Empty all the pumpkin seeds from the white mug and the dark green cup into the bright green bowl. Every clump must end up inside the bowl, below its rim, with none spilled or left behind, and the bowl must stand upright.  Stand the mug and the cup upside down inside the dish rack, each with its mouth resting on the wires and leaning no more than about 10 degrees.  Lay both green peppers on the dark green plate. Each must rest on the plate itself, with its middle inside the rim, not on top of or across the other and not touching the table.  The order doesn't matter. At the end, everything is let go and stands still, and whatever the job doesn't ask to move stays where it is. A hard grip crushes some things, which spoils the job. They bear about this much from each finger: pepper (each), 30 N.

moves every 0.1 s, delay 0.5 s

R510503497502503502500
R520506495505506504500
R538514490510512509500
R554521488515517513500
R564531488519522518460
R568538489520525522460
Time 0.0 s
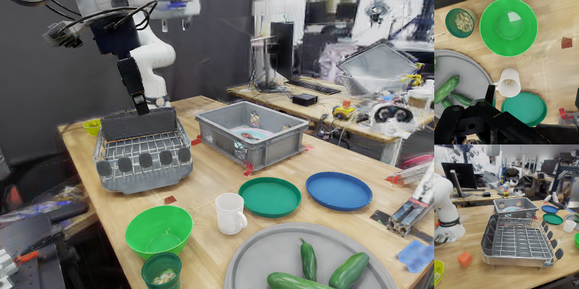C526 R462544379515599501467505594089e359447311

R566544494520527526460
R563546498519528528466
R556548500517527532475
R552547501516526534484
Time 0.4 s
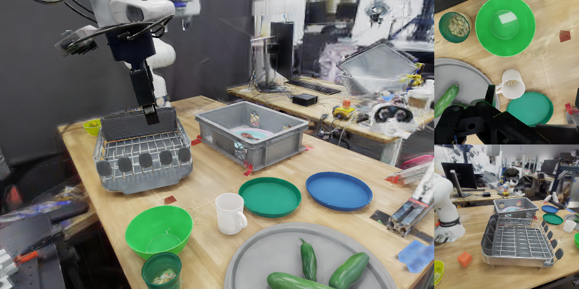C526 R471549374506599512483489598086e369446314

R549548501515524535493
R548549500514523536500
R545551498512522538500
R544553497510521539500
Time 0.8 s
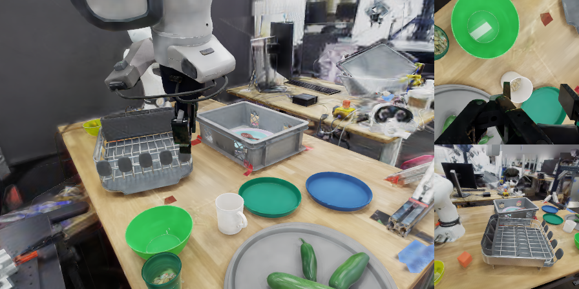C526 R487562371487593534519469593049e392447321

R544555497508518539500
R543556497507516538500
R542553499506513534500
R540549500505510530500
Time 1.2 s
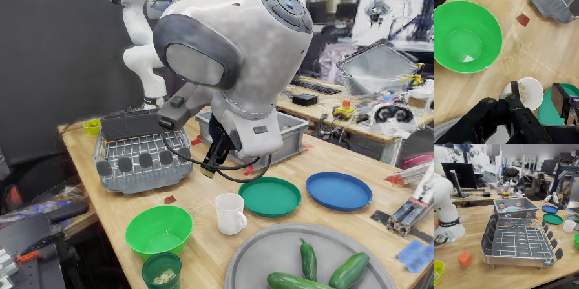C526 R498576369467579553553469579042e419459328

R535535502504506522500
R531522504503504515500
R523507505502502509500
R516497505501501506500
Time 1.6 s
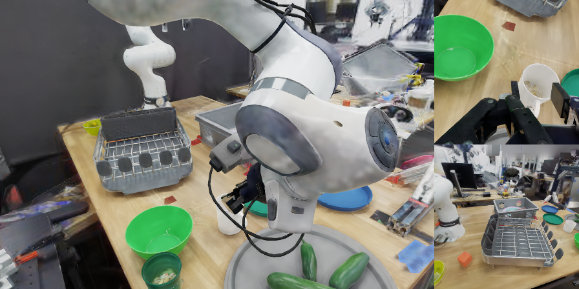C526 R507593367453560565575487565042e442480327

R510492504501500504500
R507490504501500503500
R504492502501501503500
R503493502501501503500
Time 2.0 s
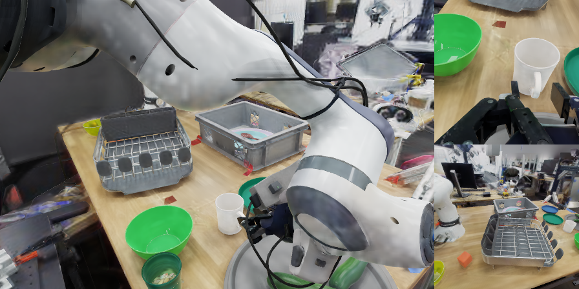C526 R514604366448549570580498560042e453499324

R502495501
R501497501
hold
hold
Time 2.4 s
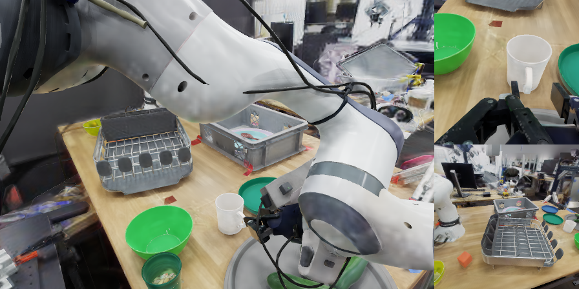C526 R517604367447549570579499561042e455503323

hold
hold
hold
hold
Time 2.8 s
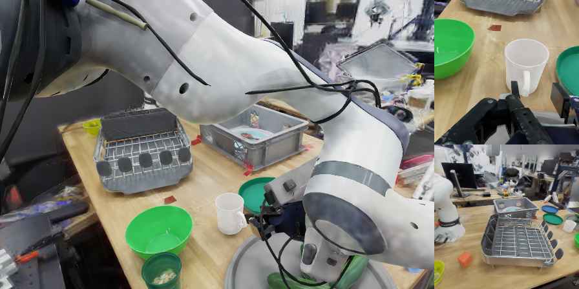C526 R517602367447547570580501560042e455504323

hold
R498506501
R497512502500501500500
R492523507500502500500
R489533512500503499500
R485537517500503498500
R482537521499502498500
R483530520499501497500
R485523518499501497500
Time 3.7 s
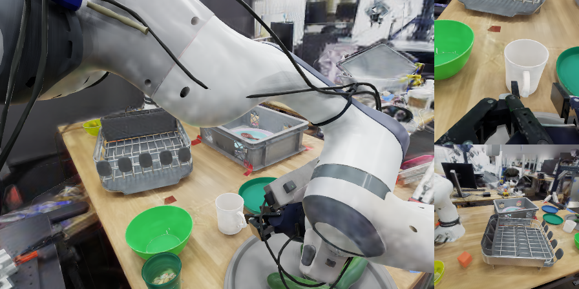C526 R516604368446546571580501560042e455505323

R489515512499500496500
R492510506499500496500
R494507502499500496460
R496506501499500496460
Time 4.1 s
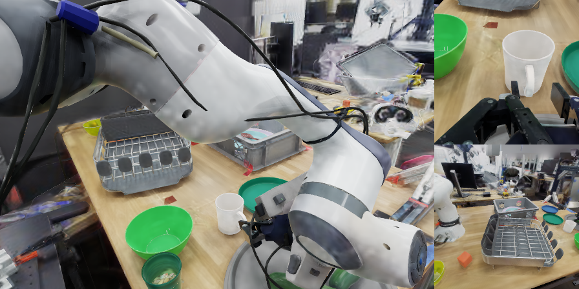C526 R513613373447544573582503558042e456508324

R496506500499500496461
R496505500499500496470
R496505500499500496479
R496505500499500496489
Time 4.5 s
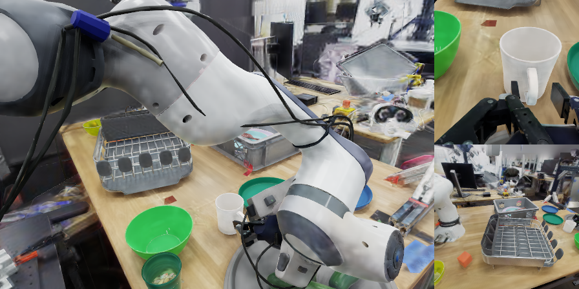C526 R511616377447544572582503558040e456508326

R496505500499500496493
R496505500499501496493
R496500499499501497493
R497494499
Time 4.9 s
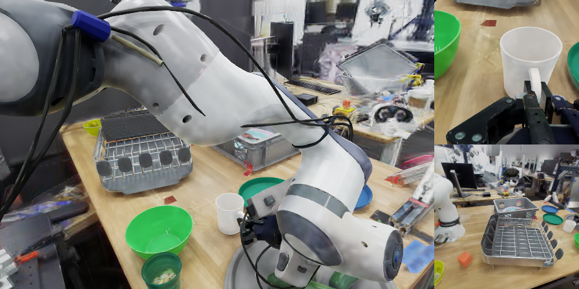C526 R511616377447544572582503558008e455508327

R496478498
R495463497
R494448496
R493437494
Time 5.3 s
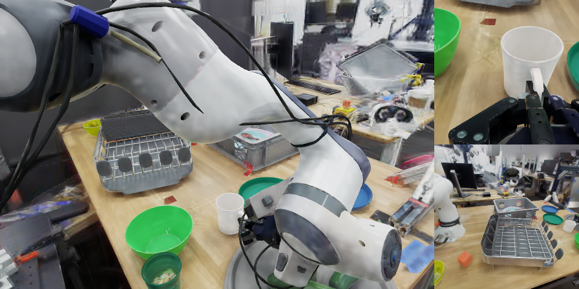C526 R511616377449546573582500557008e455506327

R492444493
R491453493499499503493
R490470492499498504493
R490482492498498505493
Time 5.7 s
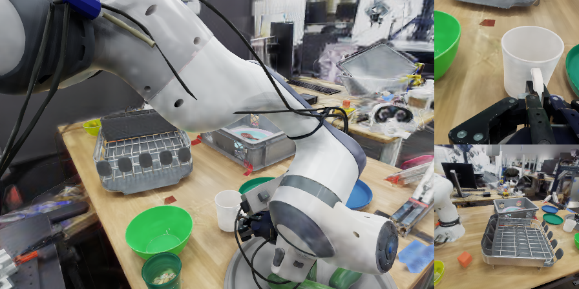C526 R510611377450547573582499557008e453500327

R490489492498498505493
R492492493498498505493
R493491493499498505493
R495490493499498505493
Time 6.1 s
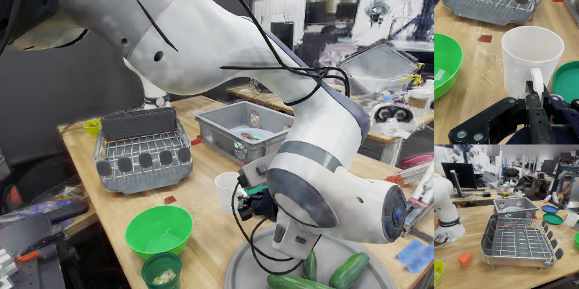C526 R511598377453548574583496556008e450492327

R496490494499498504493
R499492496499499503493
R501495498
R502498500
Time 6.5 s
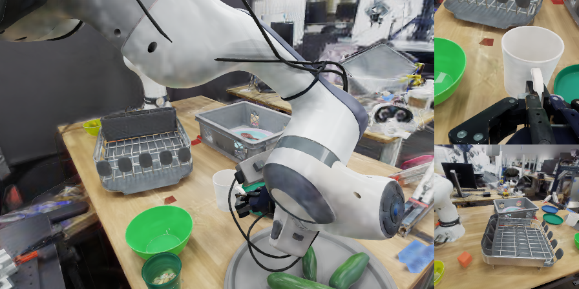C526 R509598377452548574583497556008e449490326

R502501500
R502503501
R502503501
R502503501
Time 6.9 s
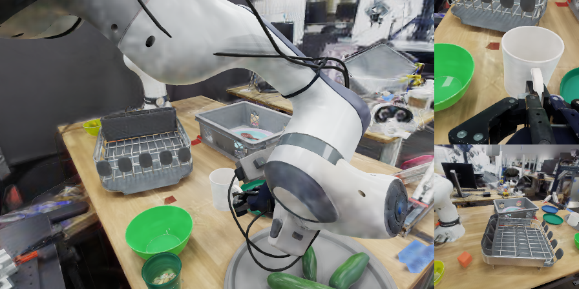C526 R508595375450547573582500557007e449489326

R491501502502498498493
R481499503505496495493
R462495506512491487493
R446492508519486479493
R440489508526482470493
R441489508529479463493
R448492507531479458493
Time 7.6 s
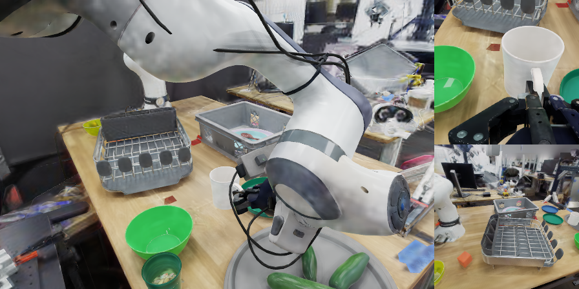C526 R507595376449547572582500558007e448488326

R454494505532478456493
R462496503532479456493
R467497501532479456493
R474495500530481458493
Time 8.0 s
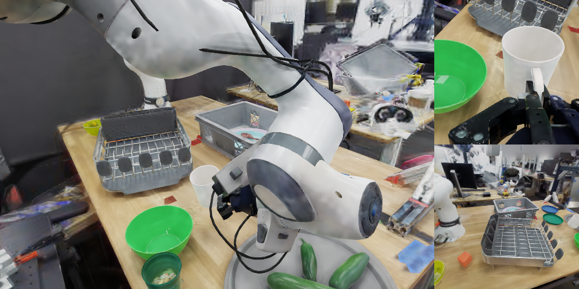C526 R495594378445542573567469568007e445483326

R479494500529482460493
R482492499528484462493
R484491498527484464493
R484492495527485464493
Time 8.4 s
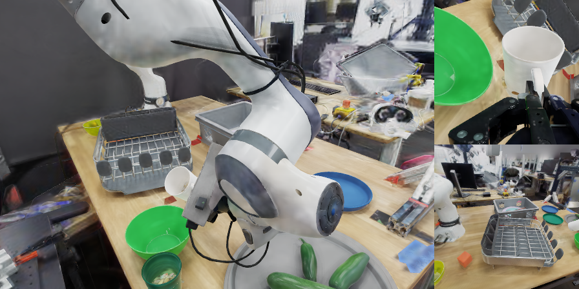C526 R484592380445539574530427561007e441477325

R484493494527485464493
R483493492527486464493
R482493491527486465493
R481492489527486465493
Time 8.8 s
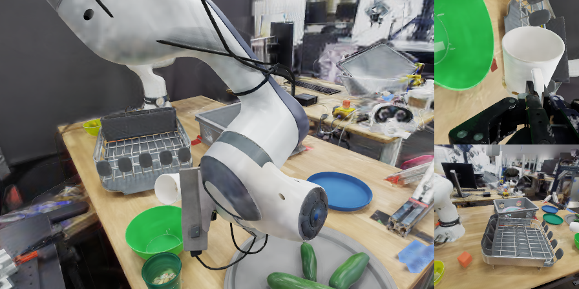C526 R480591380445536575491408538007e440475322

R480490488527486465493
R481489487528486465493
R481487487528486465493
R482487486529487465493
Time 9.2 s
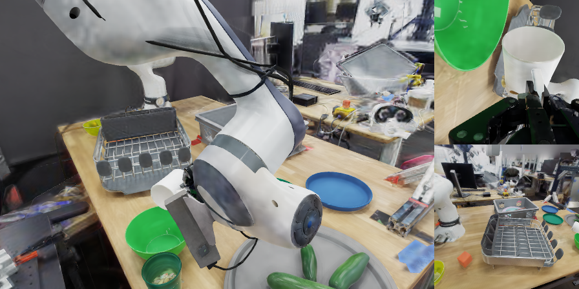C526 R477589378445534576457410509007e439474319

R483488486529487465493
R484489487528488466493
R486491489526489468493
R488492493520491474493
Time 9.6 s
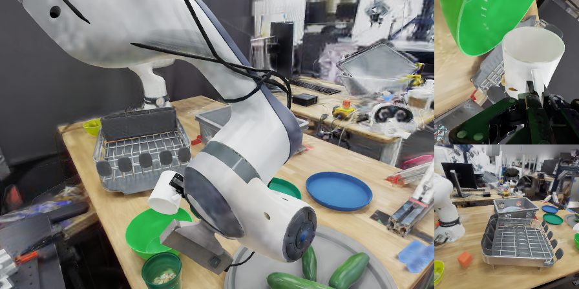C526 R473588374444531577432430479007e438473315

R489494496515494480493
R490494499510496487493
R491495500507498491493
R492495501504499494493
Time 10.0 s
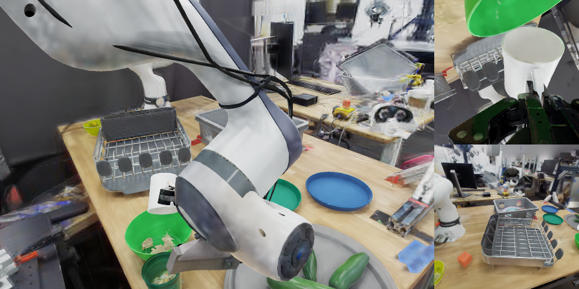C526 R471587370444528578419462455007e437472311

R492495501503499495493
R492495501503499495493
R493495500503499496493
R494496500502500496493
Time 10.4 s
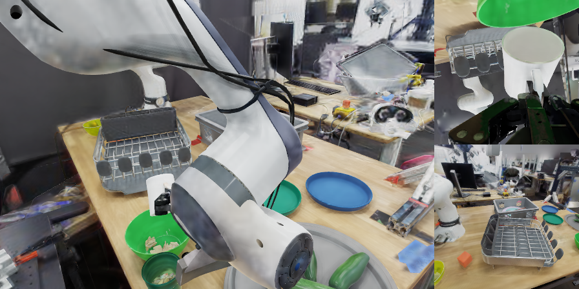C526 R470586369444527578417478448007e437472310

R496497499
R498499500
hold
R501503501
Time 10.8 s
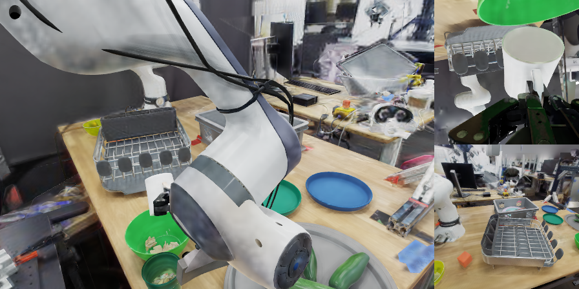C526 R469586369444526578417481447007e436471309

R502504501
R502504501
R502503501
R502502501
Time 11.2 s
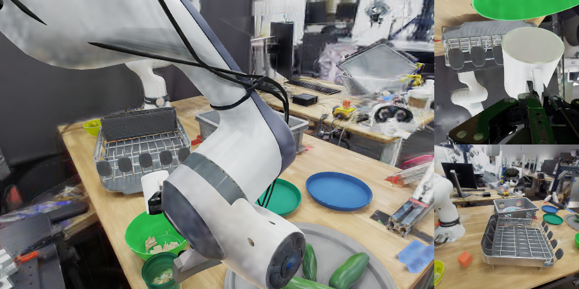C526 R468584368444526579417484447007e435470309

R502501501
R501501501
R501501501
R501501501
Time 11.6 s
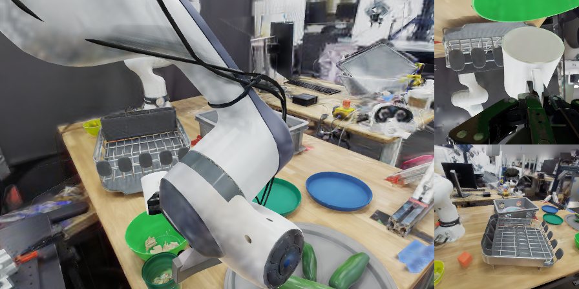C526 R468585369445528579417484447007e434470309

R501501501
R501501501
R501501501
R501501501
R501501501
R502501501
R502500501
R502500501
R502500501
R502500501
R502500501
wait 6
R505494502496500497493
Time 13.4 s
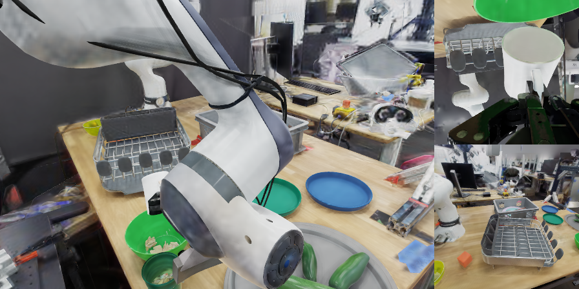C526 R468585369445527579417484447007e435470309

R511489504493499494493
R523479510486498486493
R532469515479497480493
R542468521472496474493
R547471523466494470493
R546493522464493469493
R544514520465493469493
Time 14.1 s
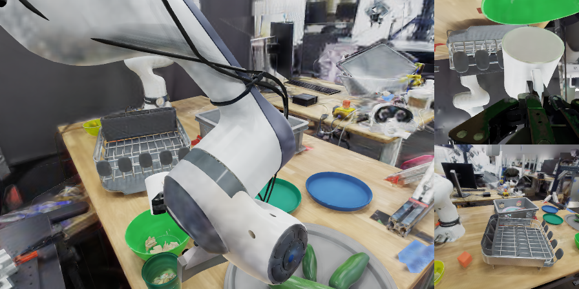C526 R472585370446532578416486448007e433468311

R533543512471495475493
R524564505477496481493
R513573496484498488493
R507576490489499494493
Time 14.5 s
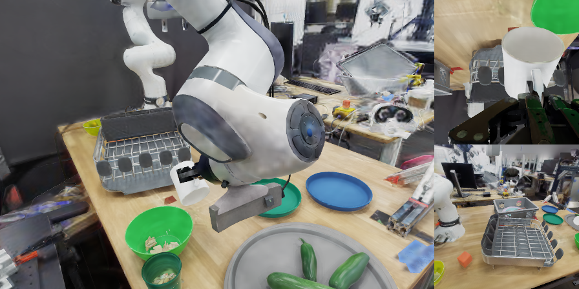C526 R487578378457567561416495447007e425461320

R504561488494499497493
R504544488496500499493
R505524491497499499493
R506510493498498498493
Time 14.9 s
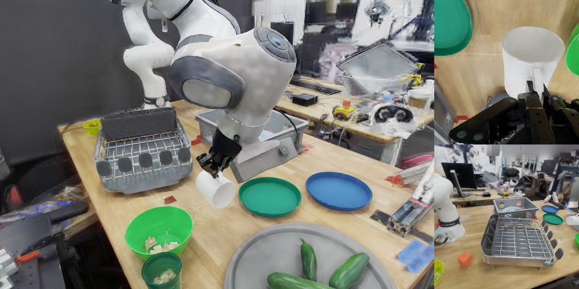C526 R497591384474588540418501443007e424461327

R506502495498498498493
R504502494498498498493
R503503494498498499540
R503504494498498499540
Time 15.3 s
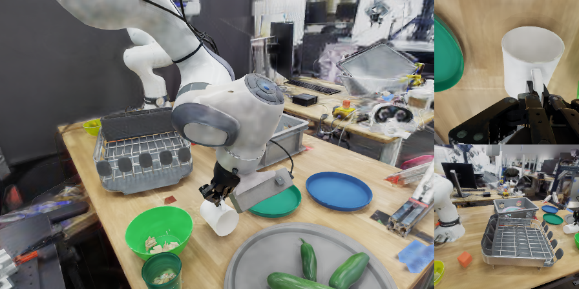C526 R496608382475590536417499444007e431467329

R503504494499498499540
R502504495499499499540
R502503496499499499532
R501502496499499499523
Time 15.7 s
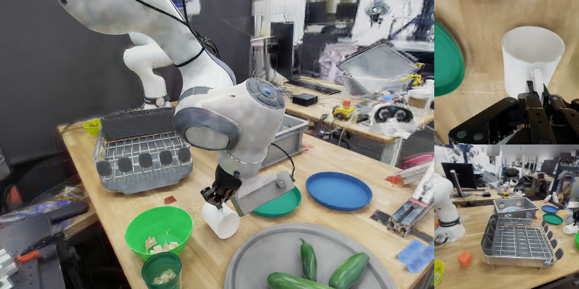C526 R497608382475590536417500444009e432468329

R501499496496499497514
R501495497493499495506
R500491500486500490500
R498486503479501485500
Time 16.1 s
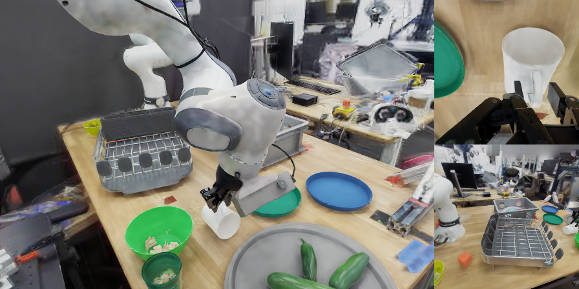C526 R498608382475590535418500443044e432468329

R494483505472501480500
R490482505468502477500
R488483501466503476500
R490486496467503475500
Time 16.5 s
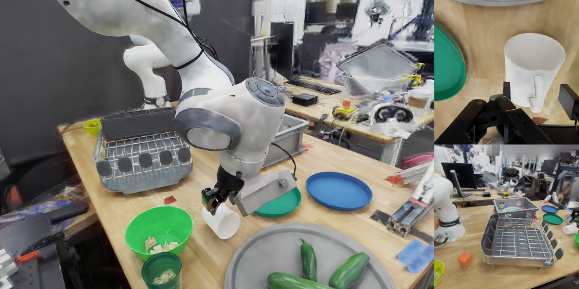C526 R500609381479593530419500442059e431467332

R494489492467503474500
R498490489468503473500
R497493489467504474500
R498495491466504474500
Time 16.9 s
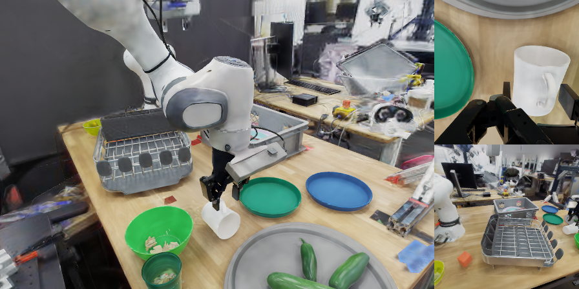C526 R501607384499600499420498440059e424465342

R499500494468504475500
R501504497470504476500
R502509495477503481500
R503512492483503485500
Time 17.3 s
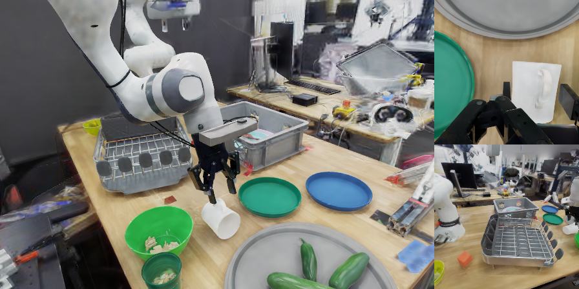C526 R500604383525590466420499439059e414465356

R506508491490503490500
R507502490494503493500
R506496492497503495500
R504493493498503496500
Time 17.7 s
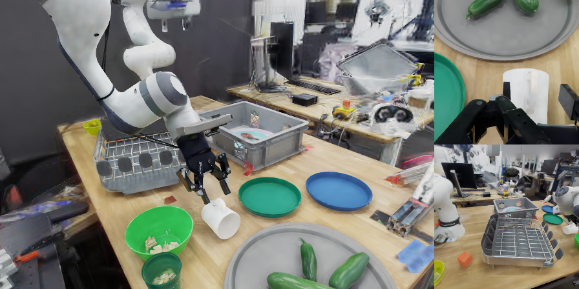C526 R497605383542569441420498440059e408471368

R501493495499503497500
R500494495498502497500
R499496496499502498500
R498497497
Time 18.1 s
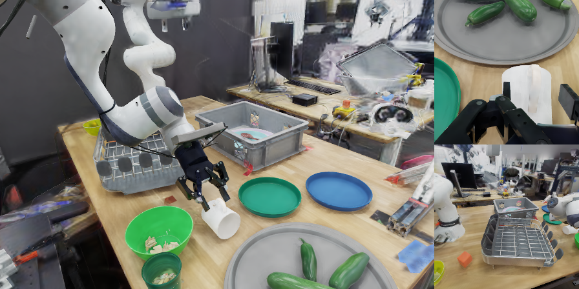C526 R498609382546562436420498441059e408477375

R498498499
R498499500
hold
hold
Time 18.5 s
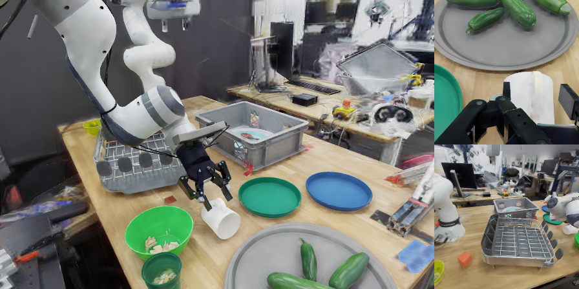C526 R499607381546560435419500442059e408477375

R498501502500501500500
R498502504500503500500
R498503505500503501500
R498505507500504501500
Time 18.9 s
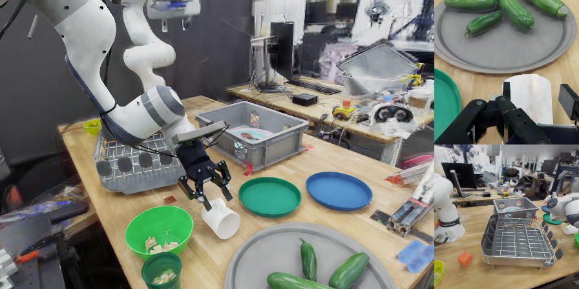C526 R498607381546560434418500443059e407477375

R498507504501504501460
R499508502501503502460
R499509500501503502460
R499509500501503502460
R499509500501502502463
R500508500501502502472
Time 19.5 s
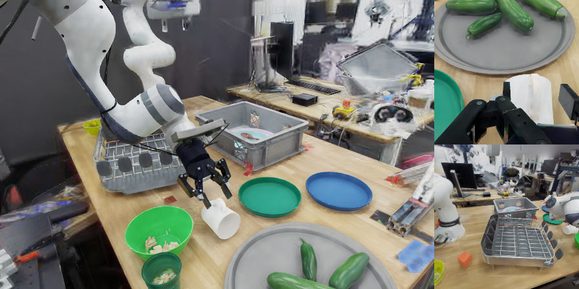C526 R498606382546559433417501444055e407477375

R500508500501502502482
R500508500500502502491
R500507501500501502493
R500507501500500502493
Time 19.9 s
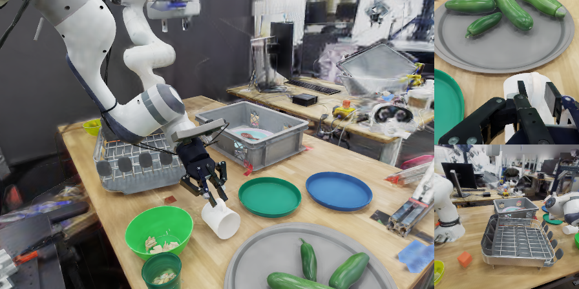C526 R498606382546559433417501444019e407477375

R499500501500500502493
R498492502
R495471505503499502493
R493449508505499503493
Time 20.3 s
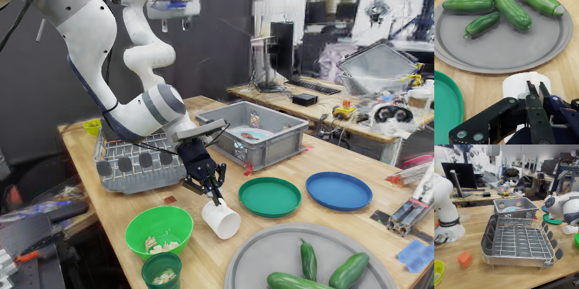C526 R498606382544559432416501446007e408478375

R486425517512499505493
R478408523518499507493
R467405533526499510493
R458408539531500513493
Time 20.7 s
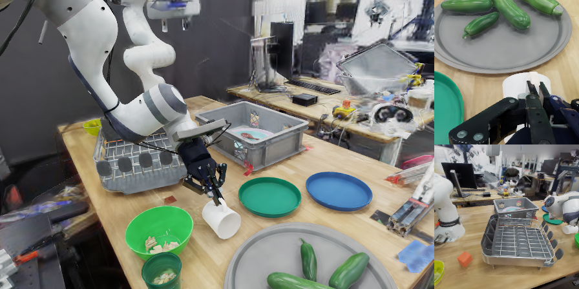C526 R498606382543559432415501447007e407476374

R450423548536500515493
R448436557539500516493
R447457565542500517493
R450472570544500517493
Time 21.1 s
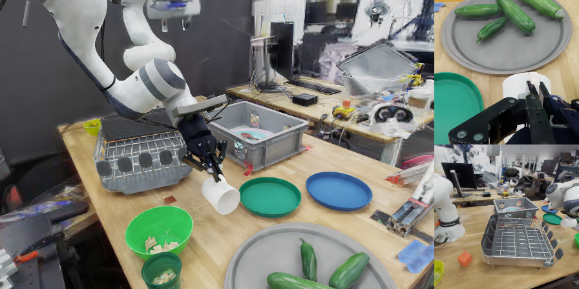C526 R498586392541570441415506448007e404466365

R452490570543501518493
R455501569541502517493
R455513569538502517493
R456521569536502516493
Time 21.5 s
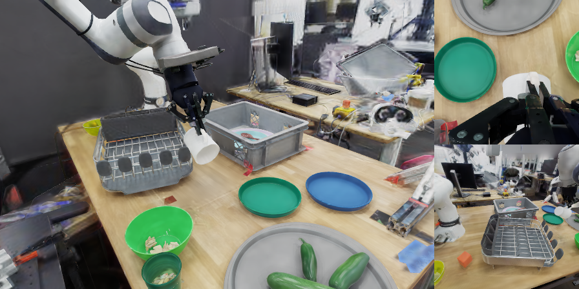C526 R484565411526592471411511455007e397454349

R456530570532502515493
R457537571529503513493
R459543571525503511493
R461546571522502509493
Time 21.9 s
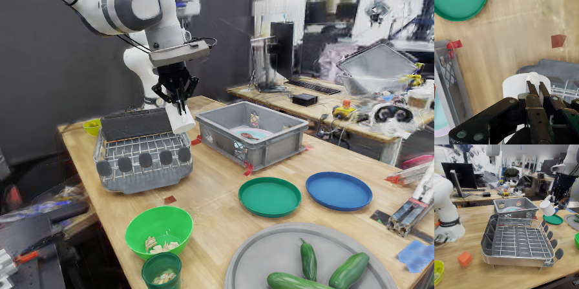C526 R470563436505599514407510464007e396452345

R469549569518501507493
R476551567514501504493
R486553557509501501493
R493555548505501499493
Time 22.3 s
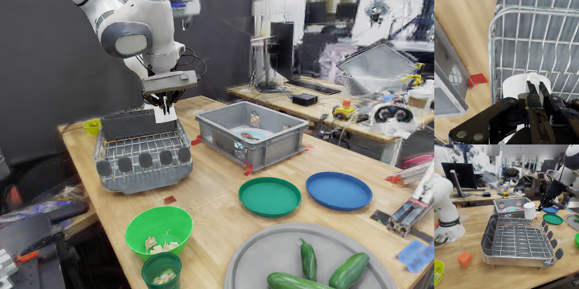C526 R453572459487588546405502469007e398456352

R500551535503501497493
R505546525502500496493
R509537516501500495493
R511530510501500495493
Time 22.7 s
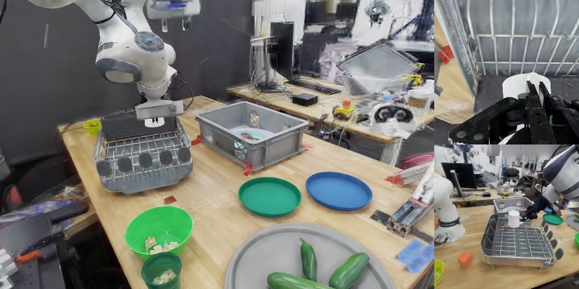C526 R439587478479578559405496471007e405465363

R511522505501500494493
R510517502501500494493
R509511500500500494493
R508508499500500495493
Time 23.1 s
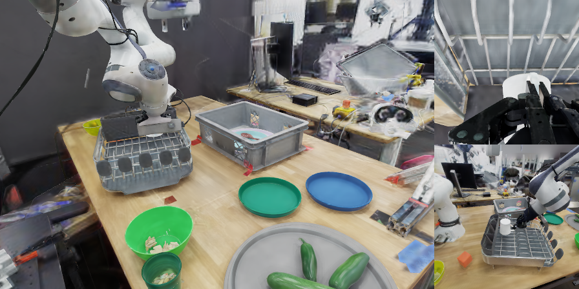C526 R436601487477576561405495471007e410476373

R508505498499500495493
R507503497499500495493
R507503496499500494493
R507503495499499494493
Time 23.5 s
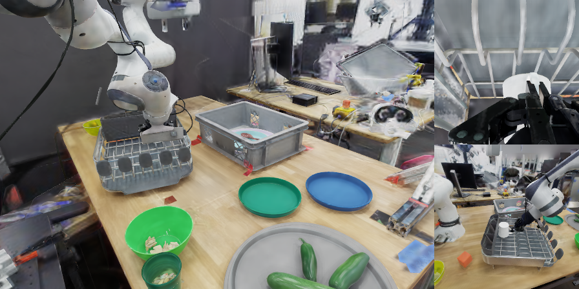C526 R437607489478575562404495471007e413481376

R507503495499499495493
R507503495499499495493
R505503495499500495493
R504503496499500496493
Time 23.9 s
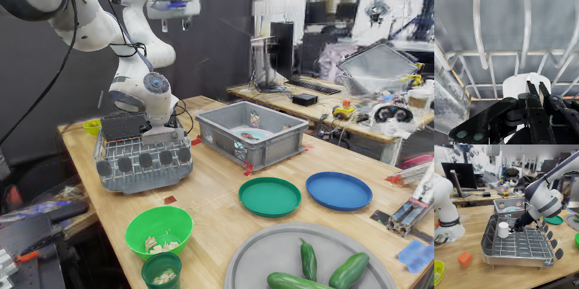C526 R437607490478575562404495471007e413482376

R501503496
R499503496
R499503496
R498503496
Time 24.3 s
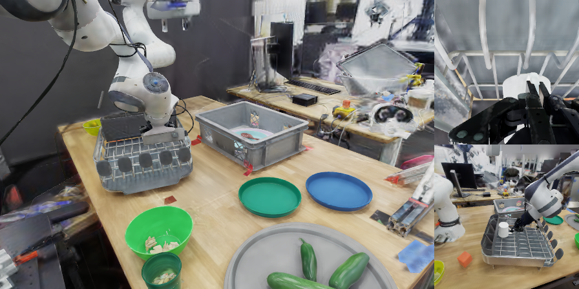C526 R439607489480576562404498471007e413483376

R498503496
R499502496499500500533
R499501495499500500533
R499501496499500500531
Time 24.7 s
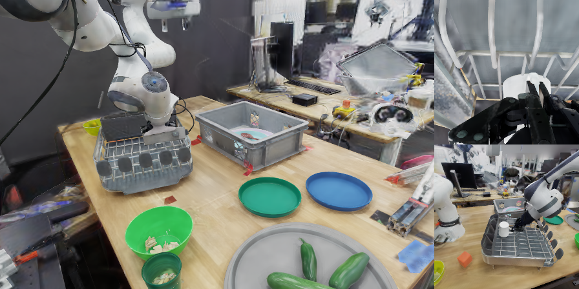C526 R439607489481576562404500471007e413483376

R499498498500499501522
R500489498500499501514
R501481495501500501505
R503465487500501502500
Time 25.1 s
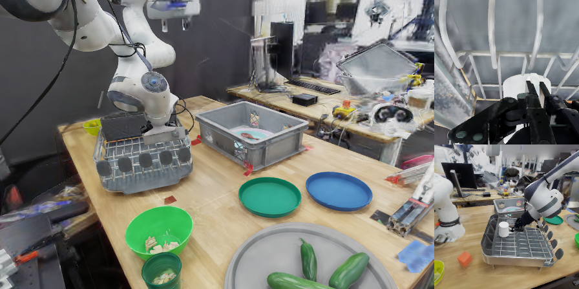C526 R439608489482577562404500471018e413483376

R505449478500502503500
R507436462498506509500
R507428448497509514500
R507432429494513520540
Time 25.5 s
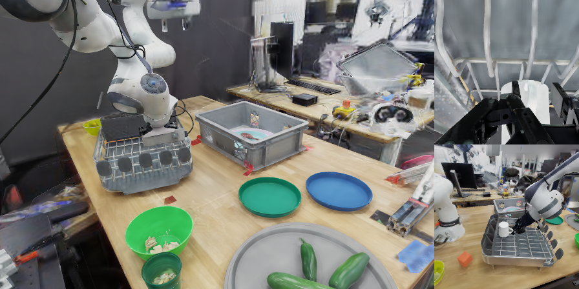C526 R439609488482577561404500471040e413481375

R507440416493516524540
R506453405490520529540
R505463401489522531537
R505472399487524534528
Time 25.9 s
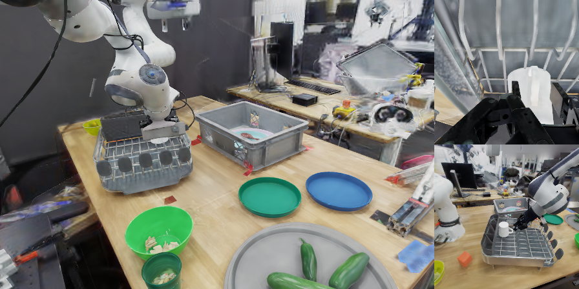C526 R443597483483577562403497477040e411474369

R505477400486526536520
R505482401484528538511
R506485403483529539500
R506488404481530540500
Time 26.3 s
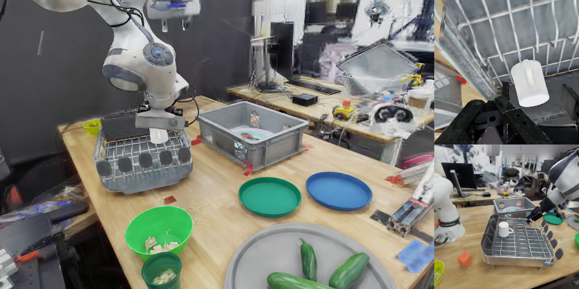C526 R450585461478576561403474497069e407461355

R507491406480531541500
R508494407478531542500
R510497408477532543500
R511500409476531544500
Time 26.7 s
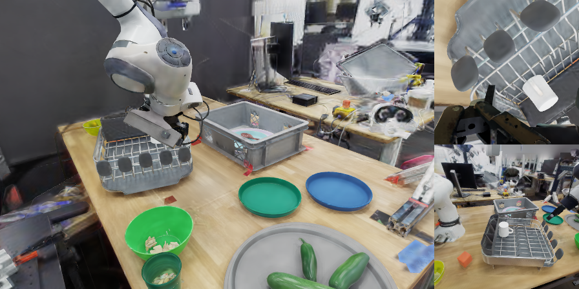C526 R455582432469575558421446528089e405454343

R512504411475531544500
R515509413475530544500
R519512415474528544500
R520516415475526544500
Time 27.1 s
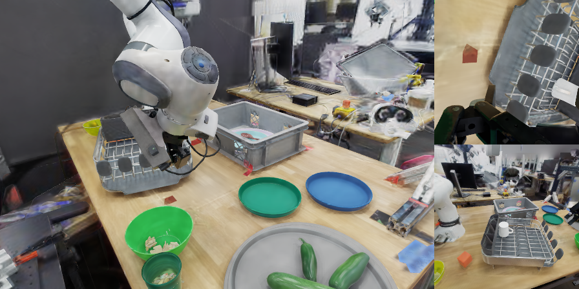C526 R461583404459572556460431560089e408453335

R522519415475524543500
R522523416476522541500
R522526416477520540500
R521527422480516536500
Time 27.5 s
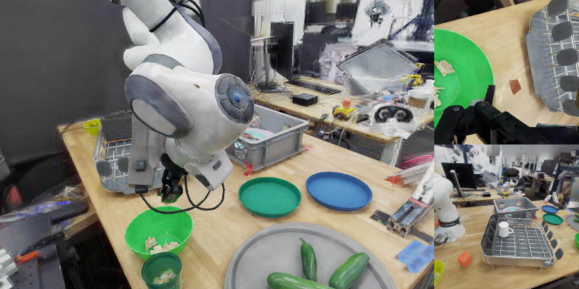C526 R464586377449566556510440580089e416457330

R521527427482513532500
R519520445487509526500
R517512460490505520500
R511502477493502515500
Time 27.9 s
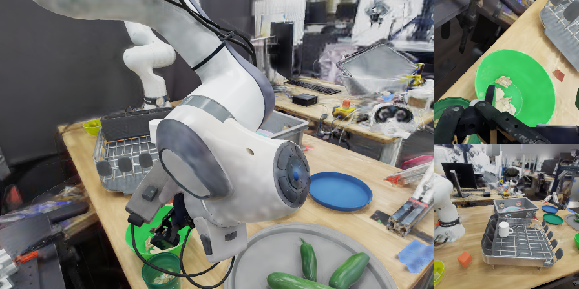C526 R470593352441557557548469582089e430466327

R507495487495499511500
R503490493496498509500
R500487494496498507500
R498487494496499507500
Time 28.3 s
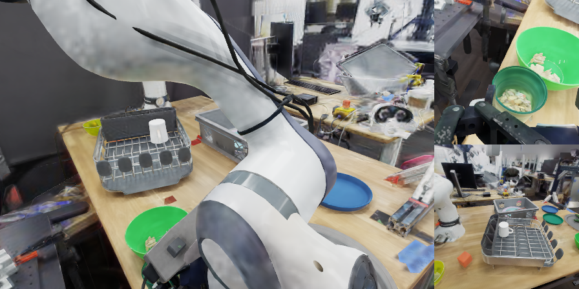C526 R476603334437550559564490576089e443479322

R497488495497499507500
R498490496498499506500
R499493496498500504500
R499497497
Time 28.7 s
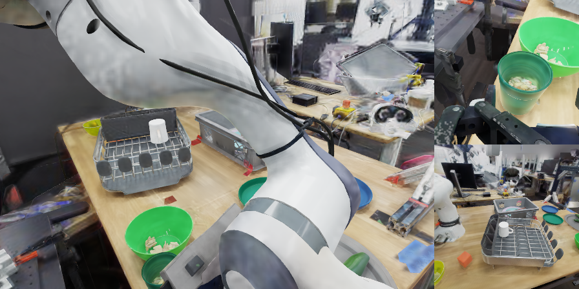C526 R478605332435549559565494576089e446484321

R499500498
hold
hold
hold
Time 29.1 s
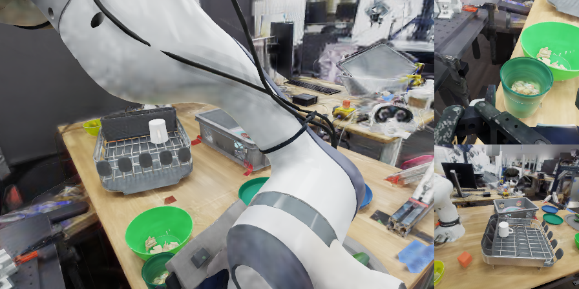C526 R477602331432547556564500577089e446484321

hold
hold
hold
R498505503
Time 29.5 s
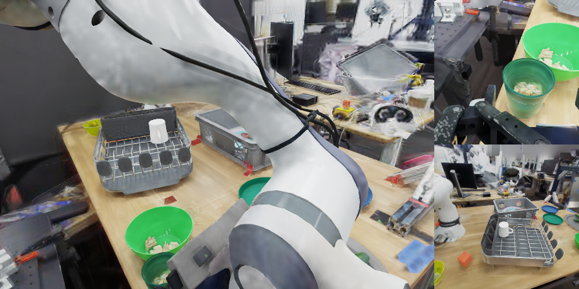C526 R477602330432547556564501577089e446485321

R495511506
R488522512
R481532518
R475538524
R472539527501500497500
R474531526501500496500
R478524523501501496500
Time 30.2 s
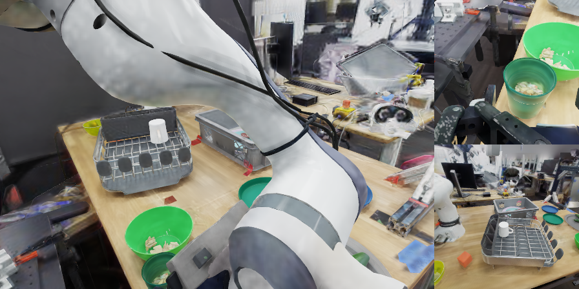C526 R476603330431546556564502577089e447486321

R485515517501501496500
R490510513501502496500
R494507509501502496460
R495506508501502496460
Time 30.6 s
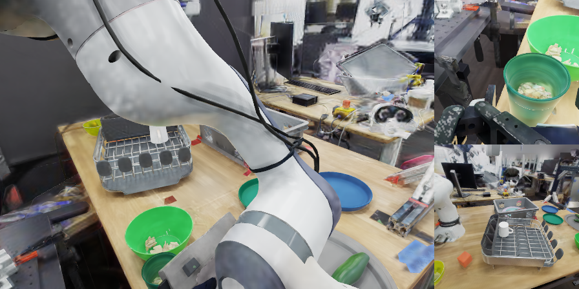C526 R470612336430545556563503577089e448488323

R496505507500501496460
R496505507500501496460
R496505507500501496460
R496505507500501496460
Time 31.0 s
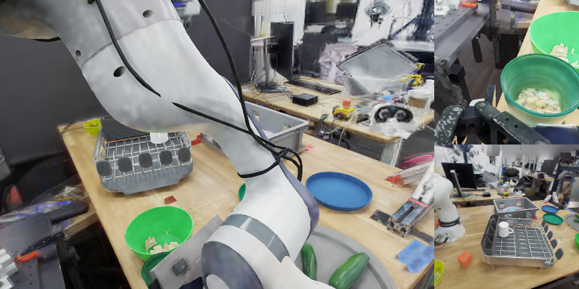C526 R466615339430544556563503578086e448488325

R497499506500501496460
R498493504500501496490
R499478502
R500462501
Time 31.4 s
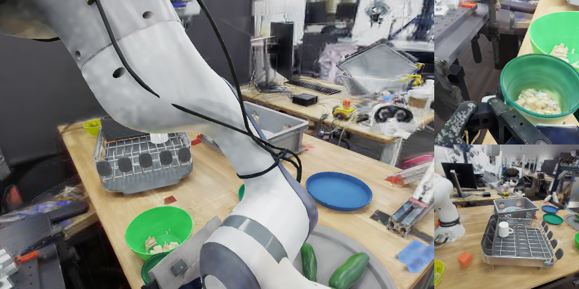C526 R466615339430544556563502577071e448488325

R500447500
R499437498
R497441496
R495450495499500503490
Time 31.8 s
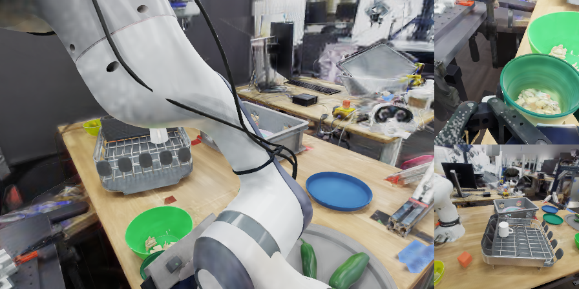C526 R465615341432546556564501577071e446485325

R494466494498499504490
R492479494498499504490
R492486494498499505490
R493489494498499505490
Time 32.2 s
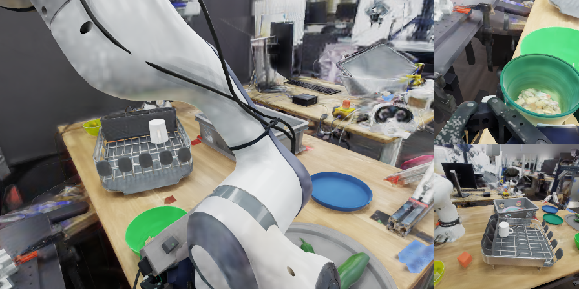C526 R467603342434548558564497576071e442478325

R494489494498499505490
R496489494498499504490
R498490495498499503490
R500492496
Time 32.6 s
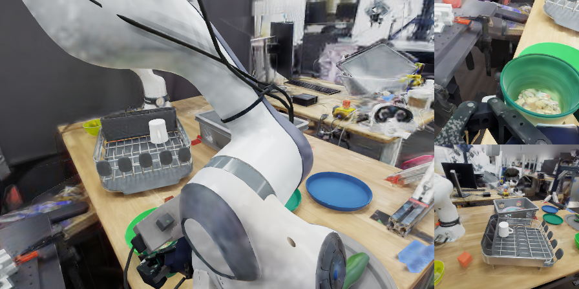C526 R467598342435548558565496576071e438473324

R501494498
R502497499
hold
R502501500
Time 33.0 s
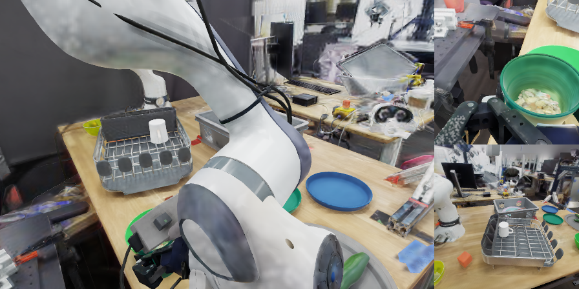C526 R465596341433547557564499576071e438473324

R501502500
R501502500
R500495508502499500490
R499489517
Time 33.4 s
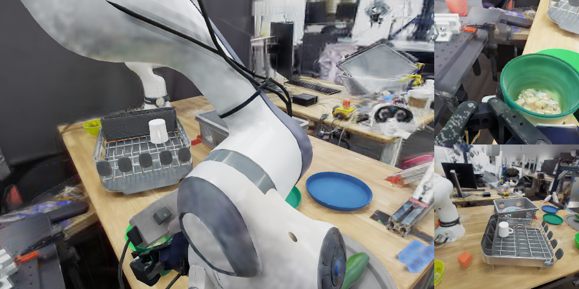C526 R465594340432547557564500577071e437472324

R497479536506497497490
R495471553510495494490
R493471570518491488490
R490475579525488483490
R488490579533484477490
R488504574538481473490
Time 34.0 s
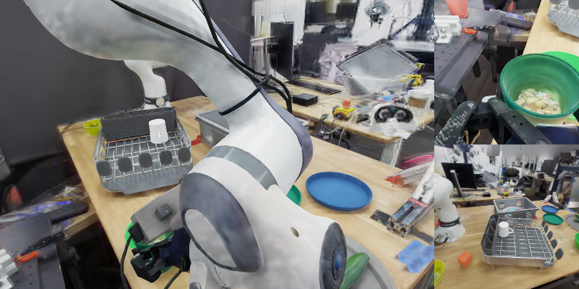C526 R465593343431546556563499578071e436471325

R491520562541480469490
R493529554543480468490
R496532541543481468490
R498533532543481469490
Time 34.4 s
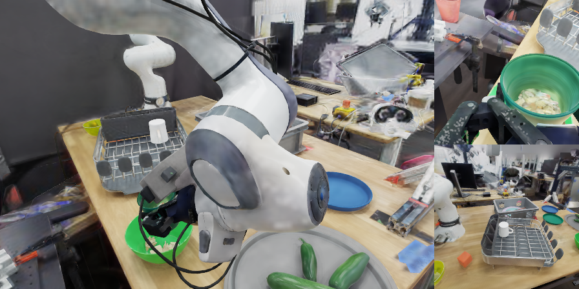C526 R464584364429543555550476583071e433468329

R500526519541483471490
R502518510540484472490
R504512503539486474490
R505509499538487474490
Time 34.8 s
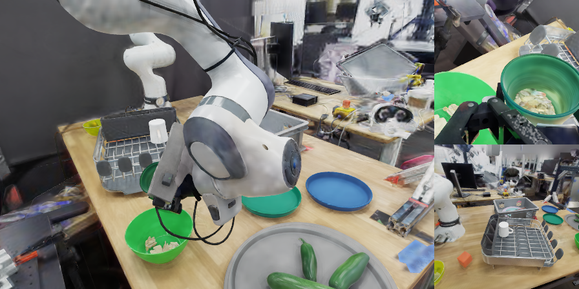C526 R461588381428542555517434573071e433469332

R503508497537487475490
R501509495537487475490
R499510493536486475490
R497510491536486475490
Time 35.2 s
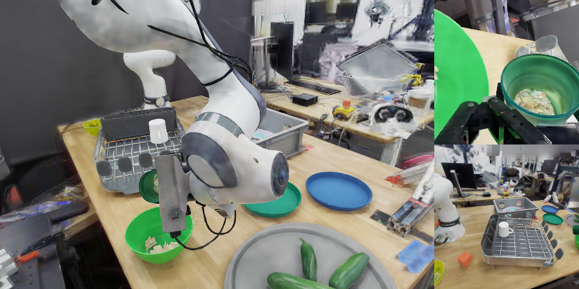C526 R458593385427539556485411543071e436472332

R497508491537486475490
R497507490537486475490
R498505491537486475490
R499503491537486475490
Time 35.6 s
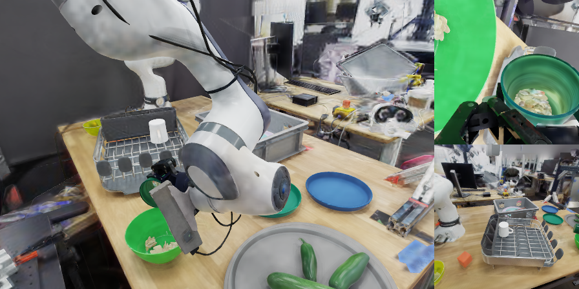C526 R459594383427536559460409507071e438473328

R500501492538487475490
R502501493538487475490
R504501495537488477490
R505501497535489478490
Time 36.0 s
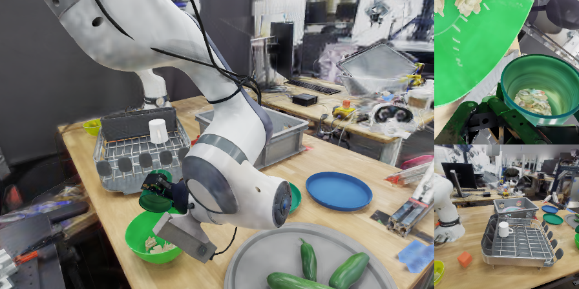C526 R458595379427534559441424471071e439475325

R505502499528491483490
R505503501522494487490
R504502503515496492490
R503502503510498495490
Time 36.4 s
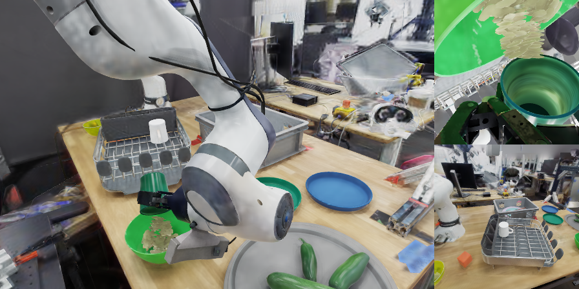C526 R458595376426531560433455441071e441476321

R503501503507499497490
R503501503506499497490
R503501503506500498490
R502501502505500498490
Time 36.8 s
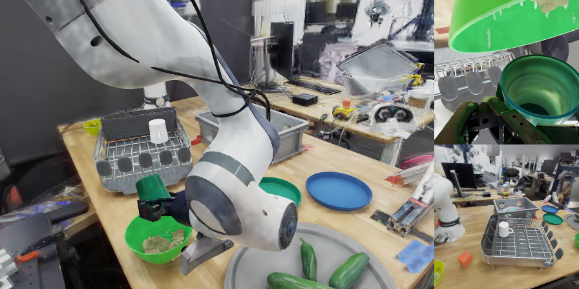C526 R458596375426529561433477429071e442478318

R502502501503500499490
hold
hold
hold
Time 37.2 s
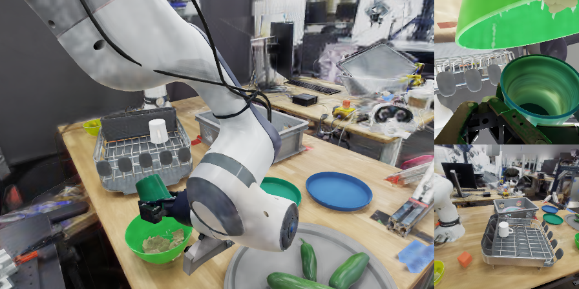C526 R459595375426528561434481428071e442478317

hold
hold
hold
hold
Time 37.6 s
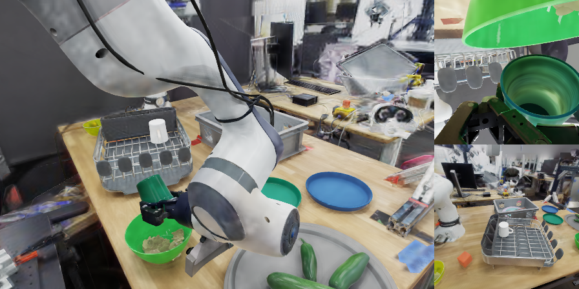C526 R459596376426527562433484427071e443479316

R509496501495502496490
R519492503490504492490
R539487507481509483490
R556483510472513476490
R567483514466517470490
R569485516463519467490
R562503514464521467490
R556521510466521468490
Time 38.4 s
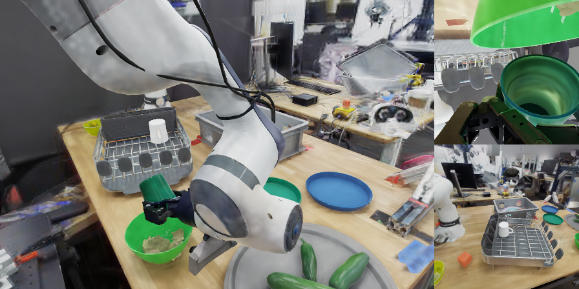C526 R464596376429533562431484429071e441476317

R544546503473518474490
R535565497478516479490
R524574492485512487490
R519578489490509492490
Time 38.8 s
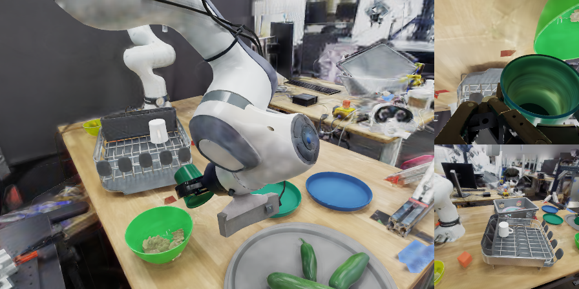C526 R487593382455571554416487446071e432467324

R514564490494506496490
R514548492496505497490
R514528496498503497490
R513514498499502497490
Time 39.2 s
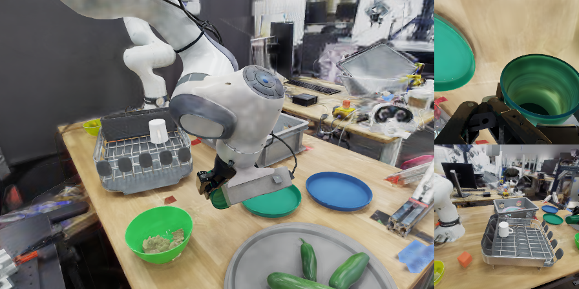C526 R499606385481590540408498461071e430467331

R511507498499502497490
R508507497498502497490
R506508496498502497518
R506508496498502497518
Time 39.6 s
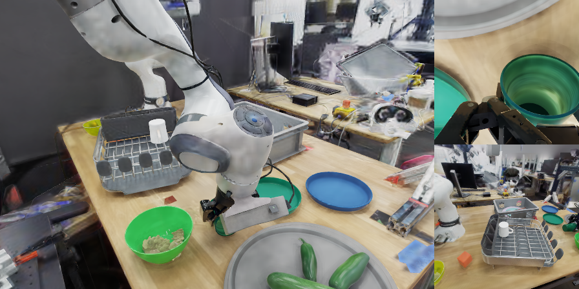C526 R500623383484592536407498464071e437474334

R505508496498502497518
R505508496498501498512
R505506497499501498500
R504505497
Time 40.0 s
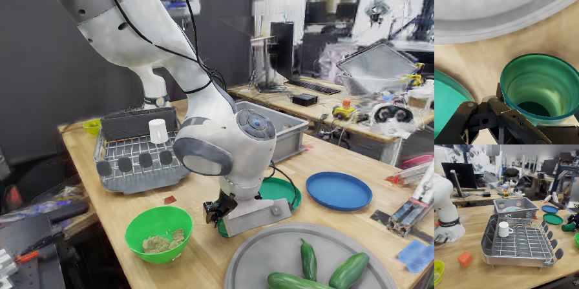C526 R502623384484592537407498464071e438476334

R504497497
R502490498499501499500
R501477500495500497500
R499466502490500496500
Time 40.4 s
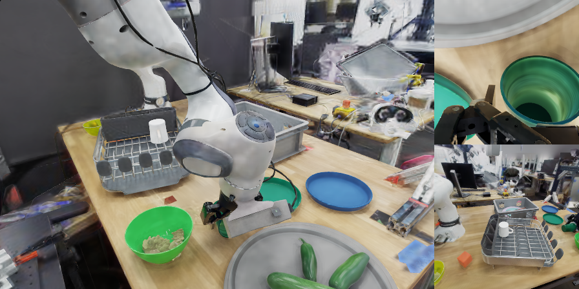C526 R502624383485592536406499465089e439476334

R497459505480501493500
R494455508472502490500
R490461508465503487500
R488468507462503486500
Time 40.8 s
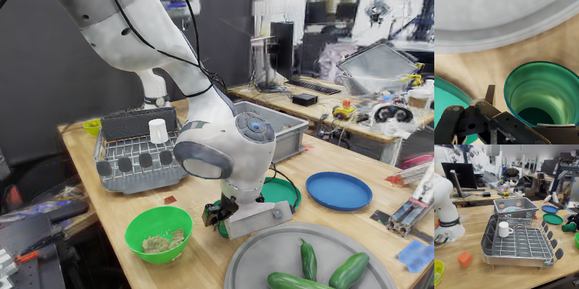C526 R504624383487593535406500465089e438476336

R488478503460504485500
R490486497458504485500
R494495495456505484500
R499504497456505483500
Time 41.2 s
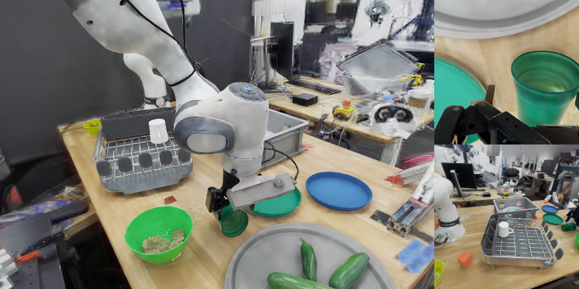C526 R507615385496599511407500463089e429472346

R502518496460505483500
R503529494464504484500
R506530489473504488500
R508526486481504491500
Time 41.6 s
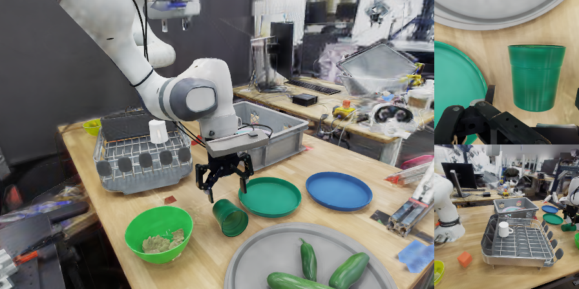C526 R502609389511595471408499462089e417472363

R510514486489504494500
R509502487494504496500
R506494489496504498500
R502491491497504498500
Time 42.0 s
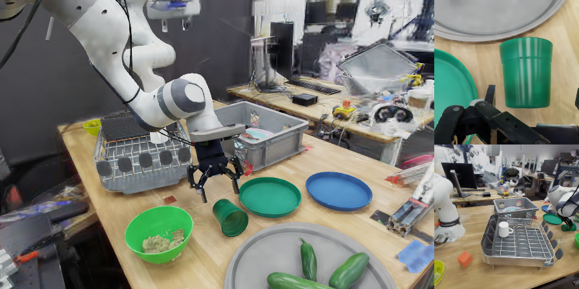C526 R499616390523577440407499462089e411483378

R499492492497504499500
R498494491497504499500
R498496492498503499500
R498497495
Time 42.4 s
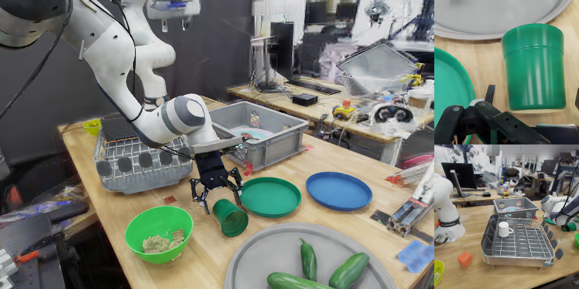C526 R502621389526571435407500462089e411492383

R499499497
R498500498
R498500500
R498500500
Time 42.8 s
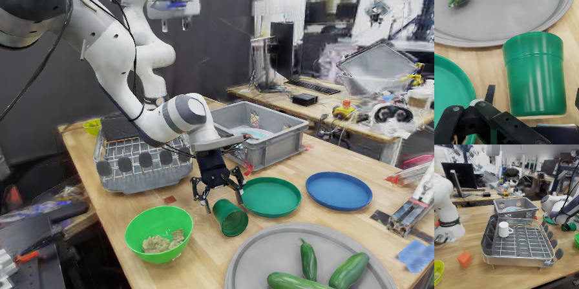C526 R502619388526569433407500464089e411492383

R498500501
R497500501
R498500501
R498499501
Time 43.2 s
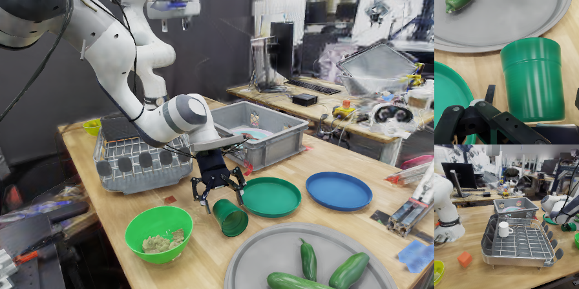C526 R502619387526569432406501465089e411492383

hold
hold
hold
R499500498
R499501498
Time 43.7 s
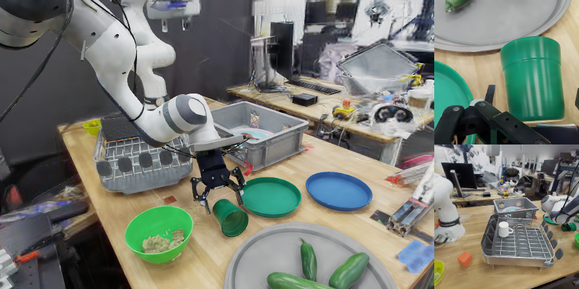C526 R502619387525569432406500465089e411492383

R499501498
hold
hold
hold
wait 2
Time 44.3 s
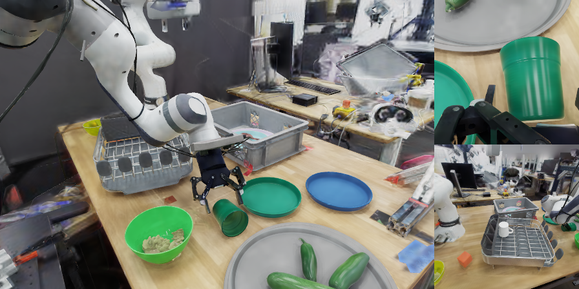C526 R502619387525569432406500465089e411492383

R501503499500499500500
R502506497500498500500
R504512494501495500500
R506517492501493500500
R506517492501494500500
R506515494501495500500
R506512497502496500460
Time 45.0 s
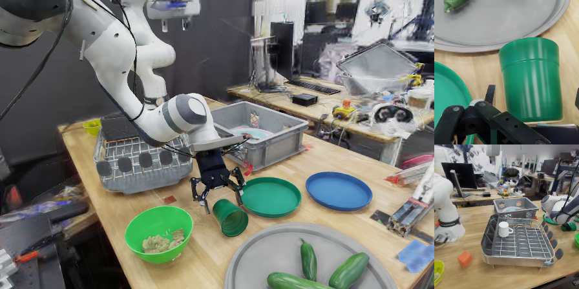C526 R501619386525569432406500465089e411492383

R507510500502497499460
R506508501501498499460
R506507501501499499460
R506506502501499499460
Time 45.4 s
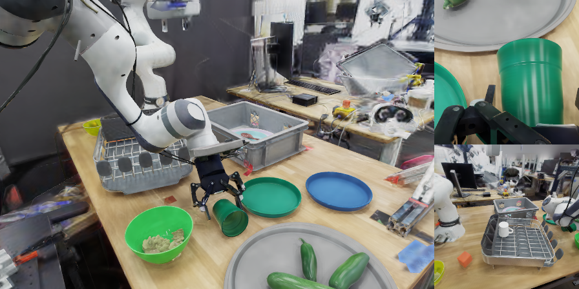C526 R502622383528569433408499461089e412492383

R506506502501499499460
R505500503501499499460
R505493503
R500474507503499500490
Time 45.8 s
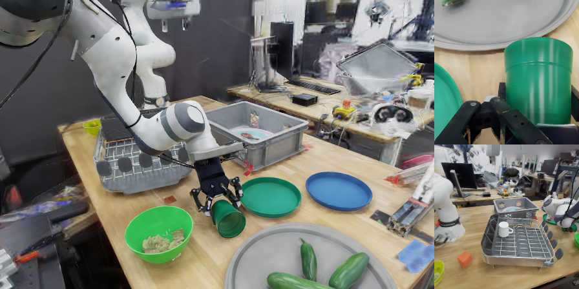C526 R502623383529569434409499460067e412492383

R495454509504499501490
R485432517508499504490
R474416521511499508490
R459411528515499512490
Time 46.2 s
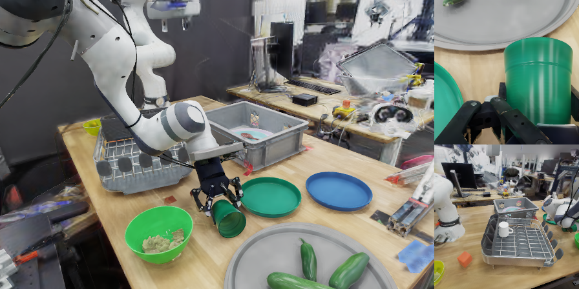C526 R502623383529569434409499459066e412491382

R447413534519499515490
R436423543523499518490
R430433547525499520490
R427445551527499521490
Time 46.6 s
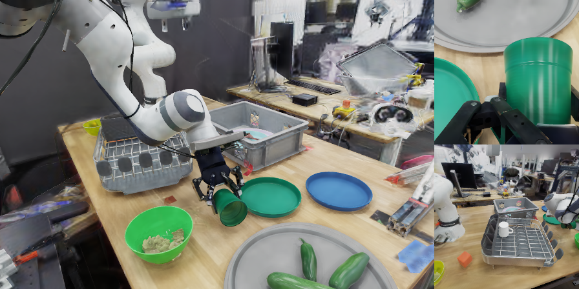C526 R503611389530574440409503458066e409482377

R428454553529498522490
R429464555530497522490
R431470558531497521490
R433478560533496519490
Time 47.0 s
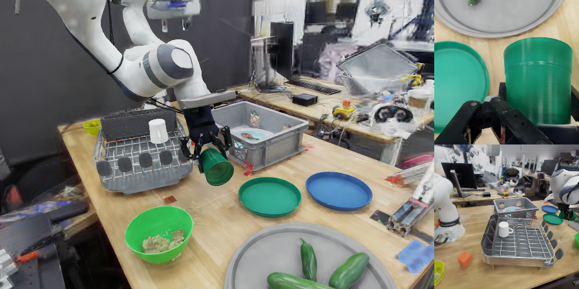C526 R491588404522588458409502458066e404465364

R433484561534496518490
R433491561534496517490
R434495561533497517490
R434501561532497516490
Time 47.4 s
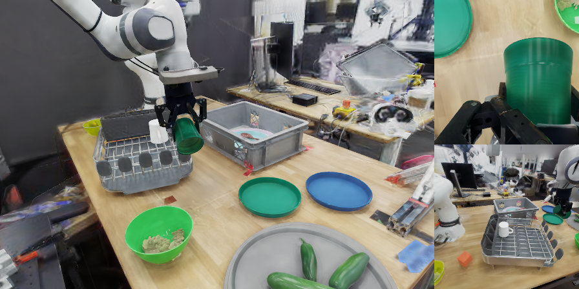C526 R471576422503599487409497458066e399456352

R435505563531497514490
R435511564530497513490
R436517566528498511490
R439526567525498510490
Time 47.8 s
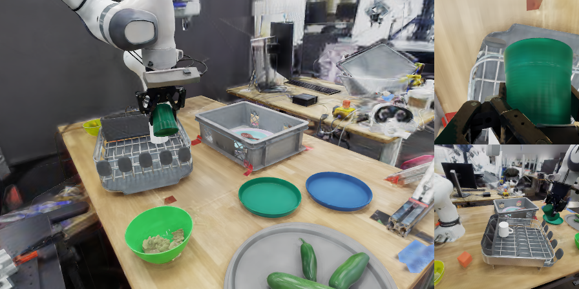C526 R452573443485597521411496456066e396453348

R441533568523498509490
R449540567519498507490
R456545567516499505490
R468549559511499502490
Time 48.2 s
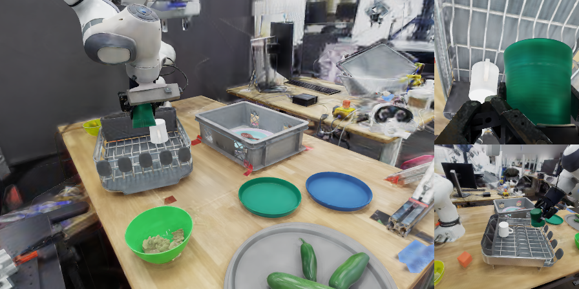C526 R431574462471582549411496454066e395455351

R477550553508499501490
R487546543506500500490
R492542536505500499490
R497534528504500499490
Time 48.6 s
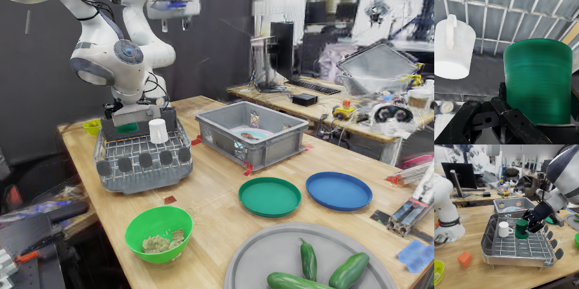C526 R412584477464569563412497452066e398461361

R498528523504500499490
R500521519504500498490
R500517517504500498490
R499512515504500498490
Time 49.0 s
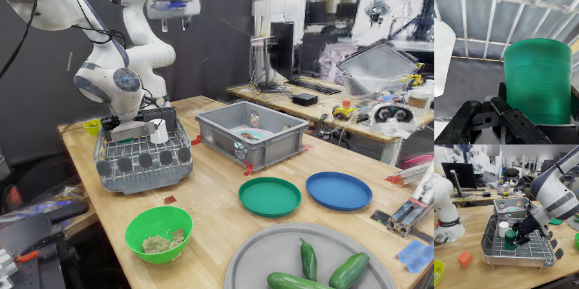C526 R405598486462566565412497452066e402471372

R499508514503500498490
R499506512503500499490
R498506511
R498506510
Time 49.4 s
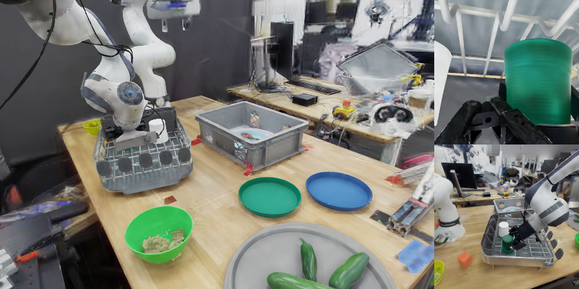C526 R405605489462566565412497452066e404477376

R498506510
R498506509
R499506506
R499506503
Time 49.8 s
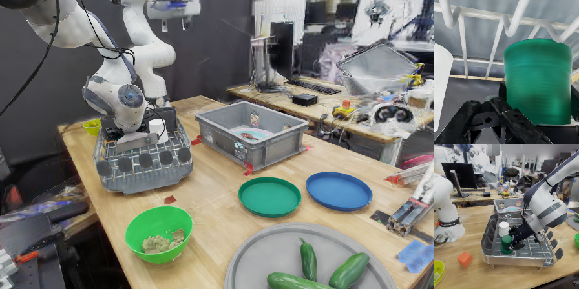C526 R405606490462565566412498452066e405478377

R500506502
R500506501
R500506501
R500506501
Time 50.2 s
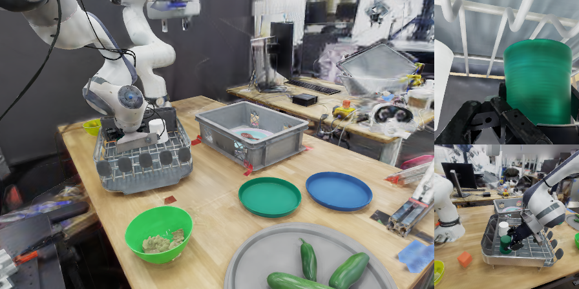C526 R405606492462564567412499452066e405479378

R500506500
R500506500
R500506499
R500506499
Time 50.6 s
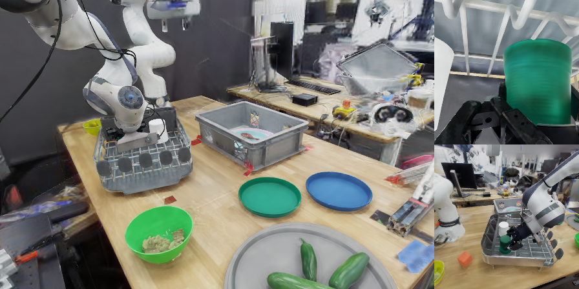C526 R405606492463564567412499452066e405479378

R500505499499500499523
R500505498499500499523
R500505498499500499523
R500502499500500500516
R504492498501500500507
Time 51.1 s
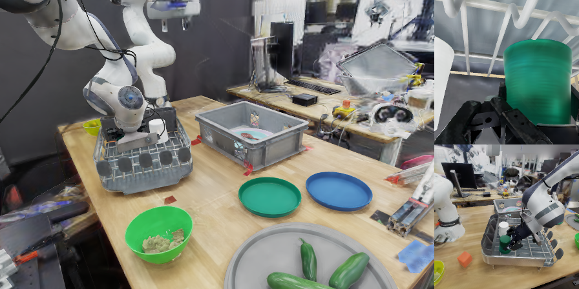C526 R405606492463564567412500452066e405480378

R507482495
R510469486
R512457478
R517446465500500500500
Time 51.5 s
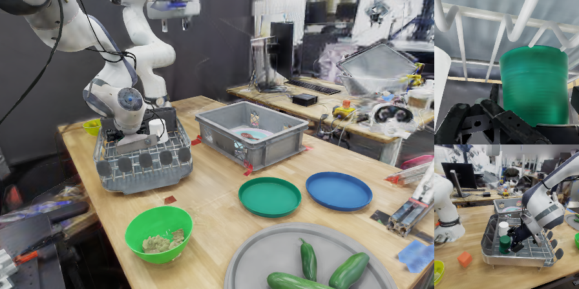C526 R404609491463565566412499452089e405480379

R521439453
R528439440497501502460
R533441431496502503460
R540451424495503503462
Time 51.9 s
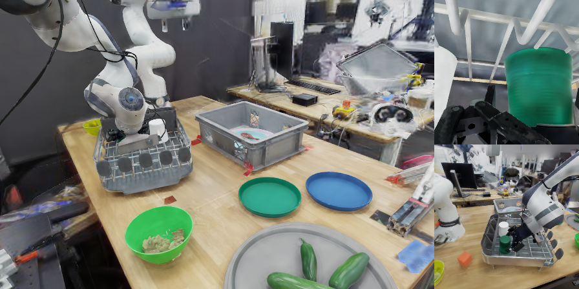C526 R408606491464565568412501453089e404478377

R543460420494503503472
R546470418493504503481
R547478418493504504490
R547484420492505503500
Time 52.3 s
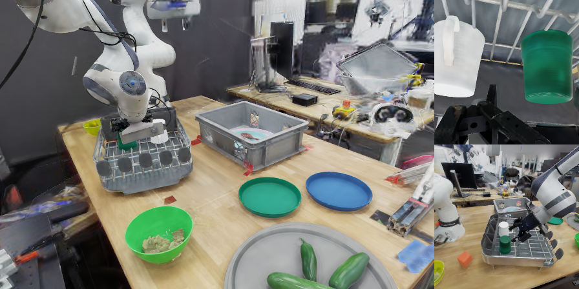C526 R419592482468566568411503455077e403468368

R547488422491506503500
R546491424490506503500
R546493426489507503500
R546496427488507503500
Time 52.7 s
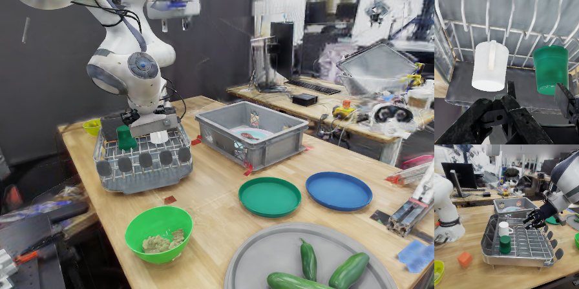C526 R437584463473570567408503460048e403459356

R547498428488508503500
R547500429487509503500
R548502430486510503500
R548503432486510503500
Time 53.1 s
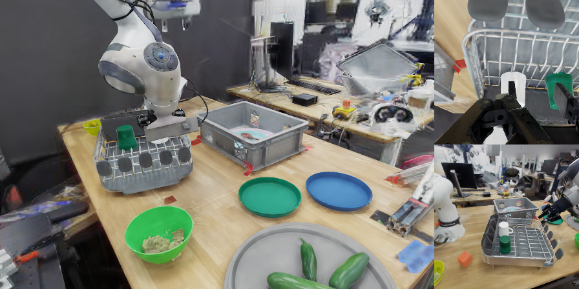C526 R457583443480576562406501467048e404456348

R551504435485510503500
R553508437485511503500
R555512438484512503500
R556517439483512504500
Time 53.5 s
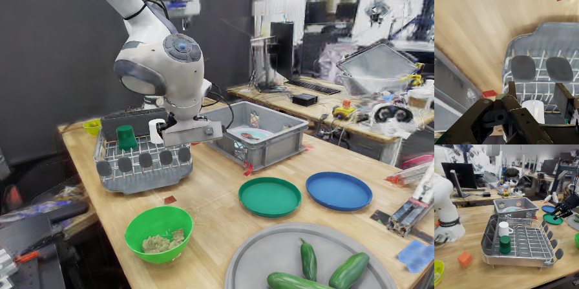C526 R476585423487584553403500476048e407455344

R556520439483512504500
R557522440483512504500
R558524440483513504500
R558526440483513504500
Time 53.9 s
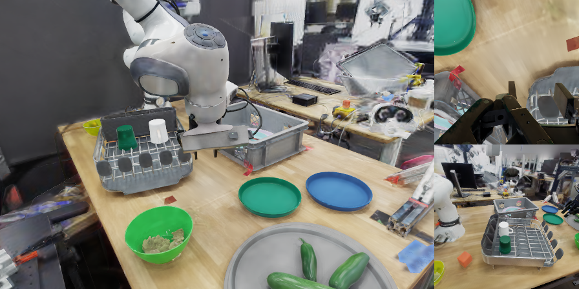C526 R494587404494591542401499487048e411457342

R559527440483512504500
R558530440484512503500
R558532440484511503500
R554533443486511504500
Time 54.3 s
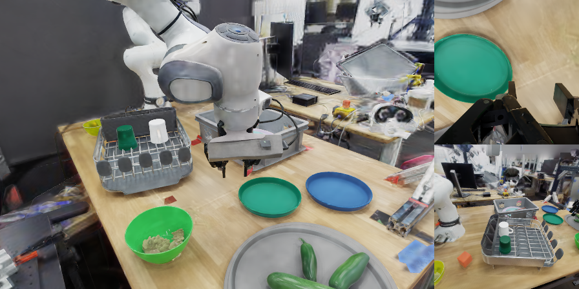C526 R512592386499596527400499499048e419462344

R551533447488510504500
R540527459491508504500
R530520469493506504500
R516511481495505504500
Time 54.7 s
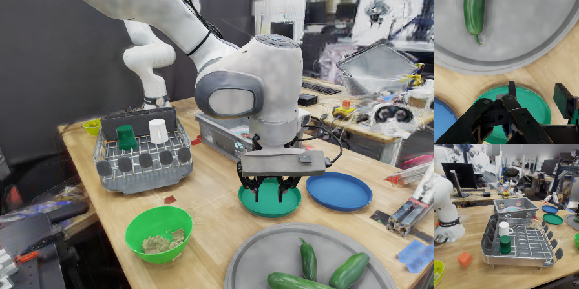C526 R530600369503599512400501510048e429472346

R506504489496504504500
R499500492497504504500
R496498492498504504500
R494498491498503504500
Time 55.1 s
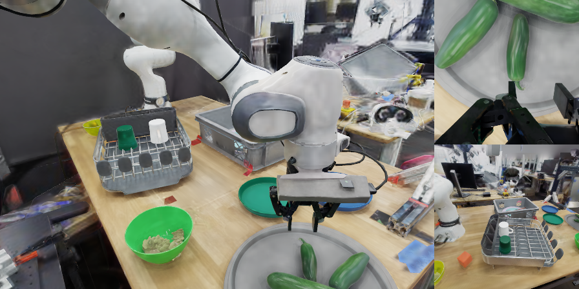C526 R544608356503600503401503515048e438482347

R493498490498503504500
R494498491499503504500
R496498494499502503500
R498498497
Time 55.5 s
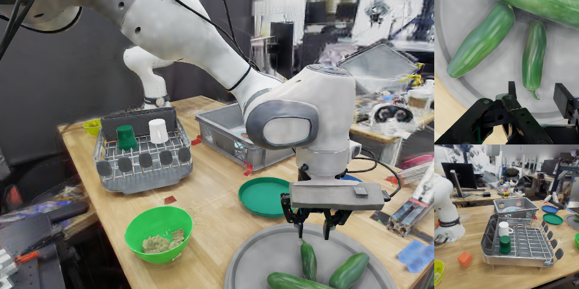C526 R547610356504600502401503516048e441486347

hold
R499500502
R499500503
R499500503
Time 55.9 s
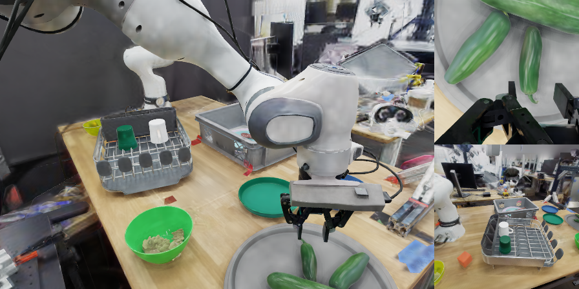C526 R546609353500600500402500519048e441486347

R499500502
R499500502
hold
hold
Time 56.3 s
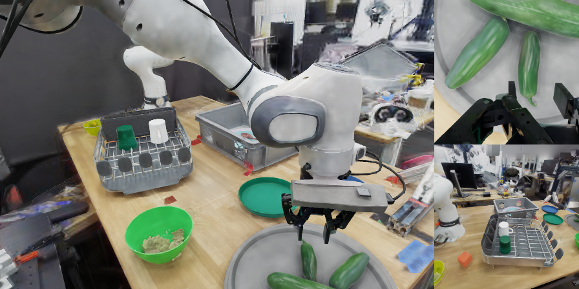C526 R546609353499600499402499519048e441486346

hold
hold
R500506498501502499500
R500512496501503499500
R499524494501505499500
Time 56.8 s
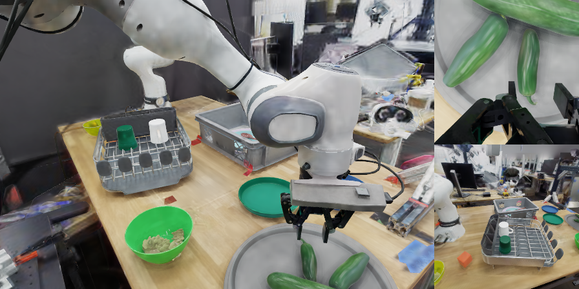C526 R545609354499600500402499519048e442487346

R500536493500505499500
R501543495500505499500
R502545497500503498500
R505538500501502497500
R508530502501502497500
R510520502502502497500
R510513503502501497500
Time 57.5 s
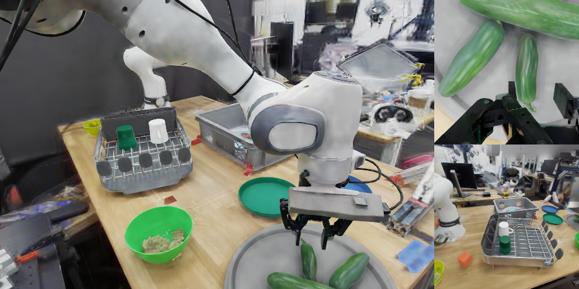C526 R544615352497600500403498523048e443489346

R510508502502501497480
R509506502502501497480
R509506502502501497483
R508506502501501497492
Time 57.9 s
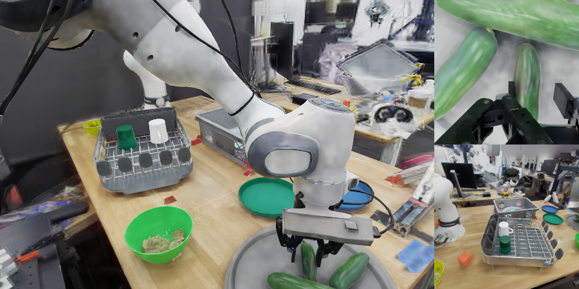C526 R543625351497600499403497524048e445493346

R507507503501501497500
R506506502
R504505501
R503503501
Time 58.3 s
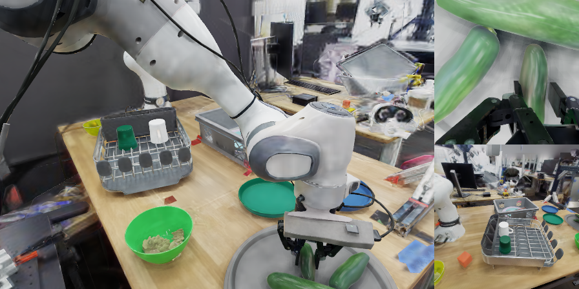C526 R544625351497600499403498524028e446494346

R502501501
R501500500
hold
R499495500
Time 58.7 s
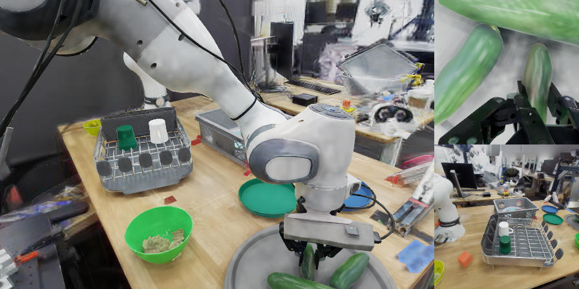C526 R545626351499600500403499526028e446495346

R498490500
R498477502
R497463503
R494453507
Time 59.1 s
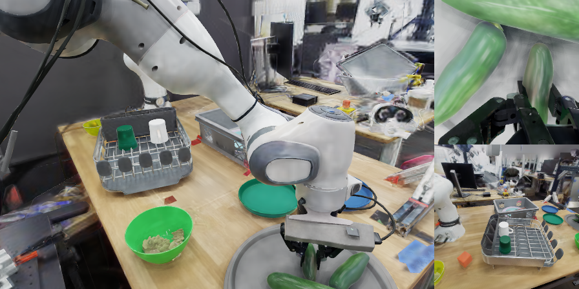C526 R546627352500600500403500525028e447496346

R490446511
R485454509499500503500
R482464506499501504500
R481477499498502504500
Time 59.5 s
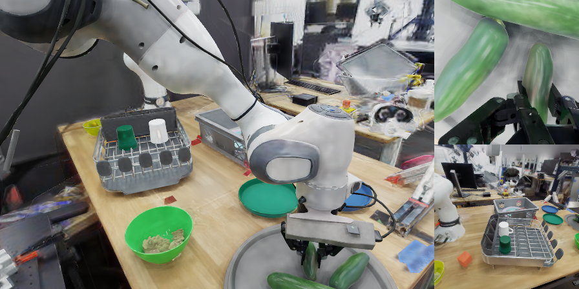C526 R547625353501600500403501525028e446495347

R481486493497502505500
R481490490497502504500
R482491490497502504500
R483491490497502504500
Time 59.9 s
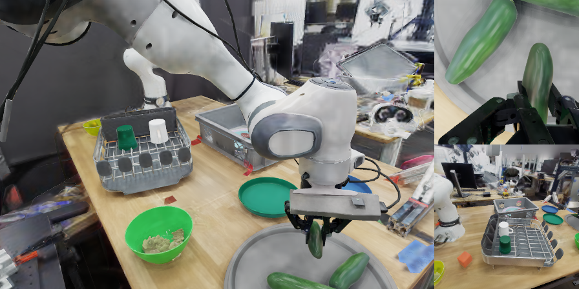C526 R549613359504600503403503523028e444491347

R484490491497502504500
R486489493498502503500
R490491496
R493494498
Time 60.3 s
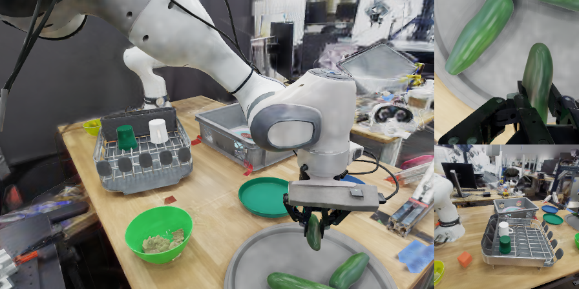C526 R548612359503600503403502523028e443489347

R496499500
R499502500
R502503500
R503503500
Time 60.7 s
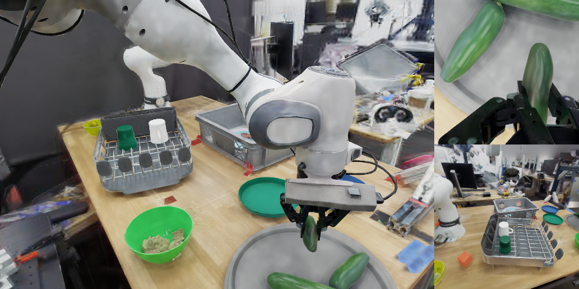C526 R545610357500600501403500524028e442487347

R504502500
R504502500
R504502500
R504502500
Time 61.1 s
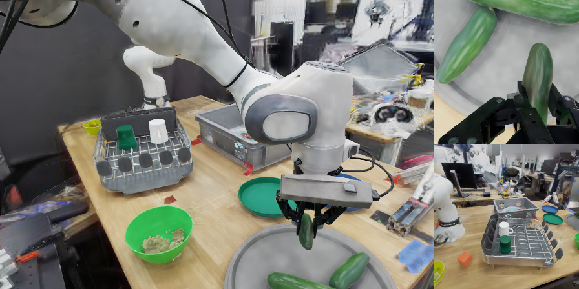C526 R543609357499600501403499525028e440485347

R504502500
R504502500
R504502500
R504502501
R504502501
R504501501
R504501501
R503500500
R502500500
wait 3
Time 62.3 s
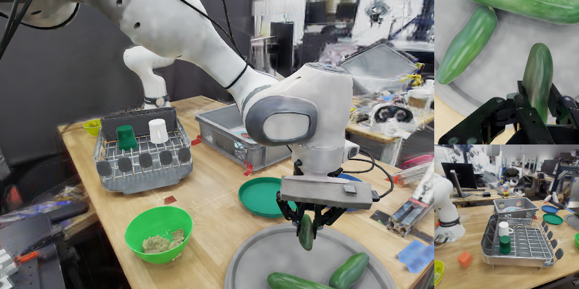C526 R544610357499600500403499525028e441485347

R496499510500502500500
R493497520500503500500
R485496540500506500500
R478494558500508500500
R472495572500510500500
R468495578500511500500
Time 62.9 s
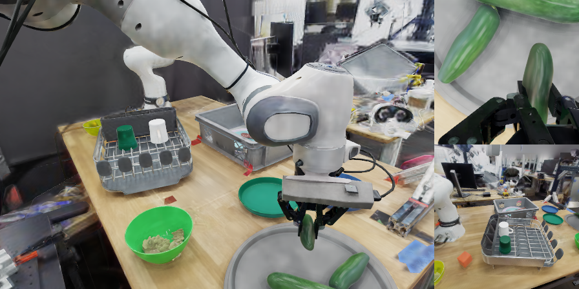C526 R544610357500600500403500525028e441486348

R467498578500512500500
R468502576500512500500
R470510572500512500500
R473518569500512500500
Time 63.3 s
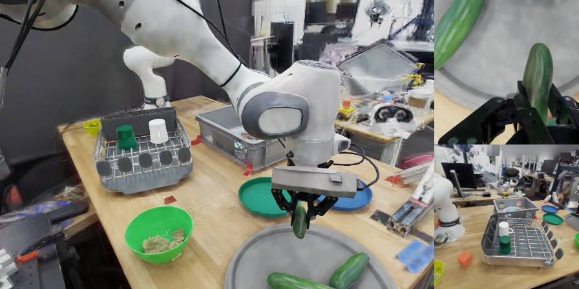C526 R541610370500600500405500532028e438486352

R478531560499510500500
R483541552499508500500
R491542536499505500500
R497539523500503500500
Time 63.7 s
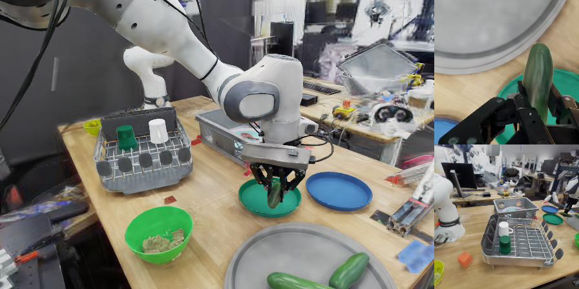C526 R531610395500600501409500542028e433487361

R502527512
R504515507
R503505505
R501500505
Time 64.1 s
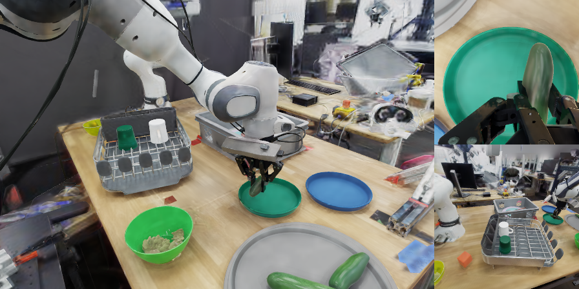C526 R524619412500600500413500550028e432493367

R500499504
R498500504
R497500503
R497501503
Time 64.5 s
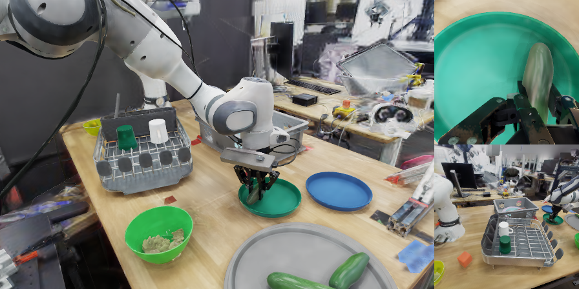C526 R525626414501600499414501551028e433499370

R498501502500501501521
R498501501500501501521
R499501500500500501518
R498501500500500501510
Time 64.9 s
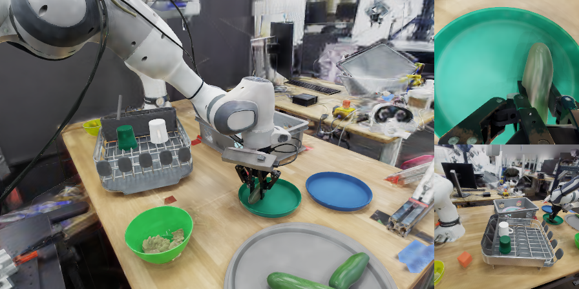C526 R525626414501600500414501551028e433499370

hold
hold
hold
R499493499
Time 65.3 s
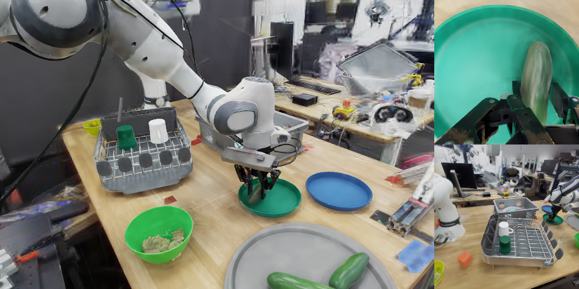C526 R525626415500600500414500552048e434499369

R499485499
R500467496
R500450492499501501500
R504435480499504501509
R507427468499506501509
R513434449499508501506
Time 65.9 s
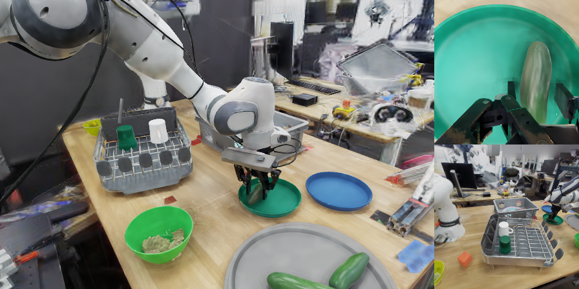C526 R525626415500600501414500552049e434498369

R515445435498509501500
R519463423498511502500
R521477419498512502500
R523491418498512502500
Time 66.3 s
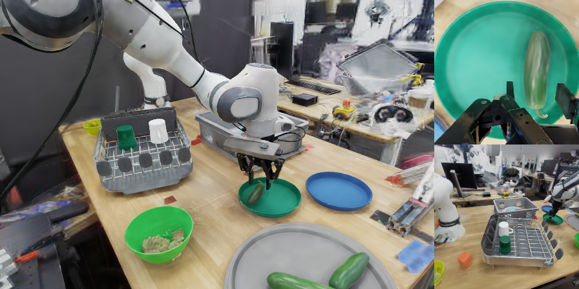C526 R529612414501600502416500554059e433493366

R524499419499512501500
R525505422499511501500
R527510424499510501500
R529516427499509501500
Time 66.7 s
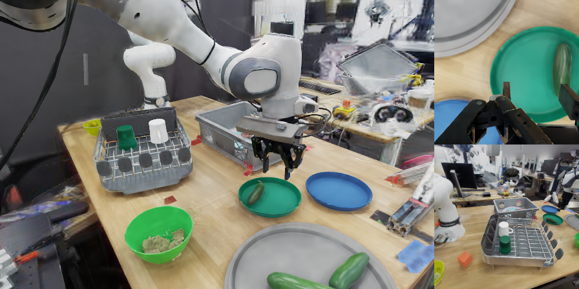C526 R539599395501600501422500563059e434486358

R533521430500509501500
R534523437500507501500
R534523444501505501500
R528519462
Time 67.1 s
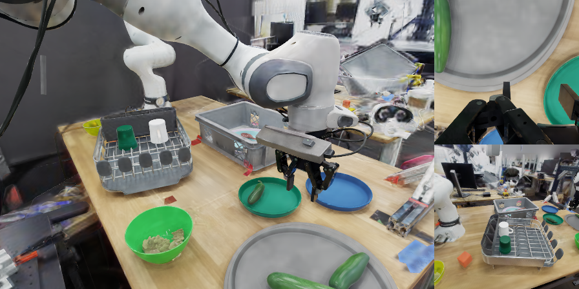C526 R548599371501600500432500574059e440487350

R522514477501501500500
R514507494
R508502504
R503499507
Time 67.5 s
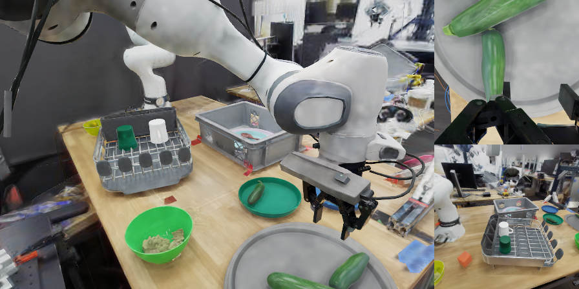C526 R557605348500600499441501580059e446492343

R501498506
R500499505
R499499504
R499500503
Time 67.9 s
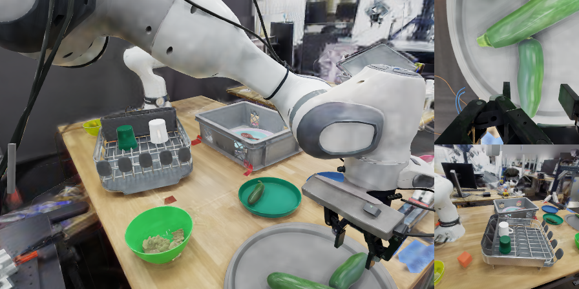C526 R562609341500600499442501582059e450498339

hold
hold
hold
hold
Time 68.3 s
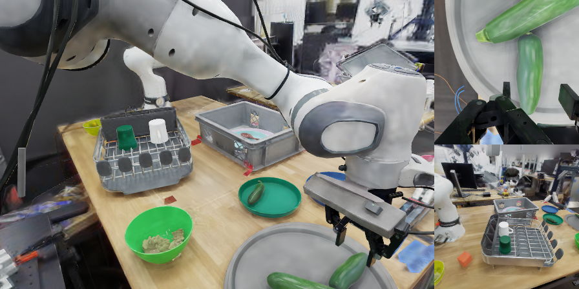C526 R562609342500600500442500582059e450499339

hold
hold
R501505499
R502511500
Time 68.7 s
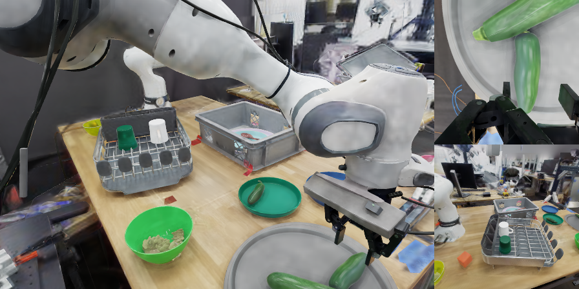C526 R562609343500600501441499581059e451499339

R503524500499499500500
R504534501
R504539501
R506540501
R508533501
R510525502501500497500
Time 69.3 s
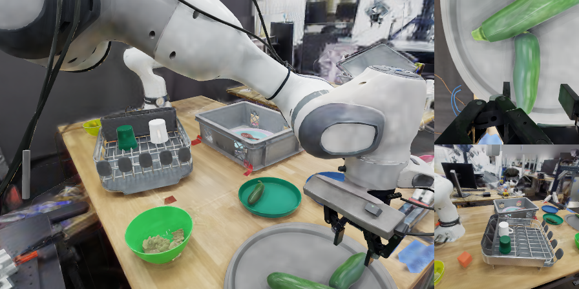C526 R562611343499600500441499581059e451501339

R510515502502500497500
R510509502502500497500
R510504501503501497477
R509502501503501497477
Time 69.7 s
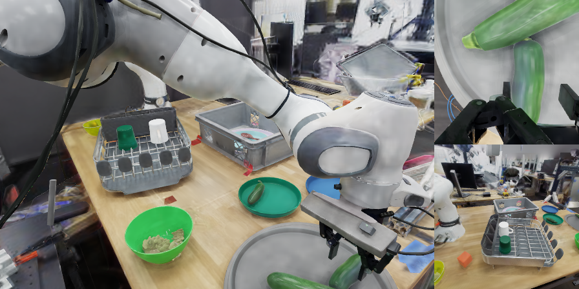C526 R561622343497600498440499580059e453507340

R508501501502501497480
R507501501502501497489
R506501502502501497500
R505502502502501497500
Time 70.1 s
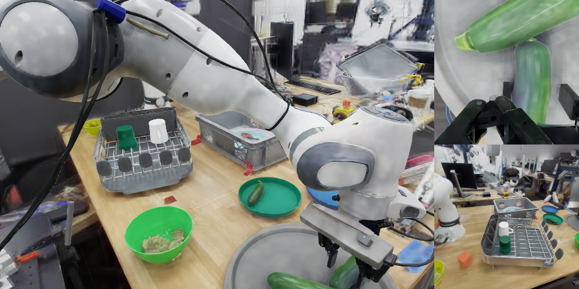C526 R561626343497600498440500580056e454511340

R504502501
R502501500
hold
hold
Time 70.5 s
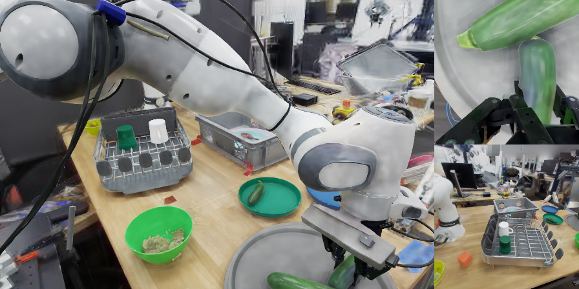C526 R562626343498600499440500580035e454512339

R498500499
R498500499
R498495499
R498490500
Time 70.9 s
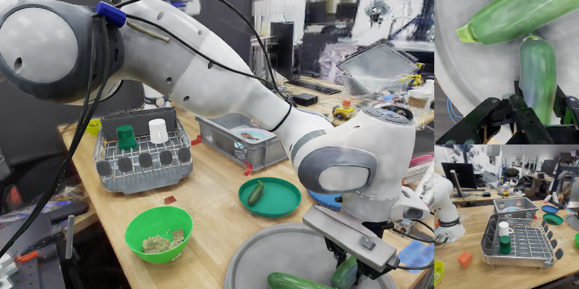C526 R564626343500600501440500580036e454512338

R498477503
R497463506
R494453511
R488447514
R483456514499500503500
R481466511498501504500
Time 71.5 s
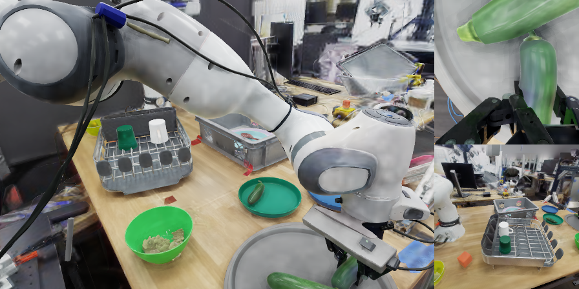C526 R564626344501600501440500580036e454511338

R481479505498501505500
R483488500498502505500
R486492497498502504500
R488493496498502504500
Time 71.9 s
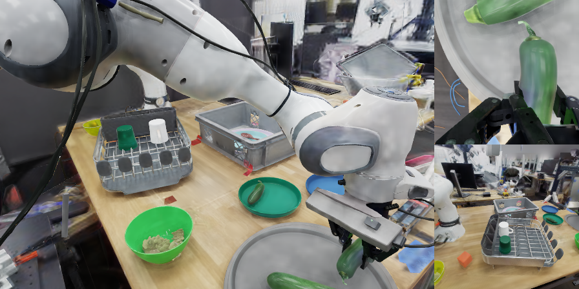C526 R566614348504600502439501579036e452506339

R489492496498502503500
R490491497498502503500
R491491497498501503500
R493493498
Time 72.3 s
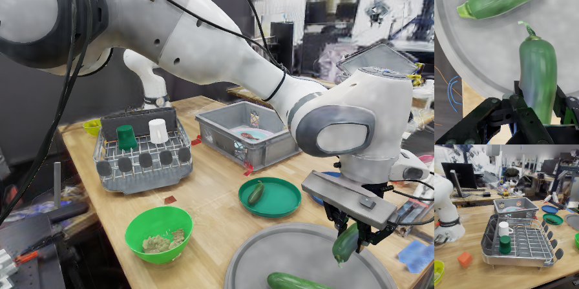C526 R564611350503600502439500579036e451502340

R496496499
R498499499
R500502499
R501502499
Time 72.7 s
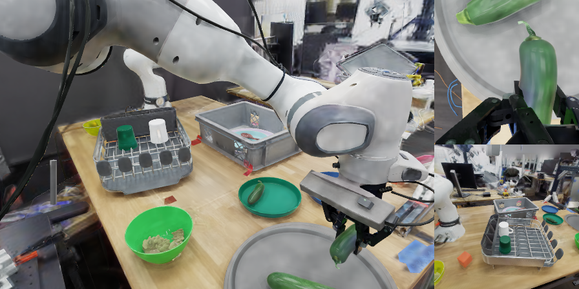C526 R562610349501600501440500580036e451501340

R502502499
R502501499
R502501500
R502501500
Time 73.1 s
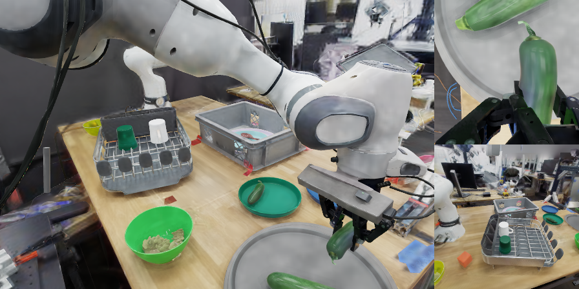C526 R561609349499600500440499580036e450499341

R502501500
R502501501
R502501501
R502501501
R502501500
R502501500
R502501500
R502501500
R502501500
R498500510500498499500
R494499521500496499500
R486497542500492499500
R479496558501488499500
R472496571501486499500
R467496577501484500500
R464498577502484500500
R464500576502484500500
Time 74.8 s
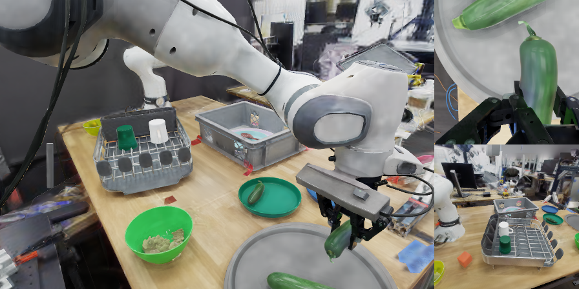C526 R560609353499600499438500578036e449499343

R466507572502484500500
R467514569502485500500
R472525561501487499500
R478536553501490499500
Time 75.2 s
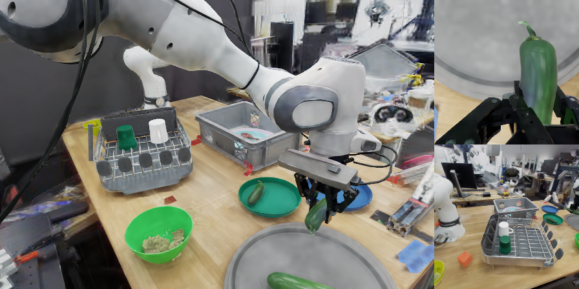C526 R553609376499600498427501568036e446498350

R487540537501494499500
R496539524501497499500
R505528513
R509517507
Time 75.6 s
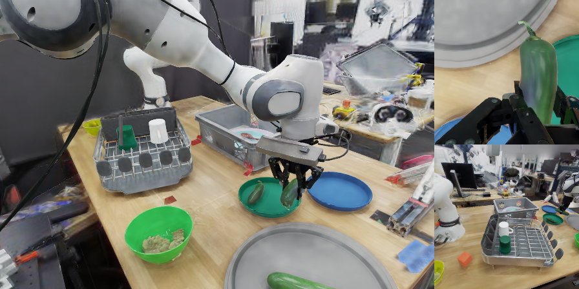C526 R543612399499600499417500556036e442499358

R509507506
R509501505502501499500
R507499504502501499500
R506500503
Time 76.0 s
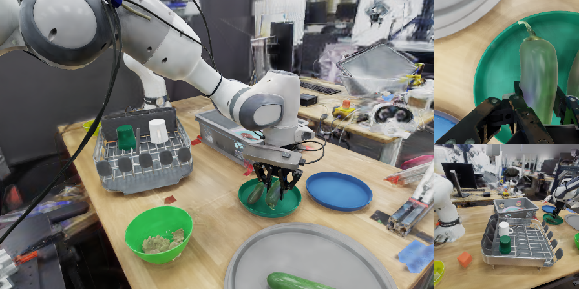C526 R537624407499600498414500551036e441504362

R504501503
R502501503
R501502502501501500523
R500502502501500500523
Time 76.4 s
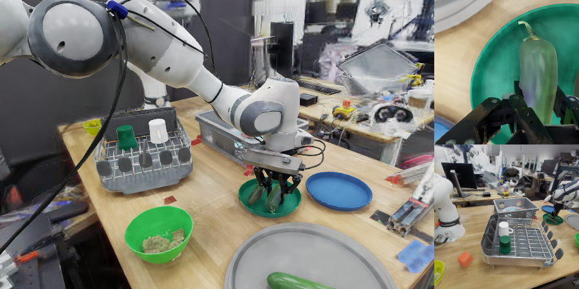C526 R539625408499600498414500550036e442508362

R499502501501500500520
R499501500500500500512
hold
hold
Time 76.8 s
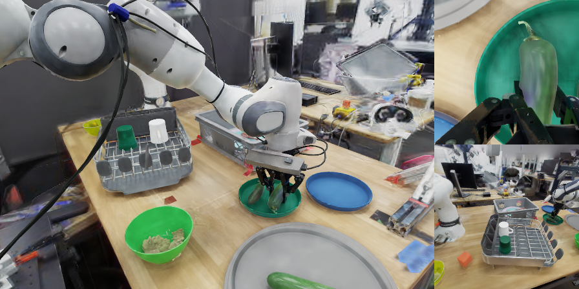C526 R540626408500600500414500551038e443508362

hold
R499492499
R499483499
R499462499
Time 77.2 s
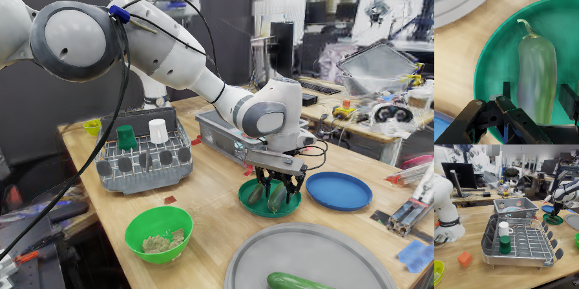C526 R540626409500600500414500552059e443509361

R497442498
R494426496500500501530
R489418493499500502530
R485432491498500503527
R483449489498501504518
R482472489498501504510
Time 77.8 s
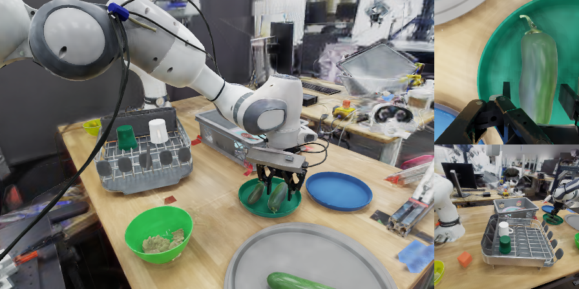C526 R542621410502600501414501551059e442506361

R483489489498500504500
R484497489498500504500
R484499490498500504500
R486497491498500503500
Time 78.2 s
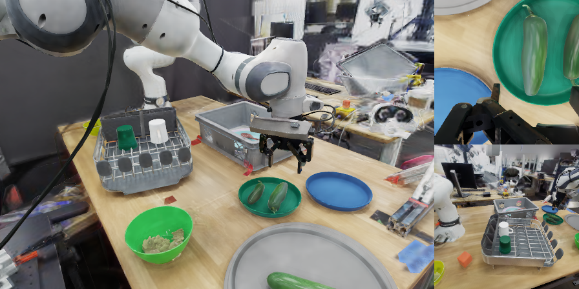C526 R544599411503600502414502551088e440497359

R487496492498500503500
R488495493498500503500
R491494494
R494496497
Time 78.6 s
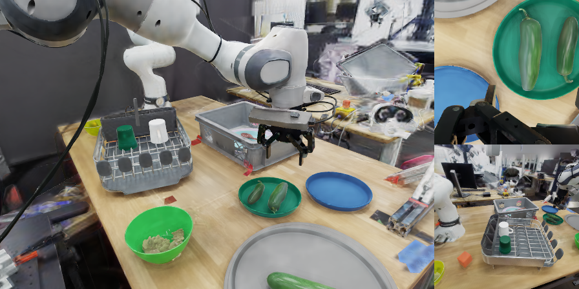C526 R543598411502600502414501551089e439494359

R497498498
hold
hold
R502502501
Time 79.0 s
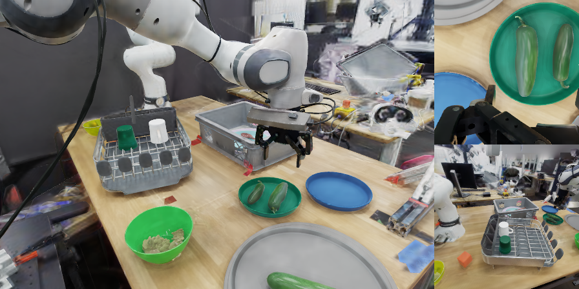C526 R541597409500600501414499552089e439493358

R503501501
R503501501
R503501501
R503501502
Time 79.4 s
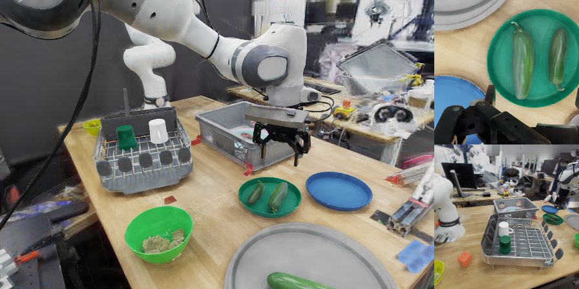C526 R539596408499600500414499552089e438491358

R503501502
R503501502
R503501502
R503501502
R502501502
R502501502
R502501502
R502501502
R502502501
R501502501
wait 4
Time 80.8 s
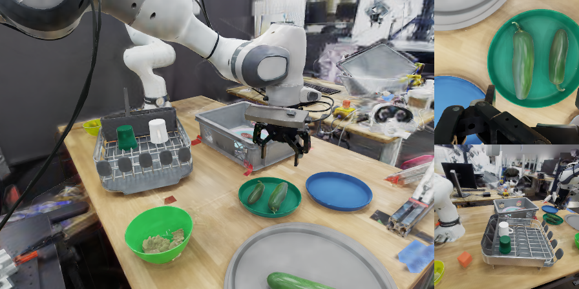C526 R540596409499600500414500552089e438491358

hold
hold
hold
hold
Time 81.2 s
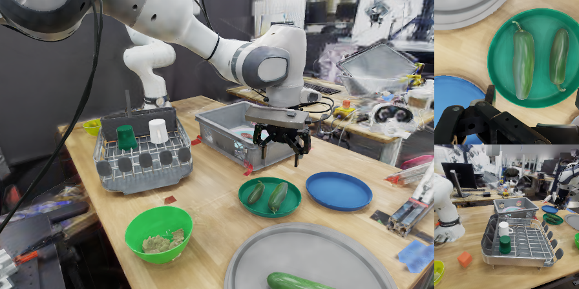C526 R540597409499600500414500551089e438492358

hold
hold
hold
hold
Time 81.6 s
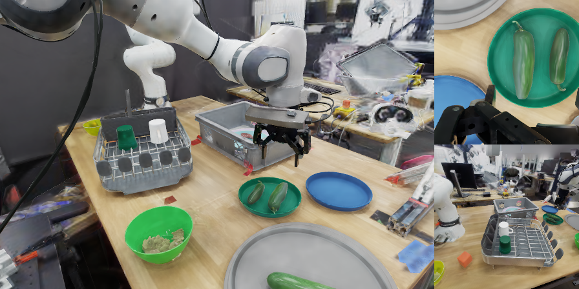C526 R540597409499600500414500551089e438492358

hold
hold
hold
hold
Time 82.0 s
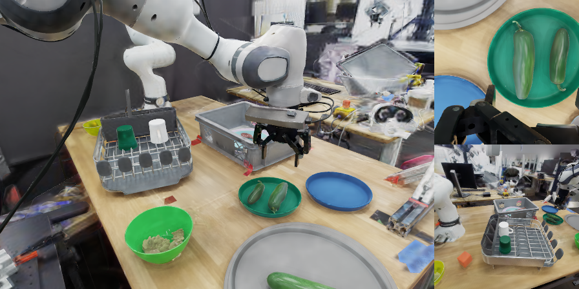C526 R540597409499600500414500551089e438492358

done
